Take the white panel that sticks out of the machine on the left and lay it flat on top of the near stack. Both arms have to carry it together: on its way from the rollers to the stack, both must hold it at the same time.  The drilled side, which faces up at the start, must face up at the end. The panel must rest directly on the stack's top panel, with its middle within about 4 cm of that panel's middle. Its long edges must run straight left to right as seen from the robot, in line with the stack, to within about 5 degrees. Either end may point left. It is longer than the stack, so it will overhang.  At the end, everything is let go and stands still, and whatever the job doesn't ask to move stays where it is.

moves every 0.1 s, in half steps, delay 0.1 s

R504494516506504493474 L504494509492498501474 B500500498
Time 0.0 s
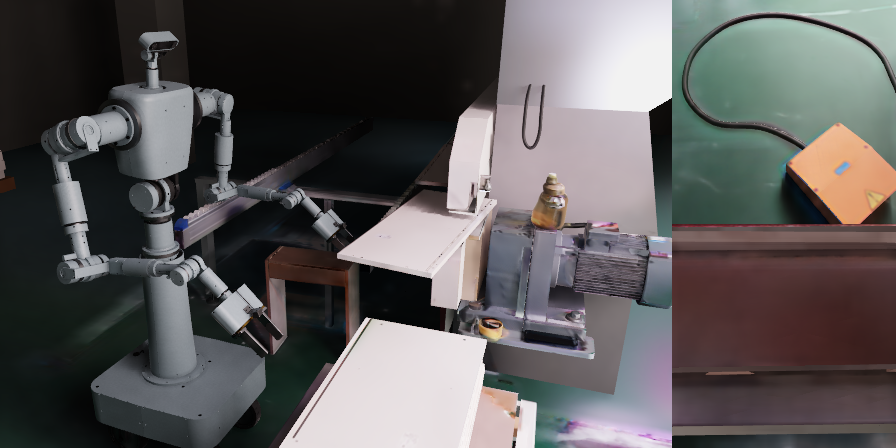C520 R455726610569568476466502406088e317686657 L514733806570567474464501407088e380687863 E500539

R508486527510508488474 L510484515483494500474
R513482544517512483490 L516478526475492501489
R514478554521514477500 L518476531470490501500
R514476565524516474500 L522470541466488500500
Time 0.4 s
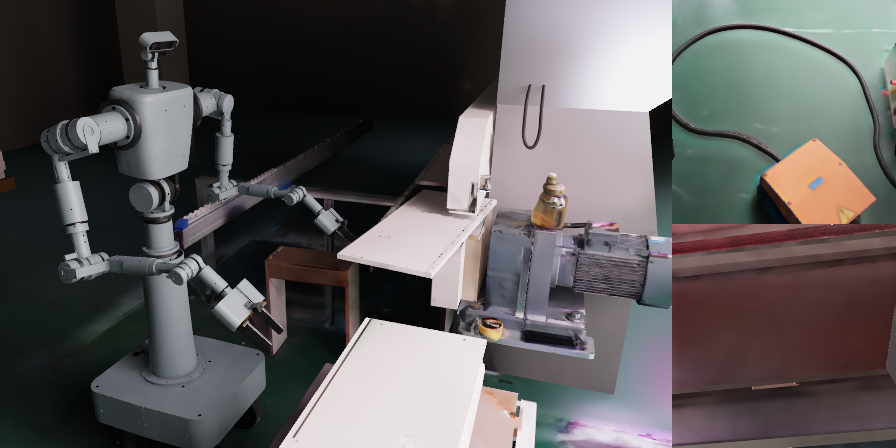C520 R457723620576561478460518410065e315687666 L517730811571562467470485406064e379686869 E500539

R516474575525520471500 L522466545460488502500
R519474576527520470500 L525466548460488501500
R517474579529518470500 L526466550460486501500
R517474579527520470500 L524468551460486502500
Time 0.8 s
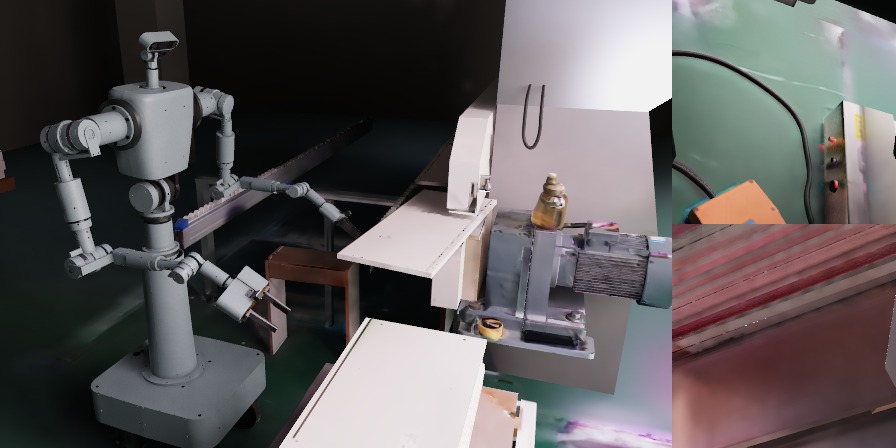C520 R461717637585547477455545423064e312687684 L522722821575550456479456413064e379683881 E500539

R517474579528520472500 L522466547460488502500
R518476581530518471500 L523466549460486501500
R519474576527518470500e492482567 L524468546460486501500
R518476579527518470500 L523470549462488502500
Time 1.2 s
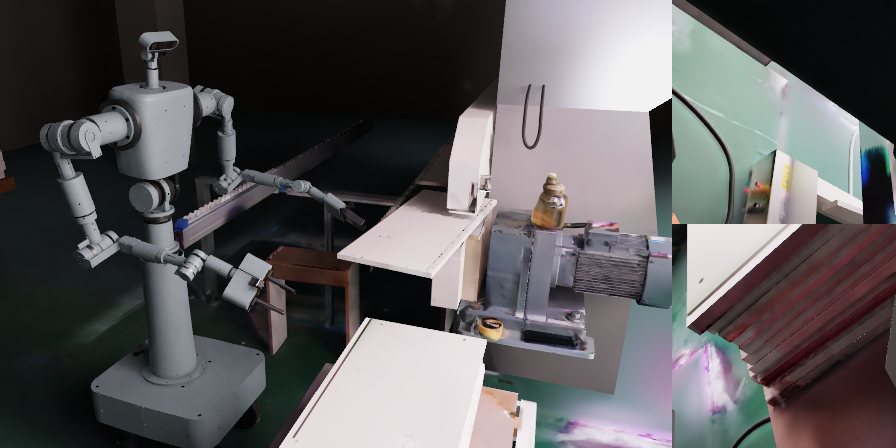C520 R464711653590532471457570442064e310683703 L527715831580535451487430429063e382676896 E500539

R518474579527518470500 L523468549462488502500
R518476579527518470500 L522468547460488502500
R518474581529518470500 L522472547460488502500
R520476580530518471500 L521474548465490503500
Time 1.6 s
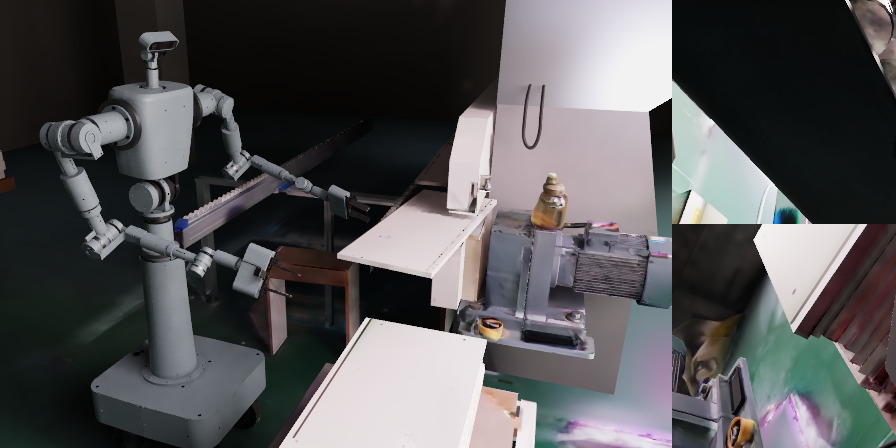C520 R467705670591517463469588464064e311678715 L532706842585520451494411455063e391661915 E500539

R521474582527518470500 L521472548465490503500
R520474580525518471500 L522470547462488502500
R520474574525518471500 L524470546464488501500
R520478567523514476500 L522474541468490501500
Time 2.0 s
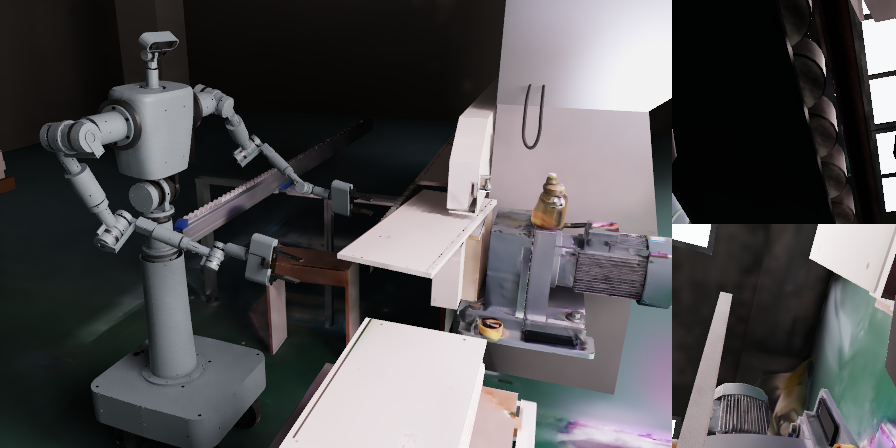C520 R470700687587506452487598487064e316674722 L536701852588508454499402481063e401649924 E500539

R518480557519510478500 L518476536472490500500
R515482544514508482500 L515480528478492500500
R512486536510506488500 L512486521483494500500
R509490518506504493500 L508492510489496500500
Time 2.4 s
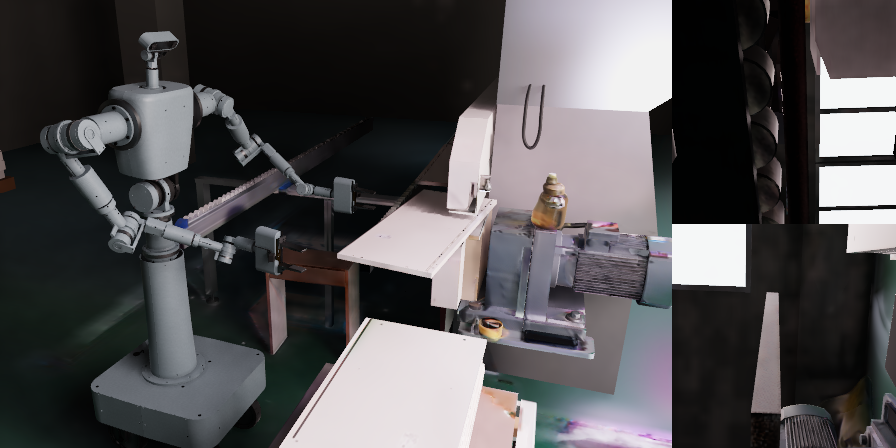C520 R472697697584501446499600500064e322674720 L538697859591501458500400498063e401649924 E500539

R508496503 L504498500
R505498496 L504498500
R502498495 L503498501
R502498495
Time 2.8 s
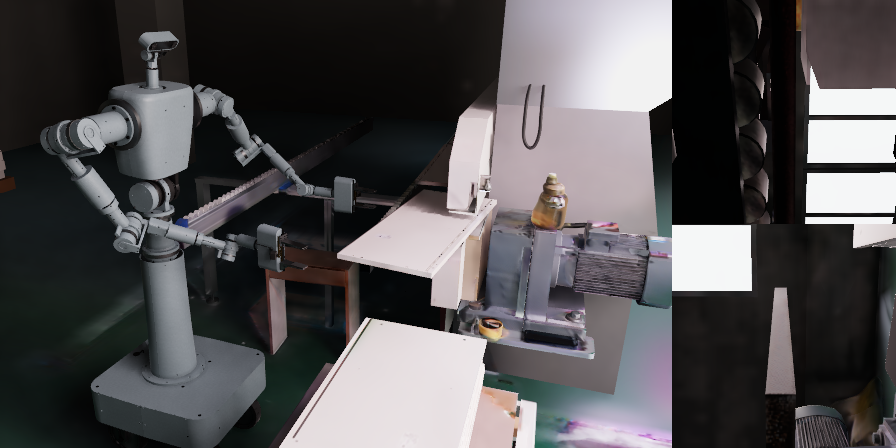C520 R473697698584501446500600501064e325675719 L539697859591500459500400500063e401649924 E500539

R503498497
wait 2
B505500506
B510501511
B514501515
B518501517
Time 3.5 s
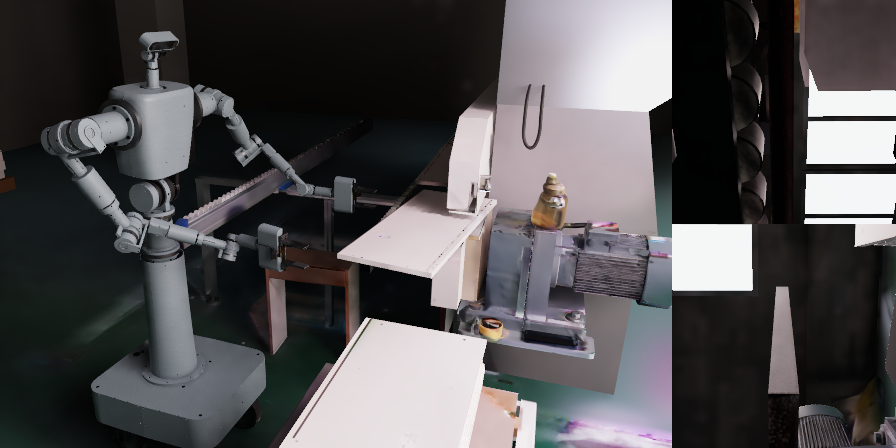C520 R475696699584501446500600501064e327675718 L539697860591500460500400500063e401649924 E500539

B519501518
B520502519
B520502519
B520502519
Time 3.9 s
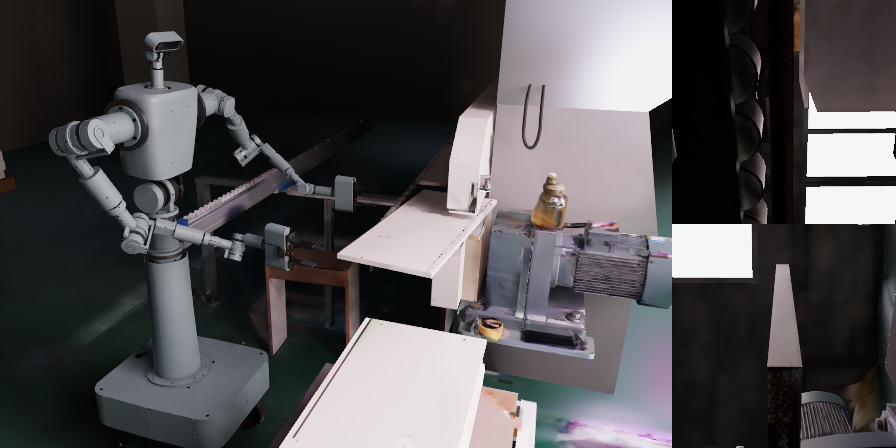C520 R483696703586501450500600501064e333675716 L540697866593500463500400500063e400649925 E500539

B520502519
B520502519
B515502514
B510501509
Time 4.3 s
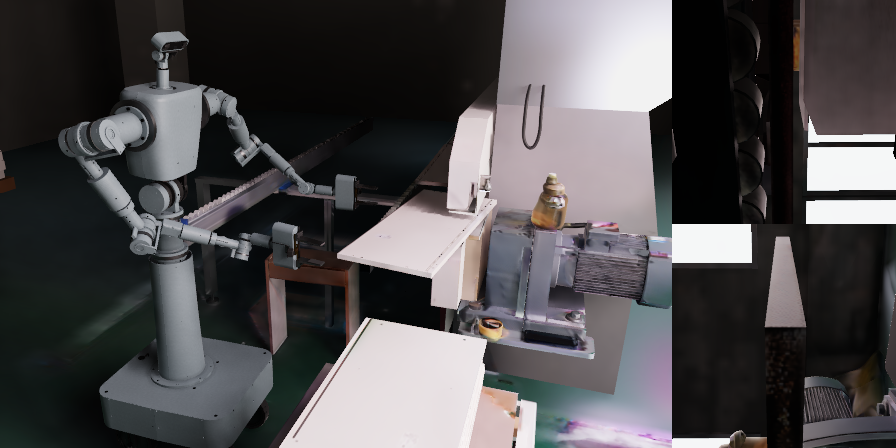C520 R489696706588501452500600501064e338675714 L541697871594500466500400500063e399649925 E500539

B505501505
hold
hold
hold
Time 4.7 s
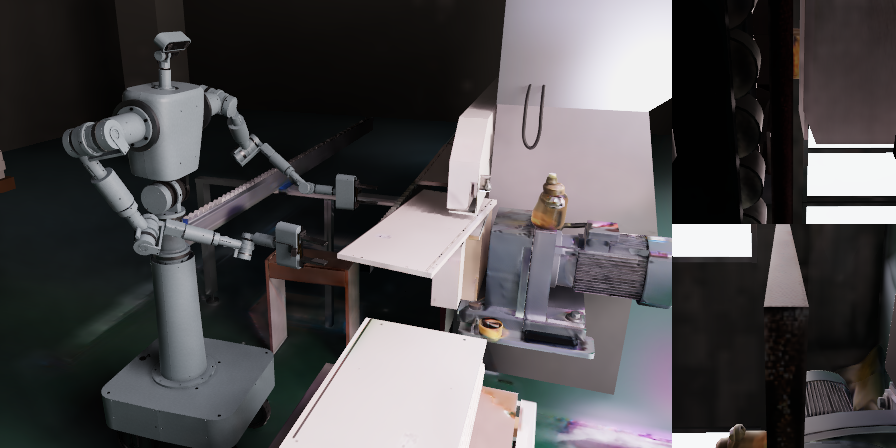C520 R490696707588501453500600501064e340675714 L541697872594500467500400500063e399649925 E500539

hold
hold
R517502501500500500481
R534500503500500500481
R555496495499500498493
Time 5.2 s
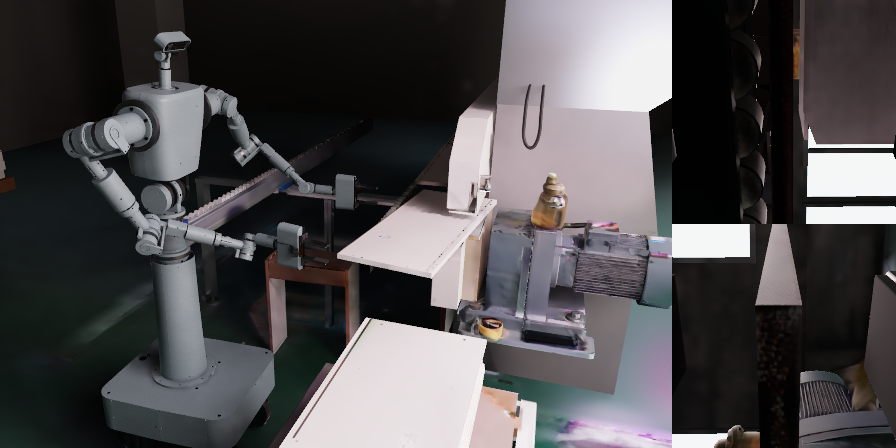C520 R493697707588501453499600501047e346674712 L541697872594500467500400500063e399649925 E500539

R571498486
R581498477
R584494467
R572494467
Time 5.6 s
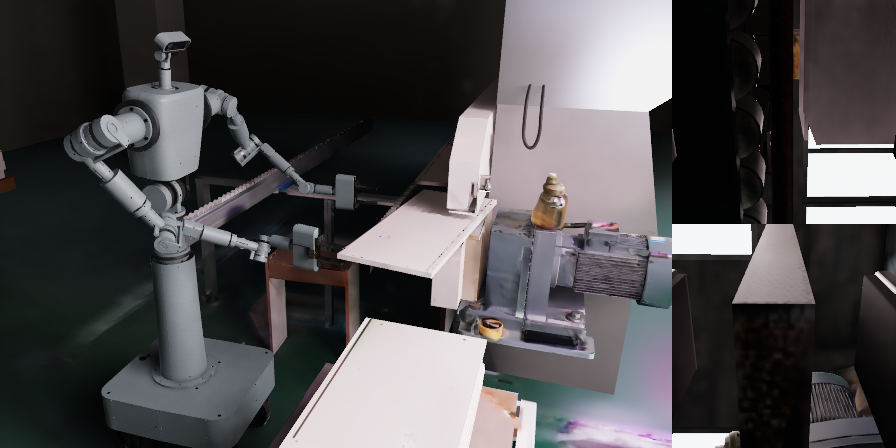C520 R509697703588500453500600500046e360671708 L541697872594500467500400500063e399649925 E500539

R556494471
R541496478
R530496483e535490477
R515498494e518498484
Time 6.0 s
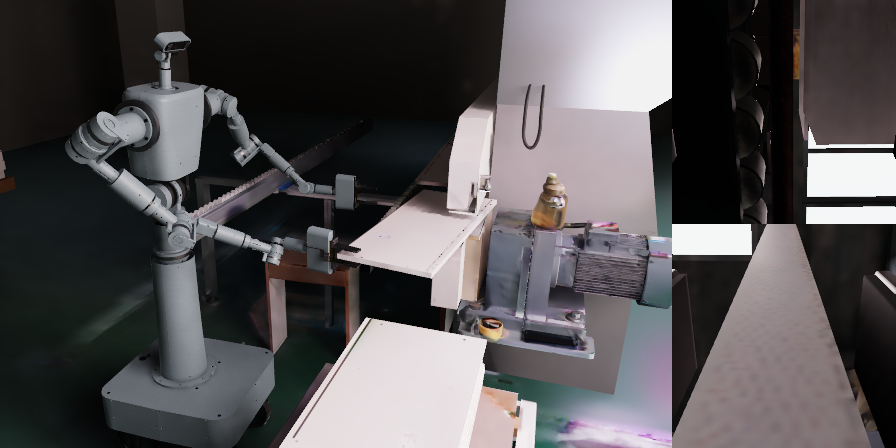C520 R519697697588501453500600501046e371668704 L541697872594500467500400500063e399649925 E500539

R506496500
hold
hold
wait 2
R500500500500500500460
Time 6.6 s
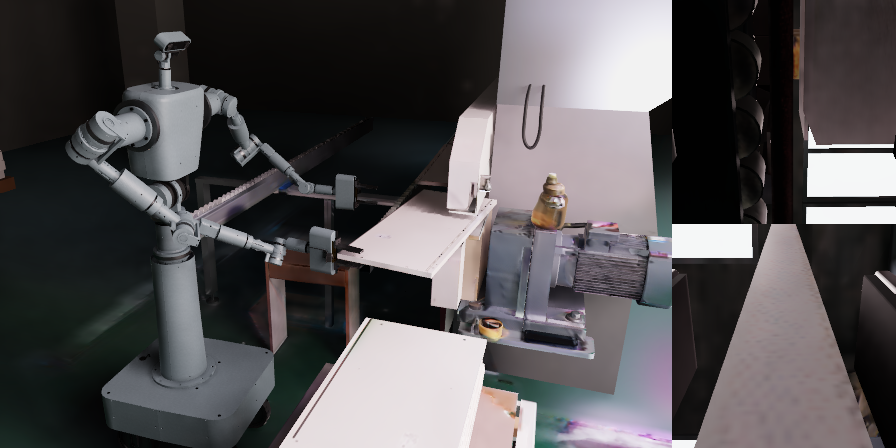C520 R520697697588500453500600500046e373667702 L541697872594500467500400500063e399649925 E500539

R500500500500500500460
R500500500500500500473
R499500498500500500484
R500500500500500500483
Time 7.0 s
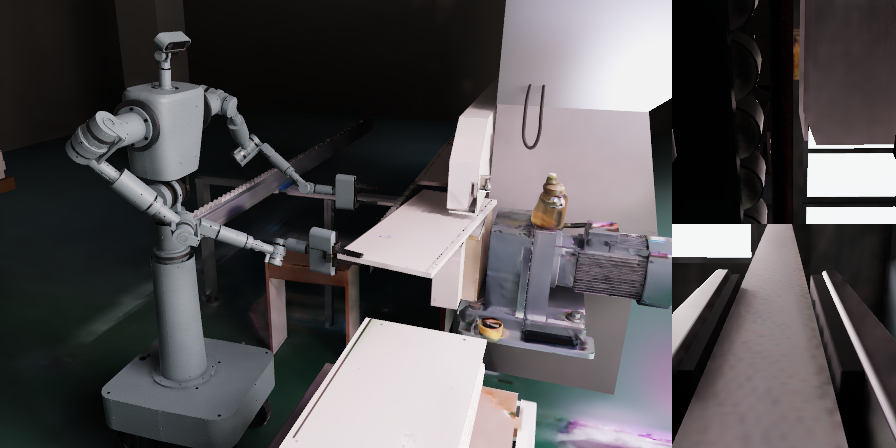C520 R520697697588500453500600500018e373667702 L541697873594500467500400500063e399649925 E500539

R500500500500500500483
R500484500501500504490 L501500498
R500468500504500505490
R480480487
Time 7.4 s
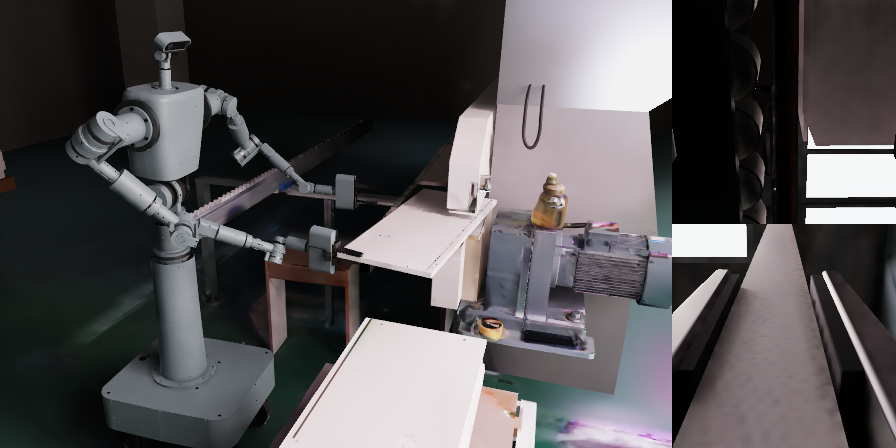C520 R519695697588504453497600502018e370669703 L541697873594500467500400500063e398649925 E500539

R466492474
R460500468
R459498466
R457500464e449532473
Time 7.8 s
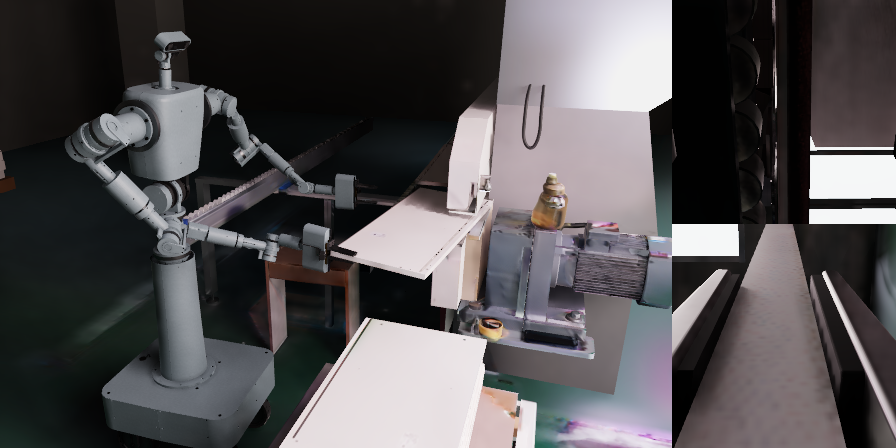C520 R512694692589504454496600502018e360675702 L541697873595500467500400500063e398649925 E500539

R456500462e451532468
R457500464
R457500466
R459500466
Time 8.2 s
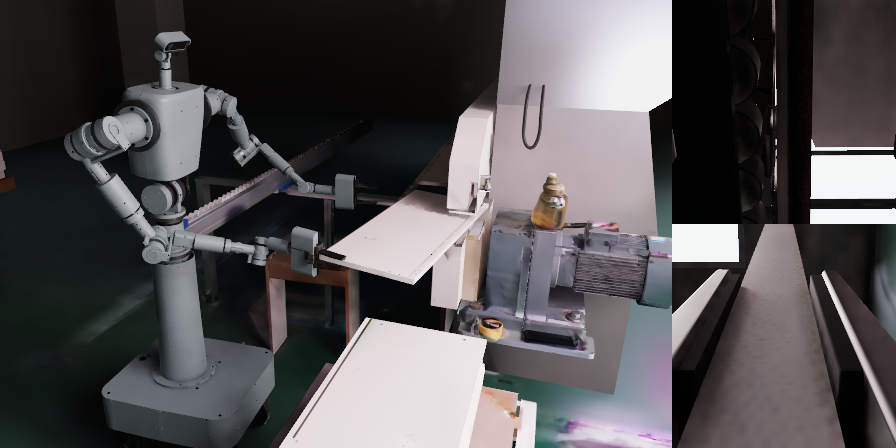C520 R503695684589504454496600502018e349680698 L541697873595500467500400500063e398649925 E500539

R459498464
R457502464
R457506464e458520460
R468514467497500497490e472520445
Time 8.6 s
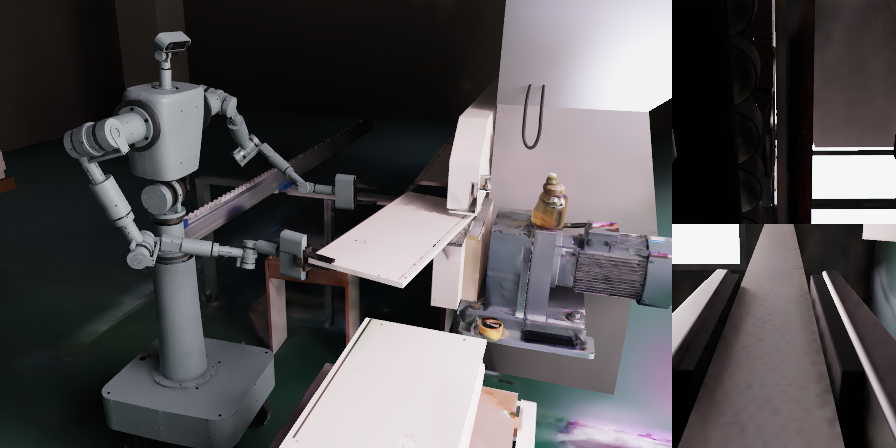C520 R494695678589504454496600502018e340683693 L541697873595500467500400500063e398649925 E500539

R479522471498498492490 L501500498
R508514471499488496490
R533502468500482500490
R538496464498482501490
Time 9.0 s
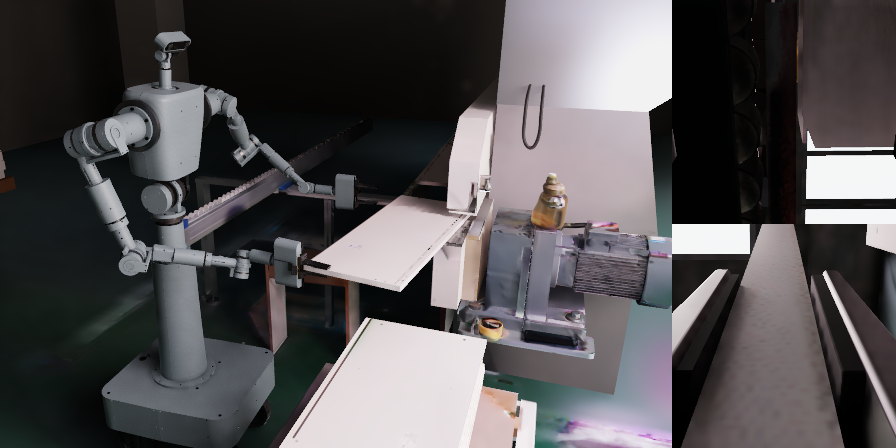C520 R495697671592501460499600501018e338686681 L541697873595500467500400500063e398649925 E500539

R538498466498482499490
R532498472499488498490 L499500498
R525498478500492500490
R514498490
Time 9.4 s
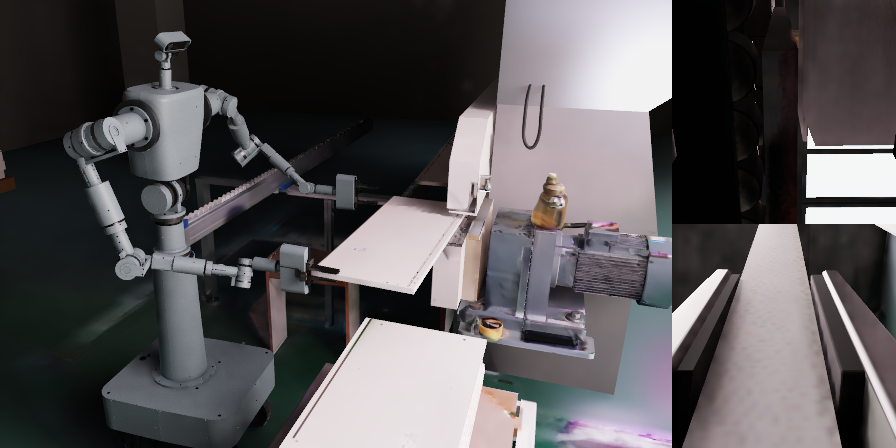C520 R502697664595500469500600500018e341687671 L542697872594500467500400500063e399649925 E500539

R503498497
hold
hold
R510498491500498500490 L498500492
R520498484500494500490 L496500485500496500500
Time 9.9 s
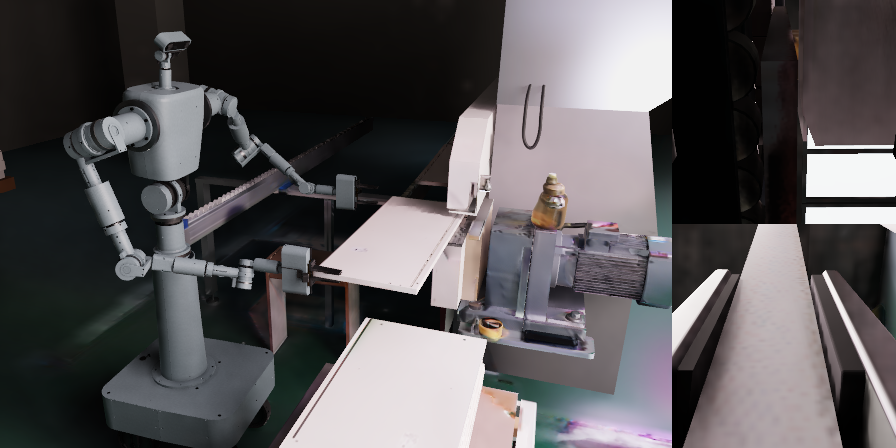C520 R503697663596501470499600500018e343687668 L542697872594500467500400500063e398651924 E500539

R530498473498492501490 L494498479500494500500
R534500467498492501490 L491498476500494500500
R536498467499490498490 L488500474500494500500
R538498466499490498490 L490500474498494501500
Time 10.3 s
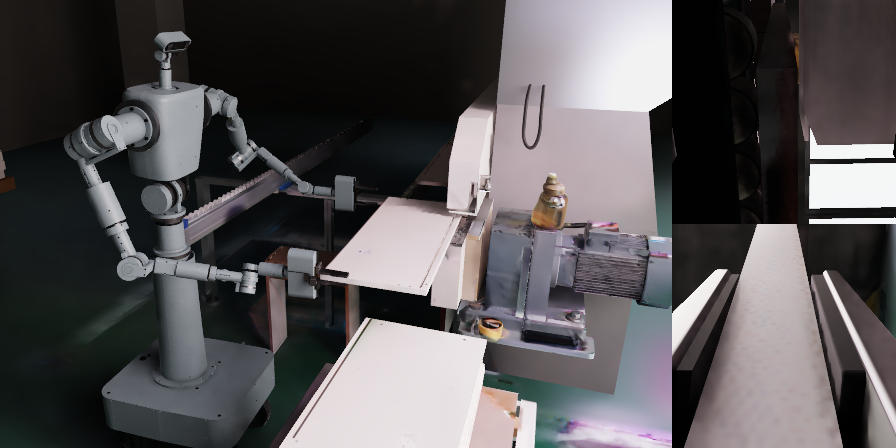C520 R510697658597500477500600500018e348685659 L540697866596500471500400499063e394656920 E500539

R538498466500492500490 L490500474498494501500
R540496466498492501490 L488500474498494501500
R539498468498490501490 L491500476500494500500
R537498470500490500490 L491498476499494498500
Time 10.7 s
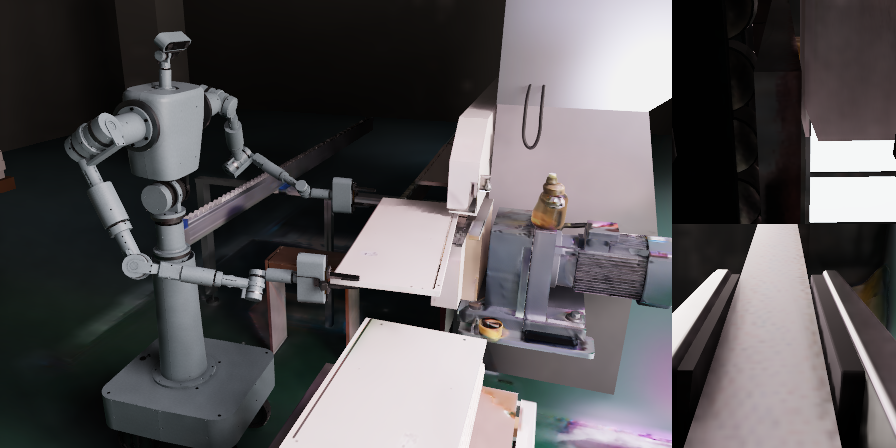C520 R518697652599501485500600500018e355682647 L538697861597500476500400499063e389663914 E500539

R533496476500494500490 L492498479498494499500
R525496480498496499490 L494500485
R512498490 L496500493
R503500497
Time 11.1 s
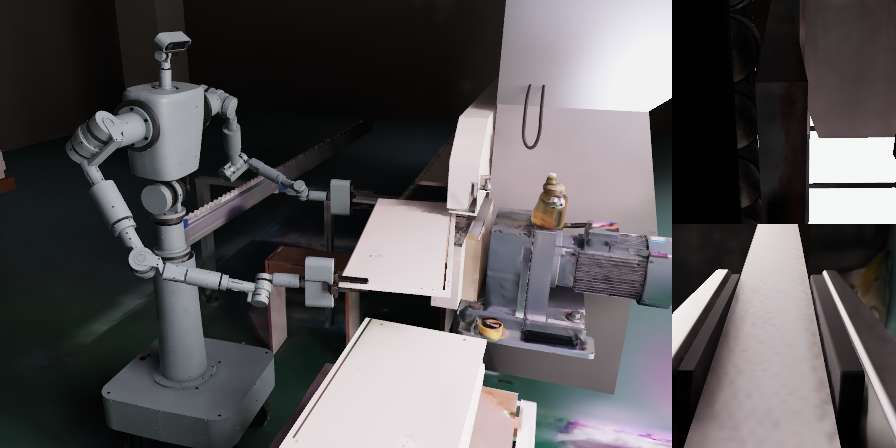C520 R523697649599500489500600500018e361678640 L537697858598500478500400500063e386667910 E500539

hold
hold
L511500488500498500481
L522500477500498500481
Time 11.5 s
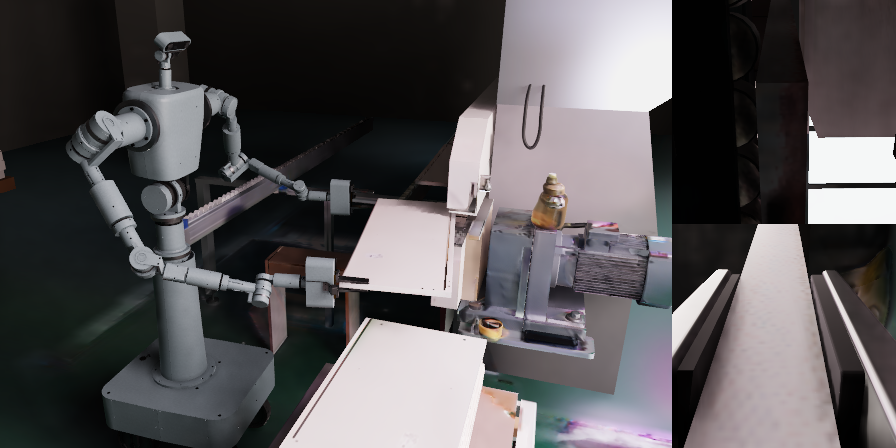C520 R523698649599500489500600500018e361678639 L537697857598500479500400499051e387668908 E500539

L540498474500498500494
L557496473
L556498478
L554496485
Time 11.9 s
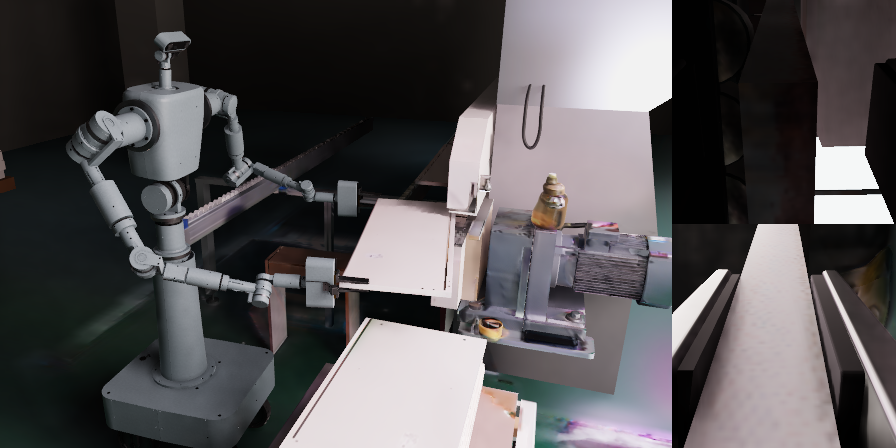C520 R523698649599500489500600500018e361678639 L547697852598500480500400499047e393672902 E500539

L542498488
L529496492
L513498496
hold
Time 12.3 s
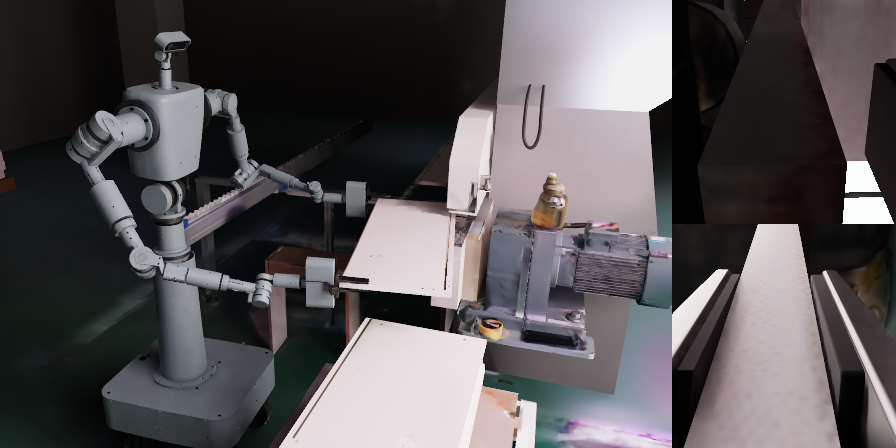C520 R523698649599500489500600500018e361678639 L554696850598500480499400499047e399673898 E500539

hold
hold
L500500500500500500460
L500500500500500500460
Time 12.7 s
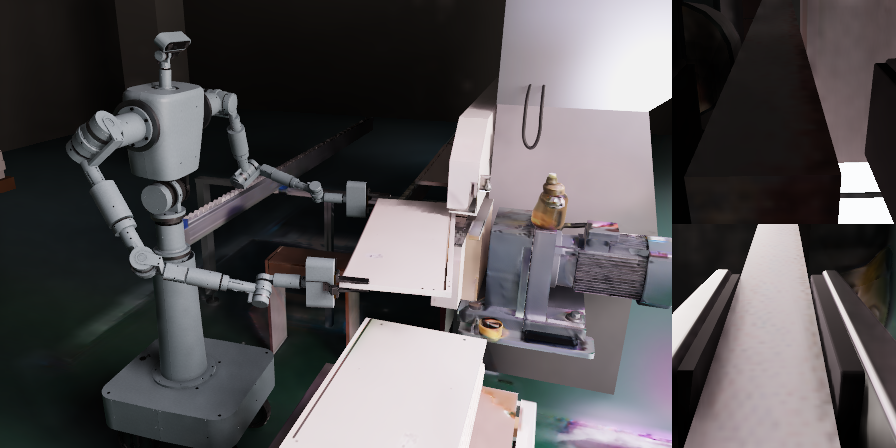C520 R523698649599500489500600500018e361678639 L554696850598500480499400499029e399673898 E500539

L500500500500500500472
L500500500500500500483
L501500502500500500483
L500500500500500500483
R500488500 L500490500499500498490
R500478500501500498490 L500480500499500496490
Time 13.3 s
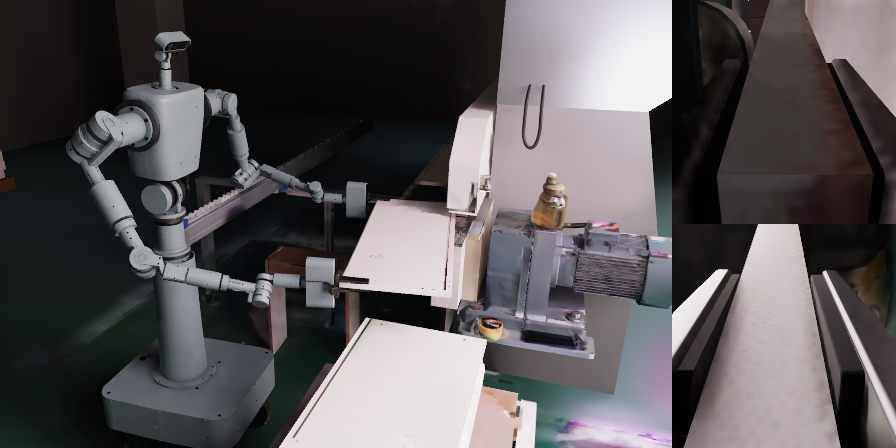C520 R523697649599501489499600500018e361678639 L554698850598500480500400500018e399673898 E500539

R495474497501500496490 L495476497
R490470495 L490470493501500496490
R469478471 L469476473
R451486452 L449486454
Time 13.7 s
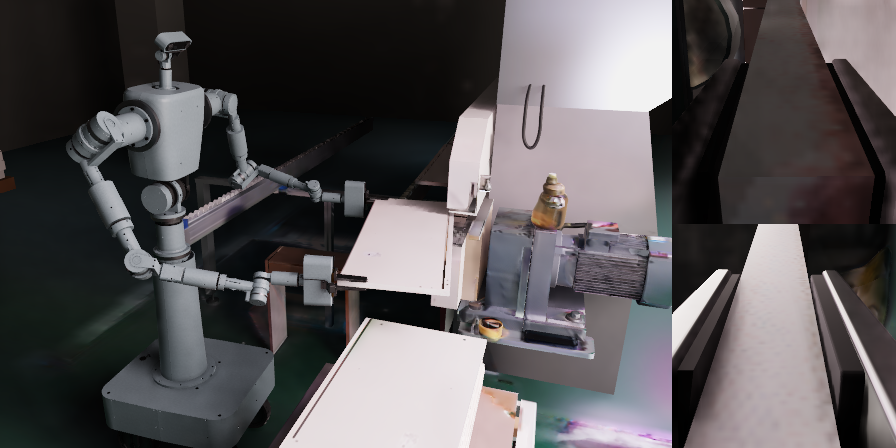C520 R520694646599500489500600500018e355679636 L550695848598499480499400501018e395675896 E500539

R437492433 L442492433
R427492419 L439492417500502500490
R425482409499504498490 L445482409
R427474410 L452472410499504498490
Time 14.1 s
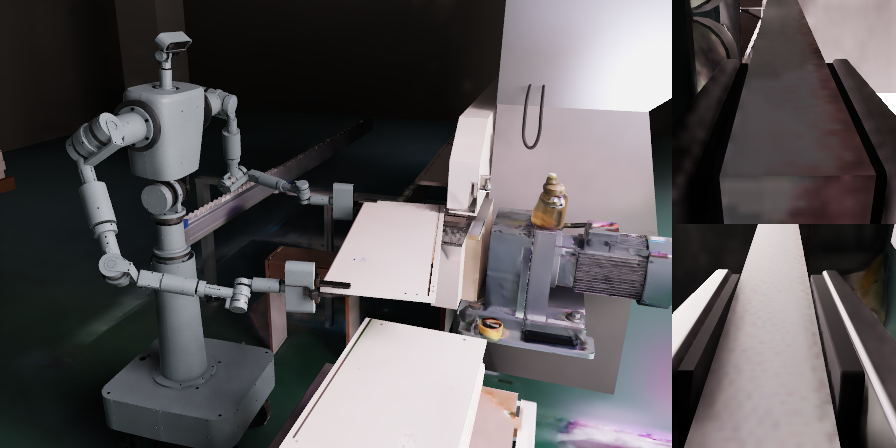C520 R505694631599501488499600500018e342678625 L537694832598500479500400500018e386679891 E500539

R427466410499504498490 L457466406499506498490
R428462406499506498490e423482457 L461464407
R428476406499506498490e426474452 L464474402499506498490
R426486407499506498490 L465486398499508498490
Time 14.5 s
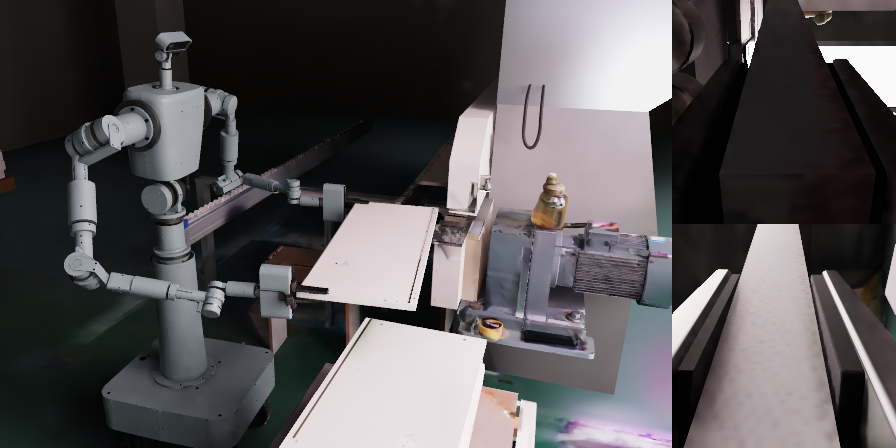C520 R490689612599500485500600500018e326673613 L528690812597500476500400500018e383682884 E500539

R425492405499506498490 L467490399499506498490
R427492404501506498490 L471488396499506498490
R430490401500506500490 L470488394499506498490
R431490403500506500490 L470488394499506498490
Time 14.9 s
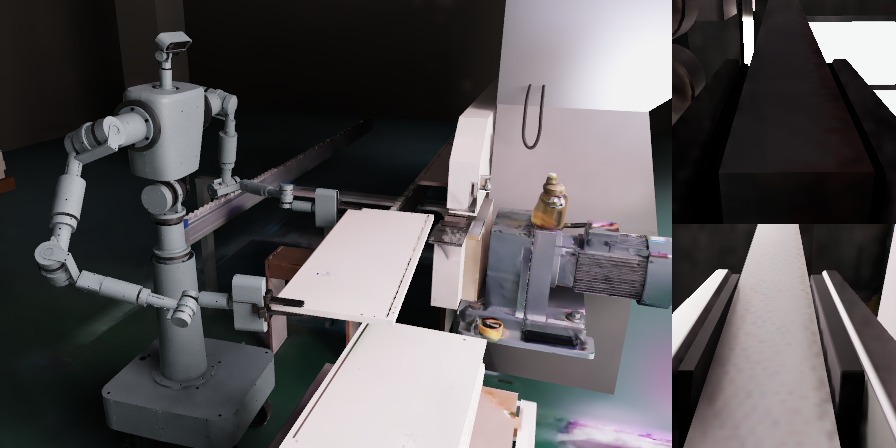C520 R474689592598500481500600500018e313663601 L521690790596500472500400500018e382686872 E500539

R430490401499506498490 L471488392499506498490
R435492402499506498490 L472490394
R441490402 L473488397499504498490
R448490411499504498490 L475488403
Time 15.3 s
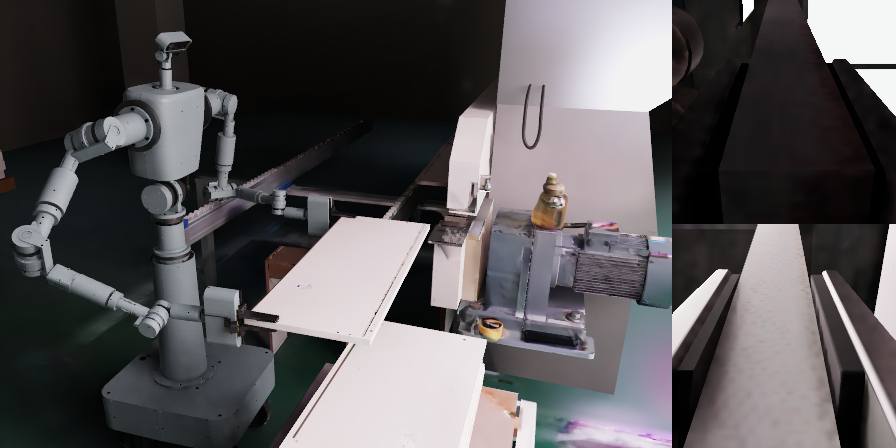C520 R460690572597501477499600500018e304652592 L514690768595500469500400500018e380688857 E500539

R458488418 L477488417499504498490
R469490434 L480488431
R479488450 L486490450
R487488462 L490488463e516498485
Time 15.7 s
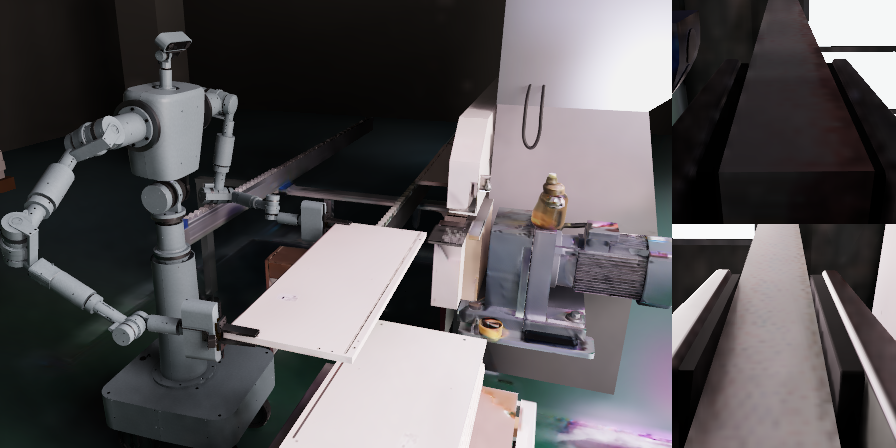C520 R451690558597500476500600500018e301644587 L510690753594500467500400500018e380689847 E500539

R496488480 L497488482e519500501
R502488493 L500488494
R502488499 L502488499
R502488499 L502490501
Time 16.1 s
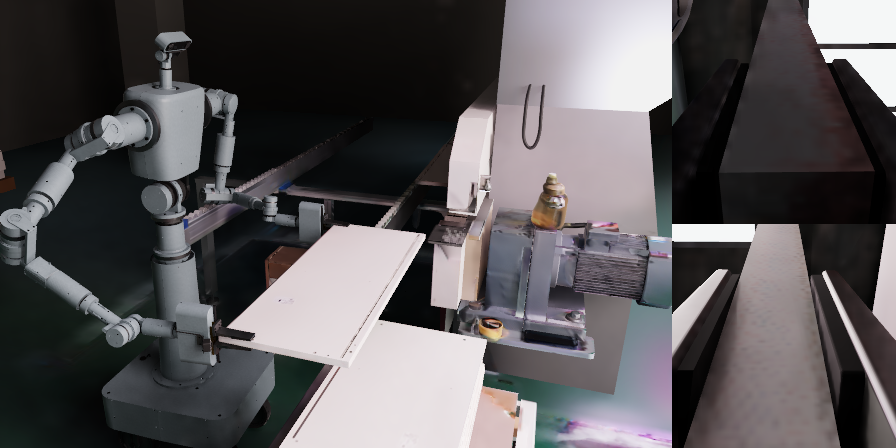C520 R451690556597500476500600500018e301642586 L509690750594500467500400500018e381689845 E500539

R504488499 L502490499
R502492499 L502488499
R502492499 L502490501
R502494499 L502494501
R502494499 L500494500
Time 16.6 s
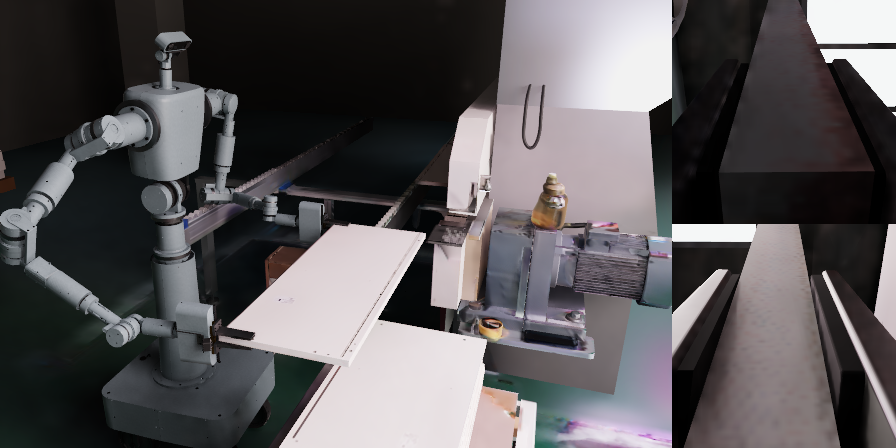C520 R451689555597500476500600500018e301642586 L509689750594500467500400500018e382689845 E500539

R502494499 L500494500
R502496499 L502494501 B504496500
R502494499 L502494499 B508493500
R500494500 L500496500 B511489500
R502496499 L501496502 B514487499
R502496501 L500494500 B514486499
R502494501 L500494500 B514486500
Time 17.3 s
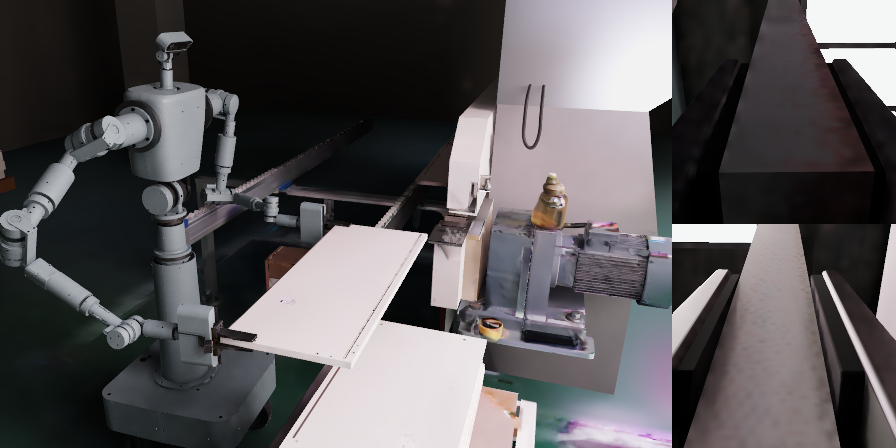C520 R453689552597500476500600500018e303642583 L511689747594500467500400500018e383689842 E500539

R502494499 L502496501 B514486500
R500496500 L501496502 B514486499
R500496500 L500494500 B514485499
R502494501 L502494499 B515485499
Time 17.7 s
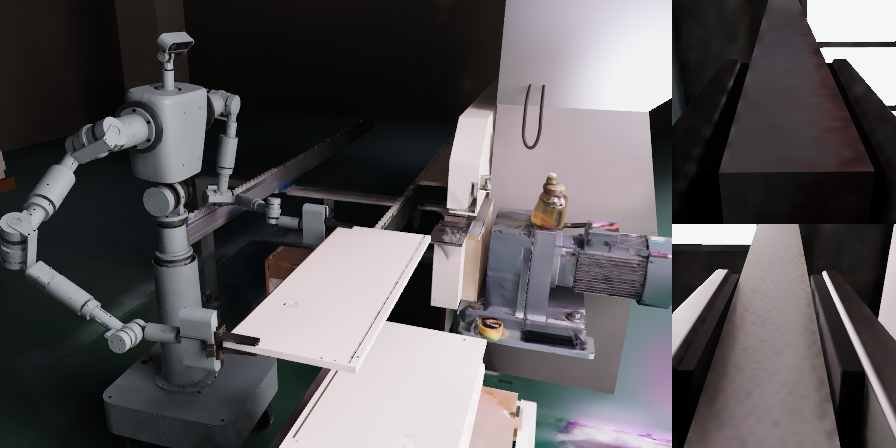C520 R455689548597500476500600500018e305642578 L513689743594500467500400500018e386689838 E500539

R502494499 L502494499 B515485500
R502496499 L500496500 B515486500
R502496501 L500496500 B514486499
R502494501 L501494502 B514486499
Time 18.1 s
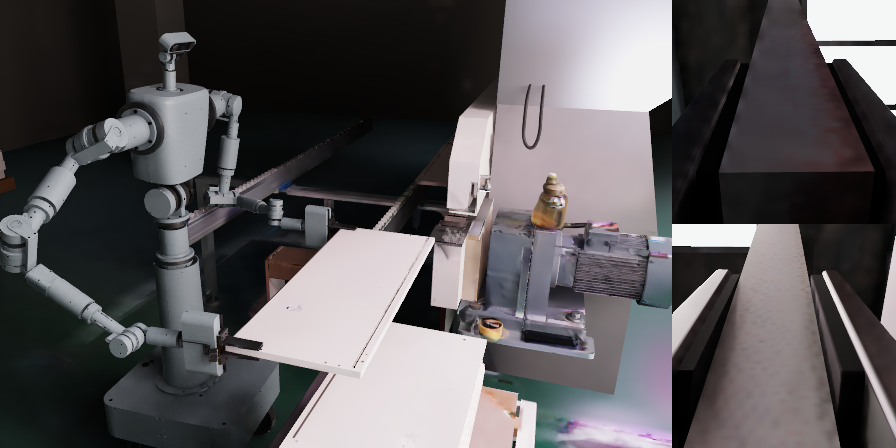C520 R458689543597500476500600500018e307642574 L516689738594499467500400500018e388689833 E500539

R502494499 L500494500 B514486499
R502496499 L502496499 B514486499
R502496501 L502496501 B514486499
R501494502 L501494502 B514486500
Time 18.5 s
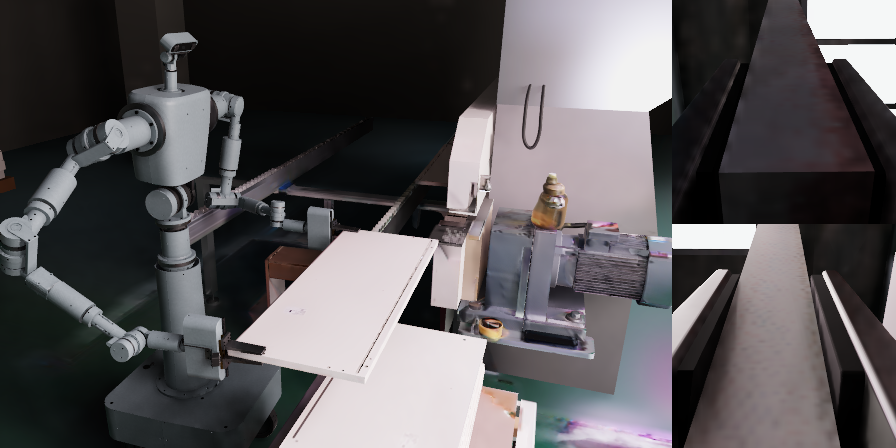C520 R460689538597500475500600500018e310642570 L518689733594500466500400500018e391689829 E500539

R500494500 L500494500 B514486500
R502496499 L500496500 B514485499
R502496499 L501494502 B514485499
R502494501 L500494500 B514485499
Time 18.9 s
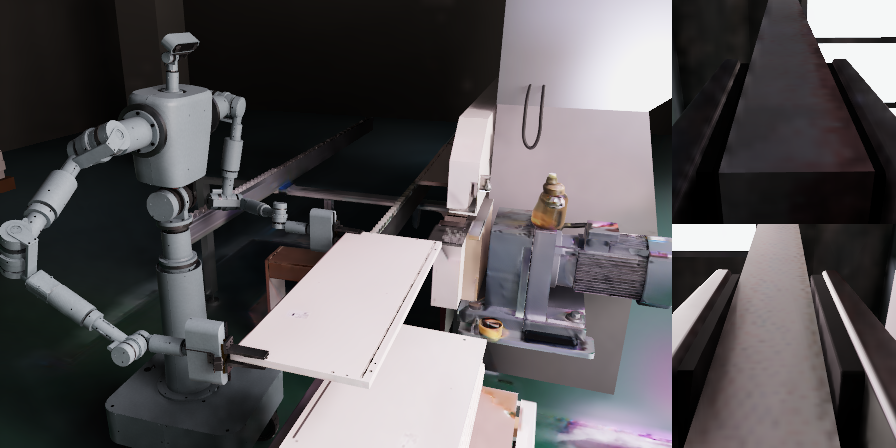C520 R462689534597500475500600500018e312642565 L521689729594500466500400500018e393689824 E500539

R502494501 L502496499 B515486499
R500494500 L502496501 B515486499
R501494502 L500494500 B515486499
R502496501 L500494500 B514486499
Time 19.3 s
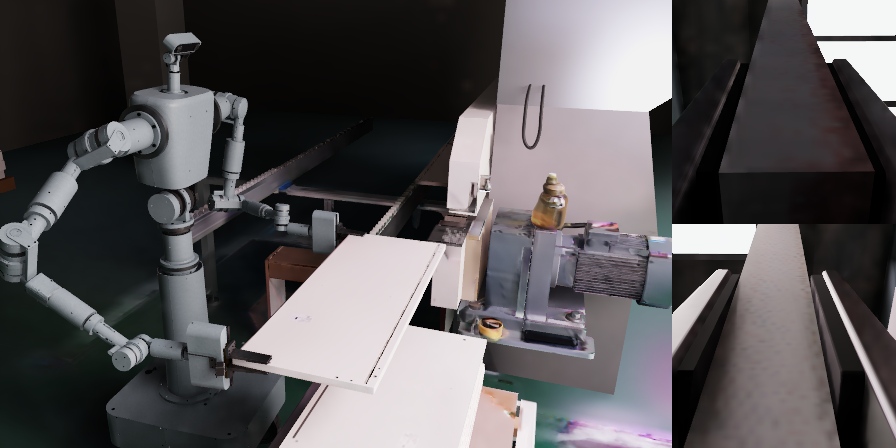C520 R464689529597500475500600500018e314642561 L523689724594500466500400500018e396689820 E500539

R502496499 L501494502 B514486499
R502494499 L502496501 B514486499
R502494499 L502496499 B514486499
R502496499 L500494500 B514485500
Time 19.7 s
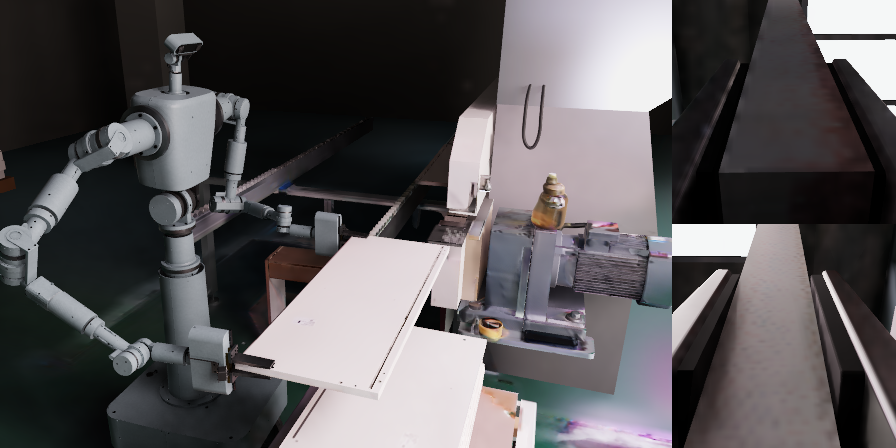C520 R466689525597500475500600500018e316642556 L526689719594500466500400500018e398689815 E500539

R500496500 L500494500 B514485500
R501494502 L500494500 B514485499
R502496499 L501494502 B514486499
R502496499 L501496502 B515486499
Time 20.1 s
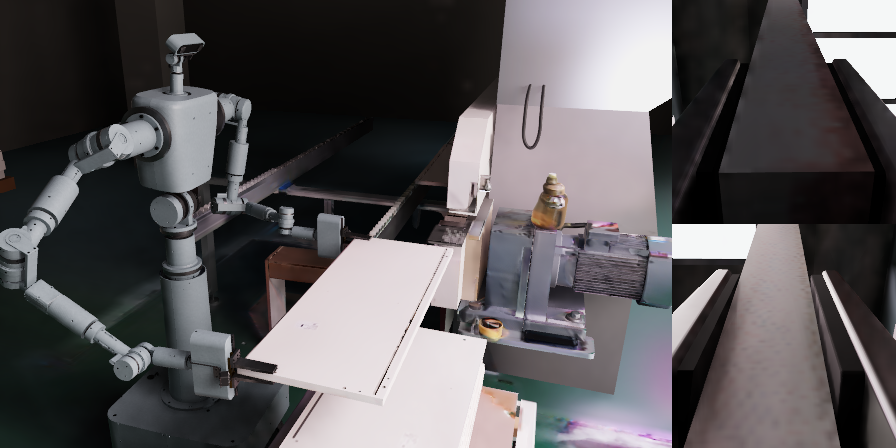C520 R468689520597500475500600500018e318642552 L528689715594500466500400500018e401689810 E500539

R502494501 L500496500 B515486499
R501494502 L500494500 B515486499
R500496500 L500494500 B514486499
R502496499 L502494499 B514486499
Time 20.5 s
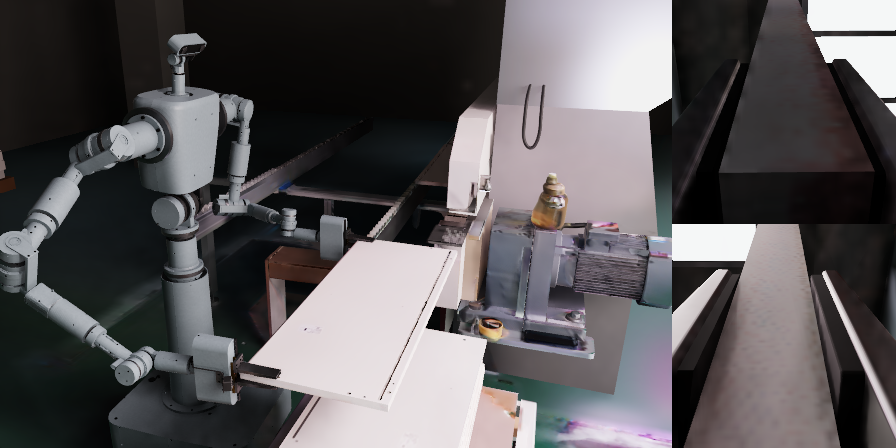C520 R470689516597500475500600500018e321642547 L530689710594500466500400500018e403689806 E500539

R502494501 L502494501 B514486499
R502494501 L501496502 B514486499
R500494500 L500496500 B514486499
R501494502 L500494500 B514485500
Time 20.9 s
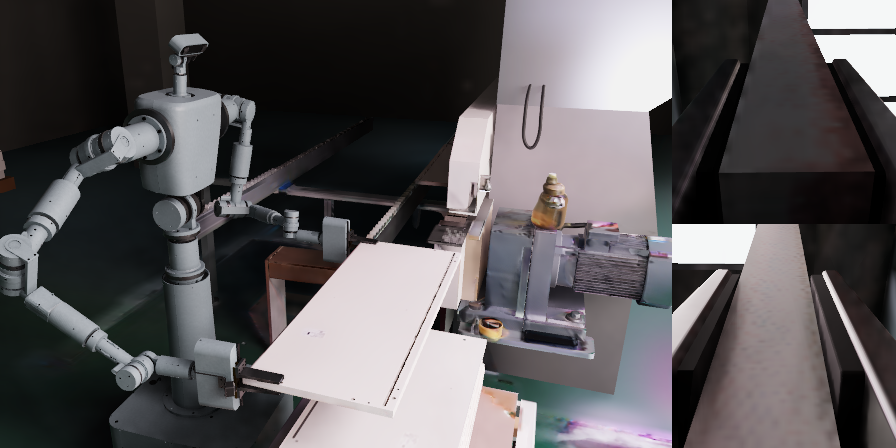C520 R473689511597500475500600500018e323642543 L533689705594500466500400500018e406689802 E500539

R502496501 L500494500 B514485500
R502496499 L502496499 B514485499
R502494499 L502496501 B514486499
R502494499 L501494502 B514486499
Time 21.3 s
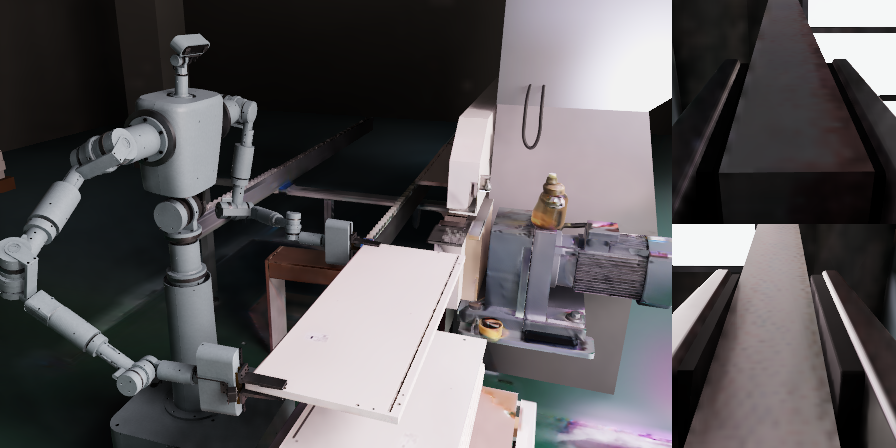C520 R475689506597500475500600500018e325642539 L535689700594500466500400500018e408689797 E500539

R502496501 L500494500 B514486499
R502496501 L500494500 B515486499
R502496499 L500494500 B515486499
R500494500 L500496500 B515486499
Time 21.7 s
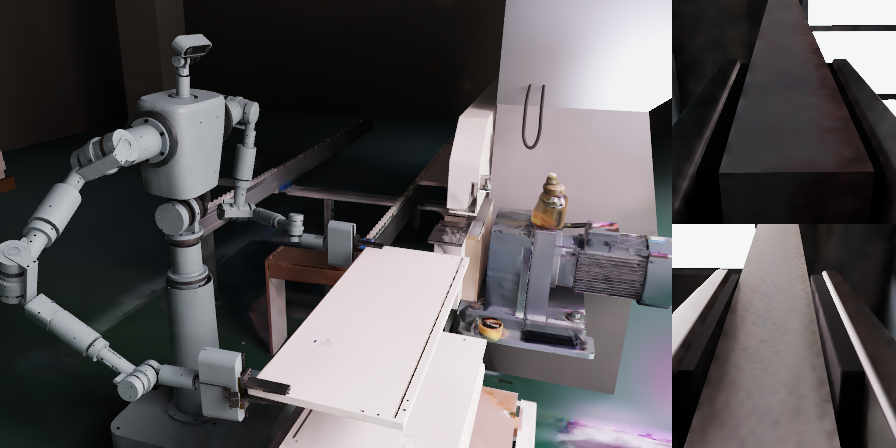C520 R477689502597500474500600500018e327642534 L537689696594500465500400500018e411689793 E500539

R501494502 L500496500 B514486499
R502496499 L502494499 B514486500
R502496499 L502494501 B514486500
R502494501 L500496500 B514485499
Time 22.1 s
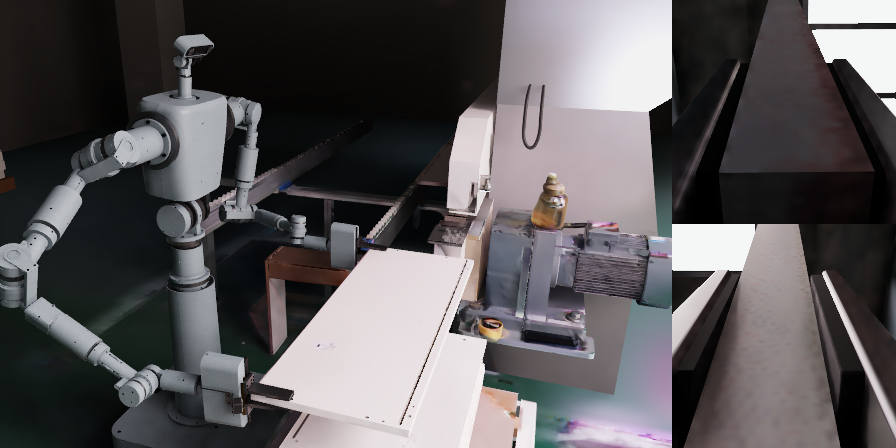C520 R479689497597500474500600500018e329642530 L540689691594500465500400500018e413689788 E500539

R502494501 L500496500 B514485499
R502494501 L500494500 B514485499
R500496500 L500494500 B514486499
R502496499 L500496500 B514486499
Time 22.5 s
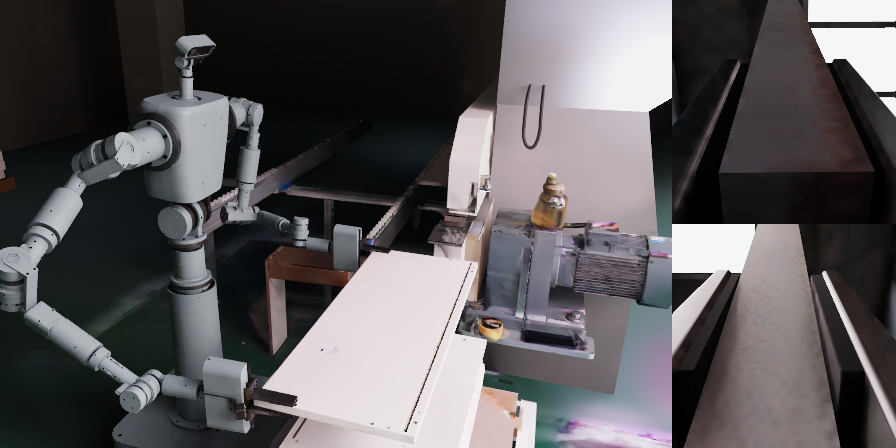C520 R481689492597500474500600500018e331642525 L542689686594500465500400500018e416689783 E500539

R502496501 L501496502 B514486499
R502494499 L502494501 B514486499
R502494499 L502494499 B515486499
R501496502 L500494500 B515486499
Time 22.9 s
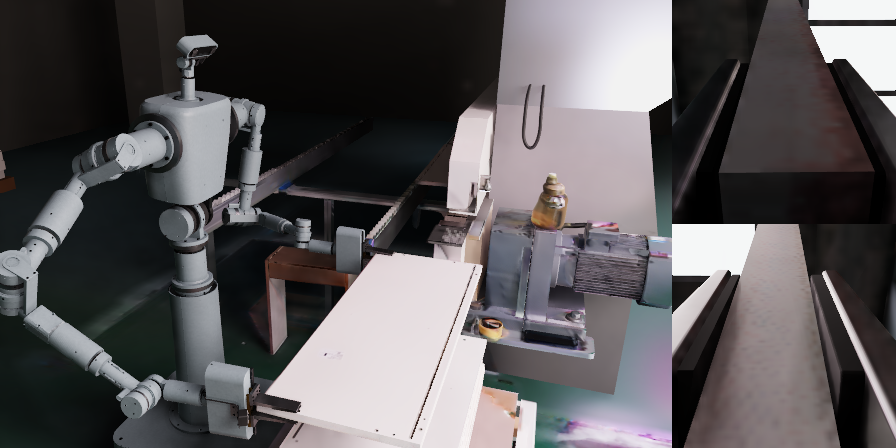C520 R483689488597500474500600500018e334642521 L544689682594500465500400500018e418689779 E500539

R500496500 L500496500 B515486499
R502494499 L500496500 B511489500
R502494501 L502494501 B507493500
R502496501 L501494502 B504496500
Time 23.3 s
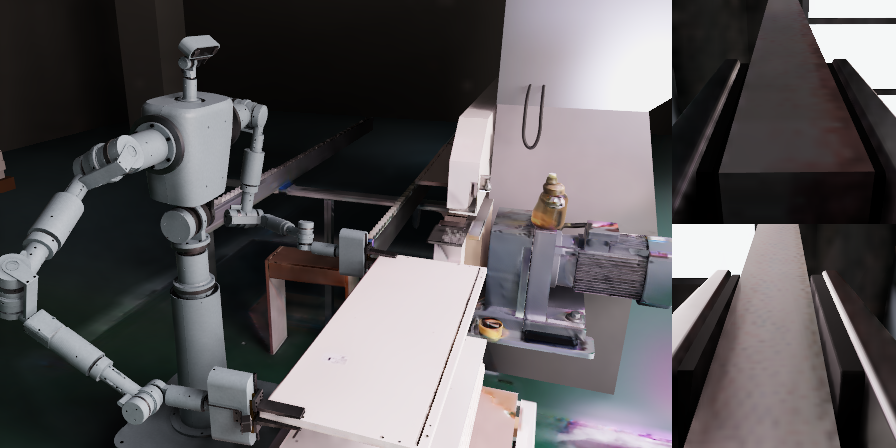C520 R485689484597500474500600500018e335642517 L547689678594500465500400500018e420689775 E500539

R502496499 L500494500
R500494500 L500496500
R500494500 L500496500
R502496499 L502494499
R502496501 L502494499
R501510502 L501510502
R498526501 L499526502
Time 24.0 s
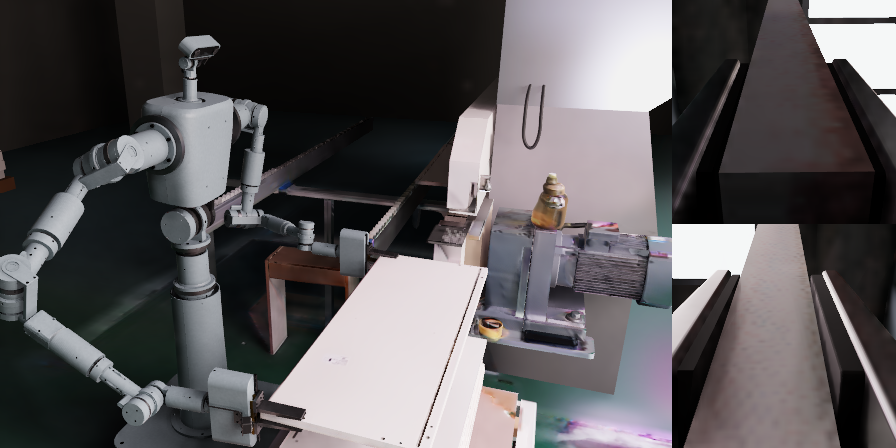C520 R485690484597499474501600500018e336644517 L547690677594499465499400500018e421689775 E500539

R499548502 L497546503
R499560502 L497560503
R501576502 L499574502e526498509
R501590502 L500586500e533498505
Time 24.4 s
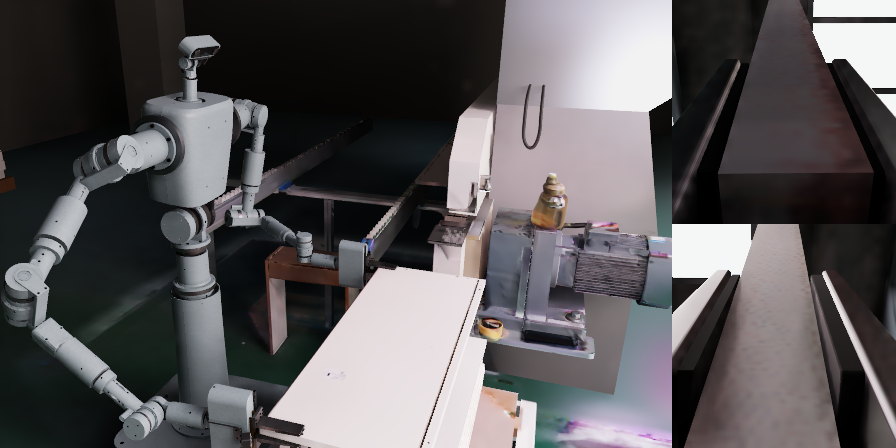C520 R484703484597499474501600500018e341649520 L546704678594499465500400500018e423689775 E500539

R504592505 L502588499
R504586505 L502584499
R502570501e537550539 L502568499
R504560501e533544540 L502554499
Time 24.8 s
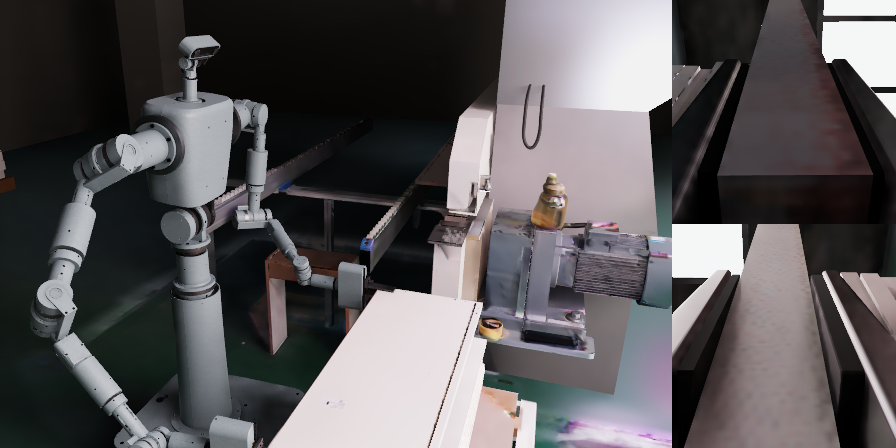C520 R484722484597500474500600499018e350659526 L545723678593500464500400501018e429688774 E500539

R502546499 L502538499
R504534501 L502530499
R504522501 L502518499
R504514501500502500490 L504512501
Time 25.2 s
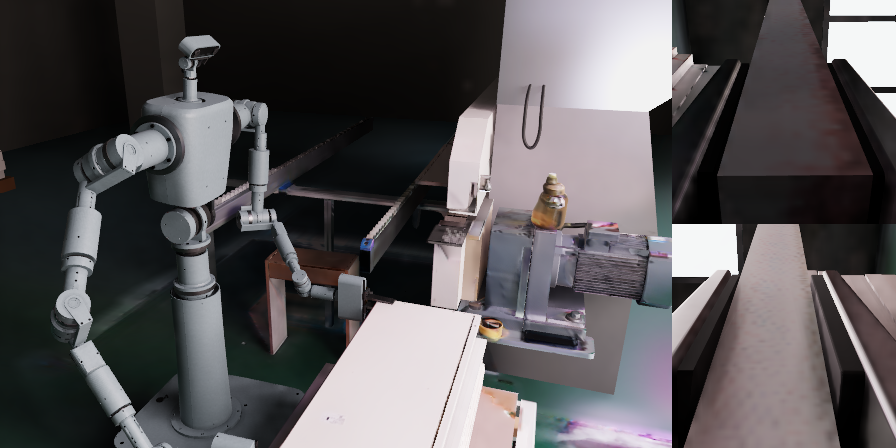C520 R484730484597500474500600500018e355665532 L545731678593500464500400500018e433687772 E500539

R504510501501502502490 L504508501
R502510501 L502506499502500501490
R502508501502500501490 L502506499
R502510501 L502506501
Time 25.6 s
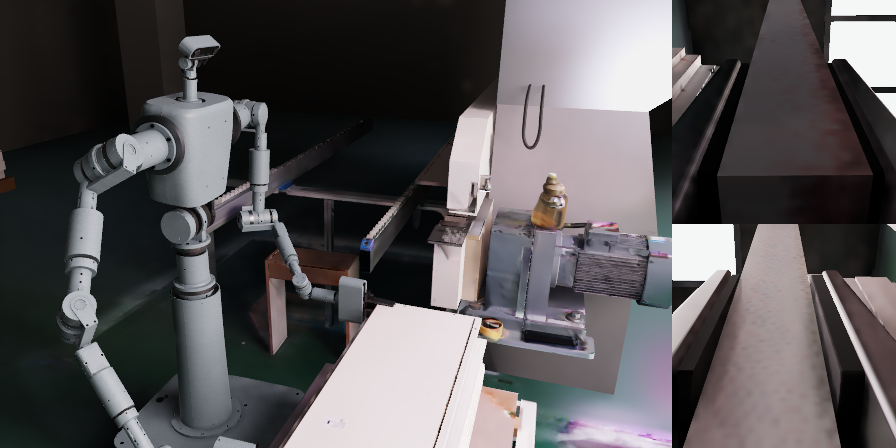C520 R484732484596500473500600500018e357666533 L546732678593500464500400500018e434687771 E500539

R502504501e499508511 L501504502
Re497506509
hold
hold
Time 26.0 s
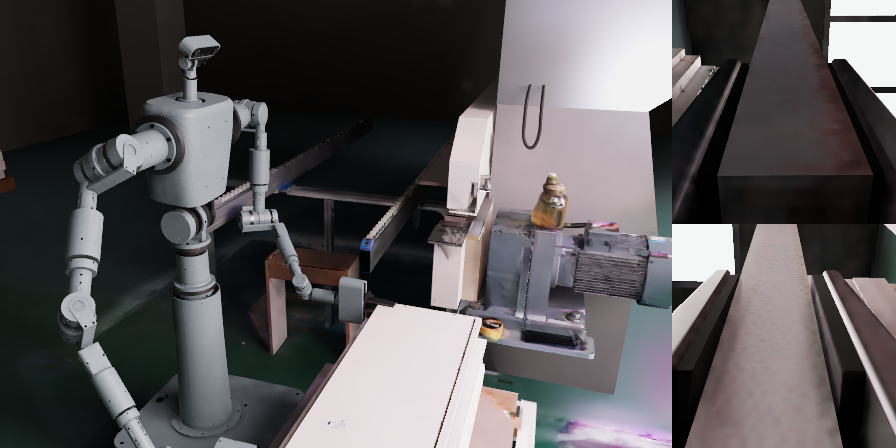C520 R485732484596500473500600500018e357667534 L546732678593500464500400500018e435687770 E500539

hold
R501500502501500502527 L502498501500500500527
R502498501500500500527 L502498501500500500527
R500498500500498500517 L500498500498500501518
R500500500
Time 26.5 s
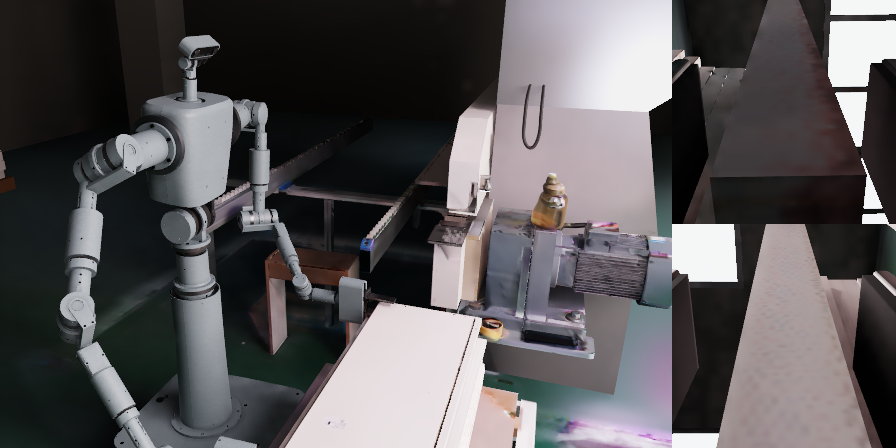C520 R484732483596500473500600501045e357667534 L546732678593500464500400499045e435687770 E500539

hold
hold
R485498505 L492498502
R469498509 L481498508
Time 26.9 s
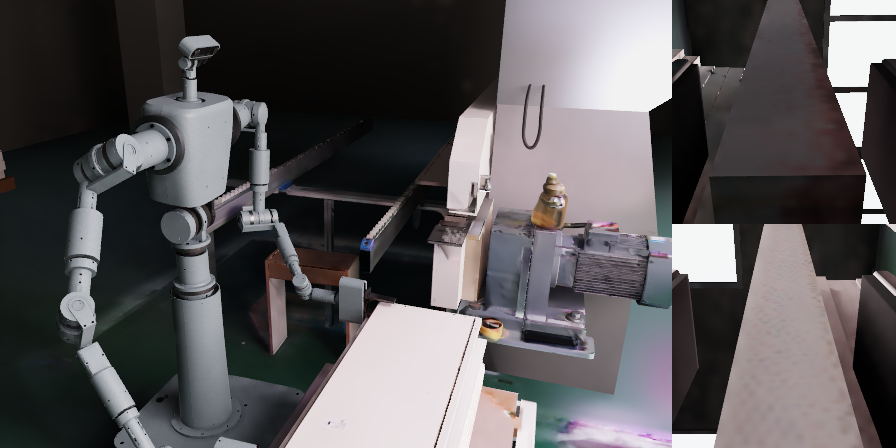C520 R485731485596500474500600501045e355666534 L546731678594499465499400500045e433687771 E500539

R451498511 L468498512
R438500515 L460498514
R426500518 L455498516
R420500520 L449500519
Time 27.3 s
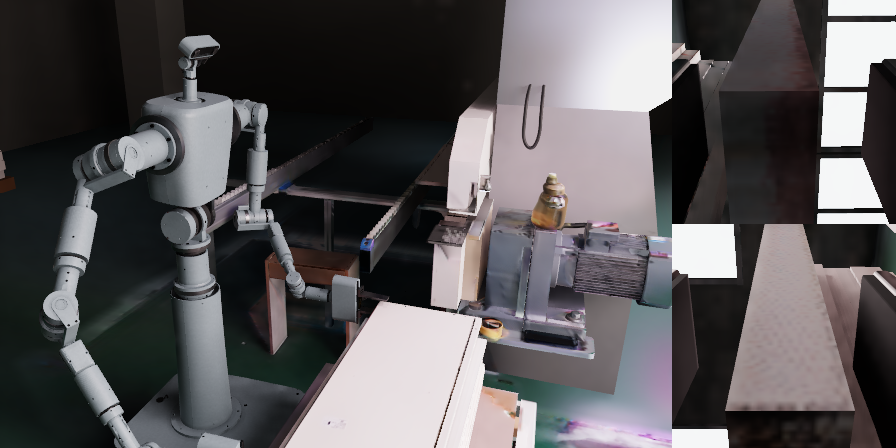C520 R472731488596500474500600501045e345664533 L538731681594499465499400500045e428688775 E500539

R426502516 L453502518
R434504516 L458502515
R450500513 L468500512
R461500510 L476500509
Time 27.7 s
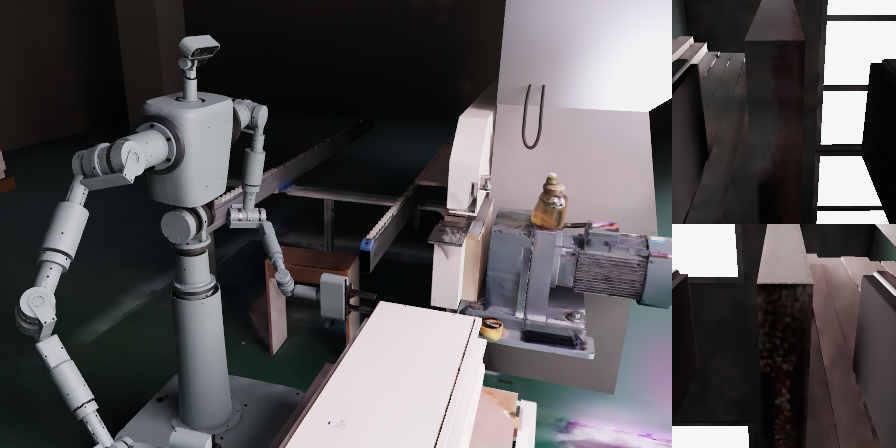C520 R458732492596501474500600501045e334661533 L529732684594500465500400500045e422689780 E500539

R478500504 L487500504
R496500499 L496500501
hold
hold
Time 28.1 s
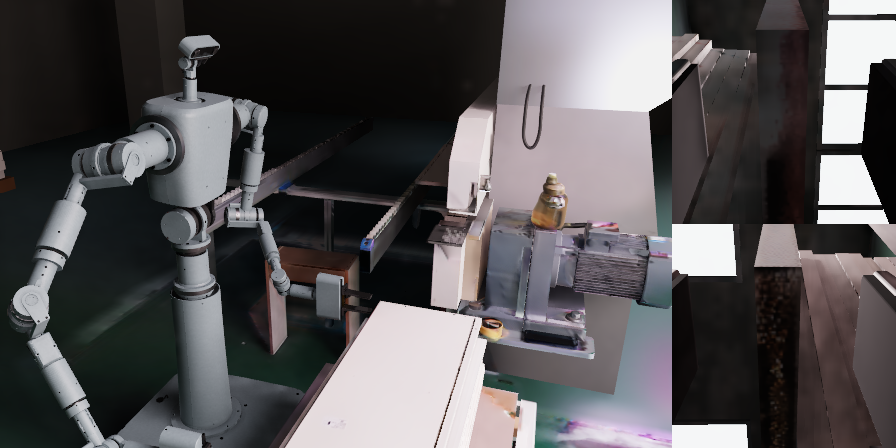C520 R455732492596501474499600501045e331660533 L527732685594500465500400500045e420689781 E500539

hold
hold
hold
hold
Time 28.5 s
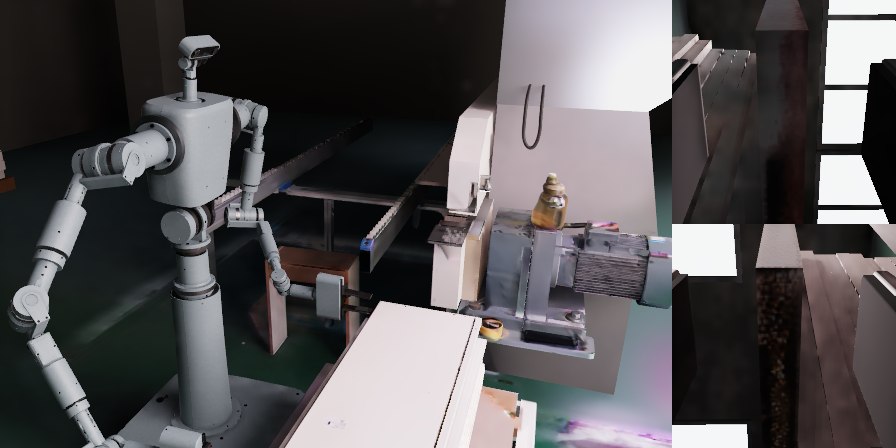C520 R455732492596501474500600501045e332660533 L527732685594500465500400500045e420689781 E500539

hold
hold
hold
hold
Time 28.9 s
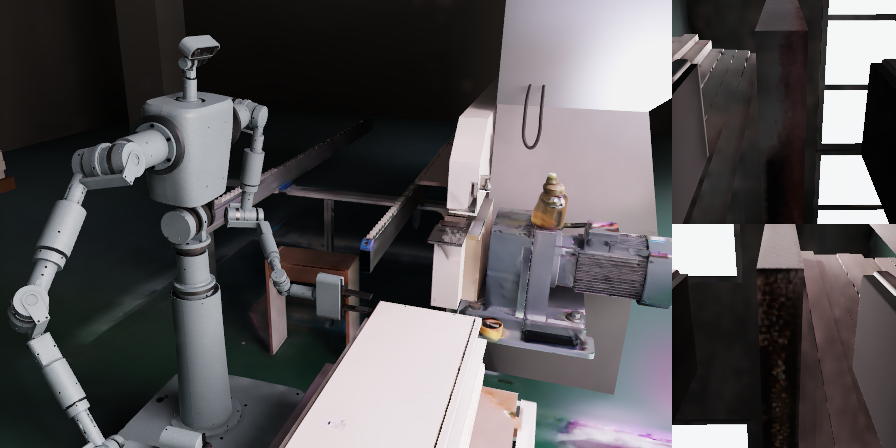C520 R455732492596501474500600501045e332660533 L527732685594500465500400500045e420689781 E500539

hold
hold
hold
hold
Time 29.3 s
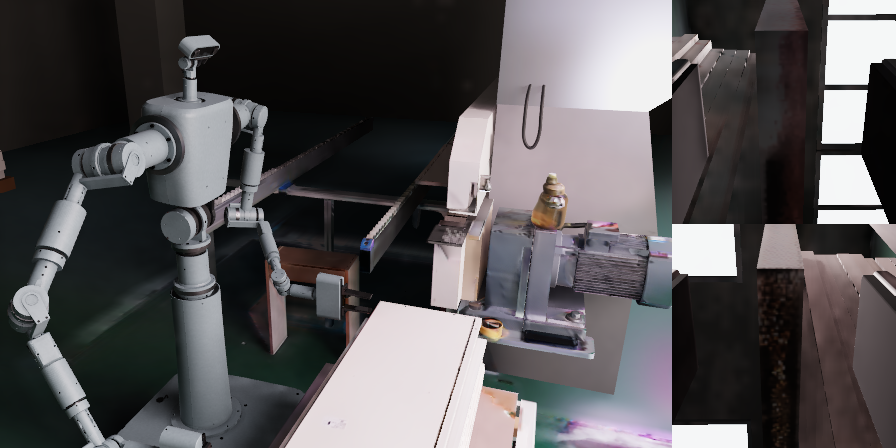C520 R455732492596501474500600501045e332660533 L527732685594500465500400500045e420689781 E500539

done
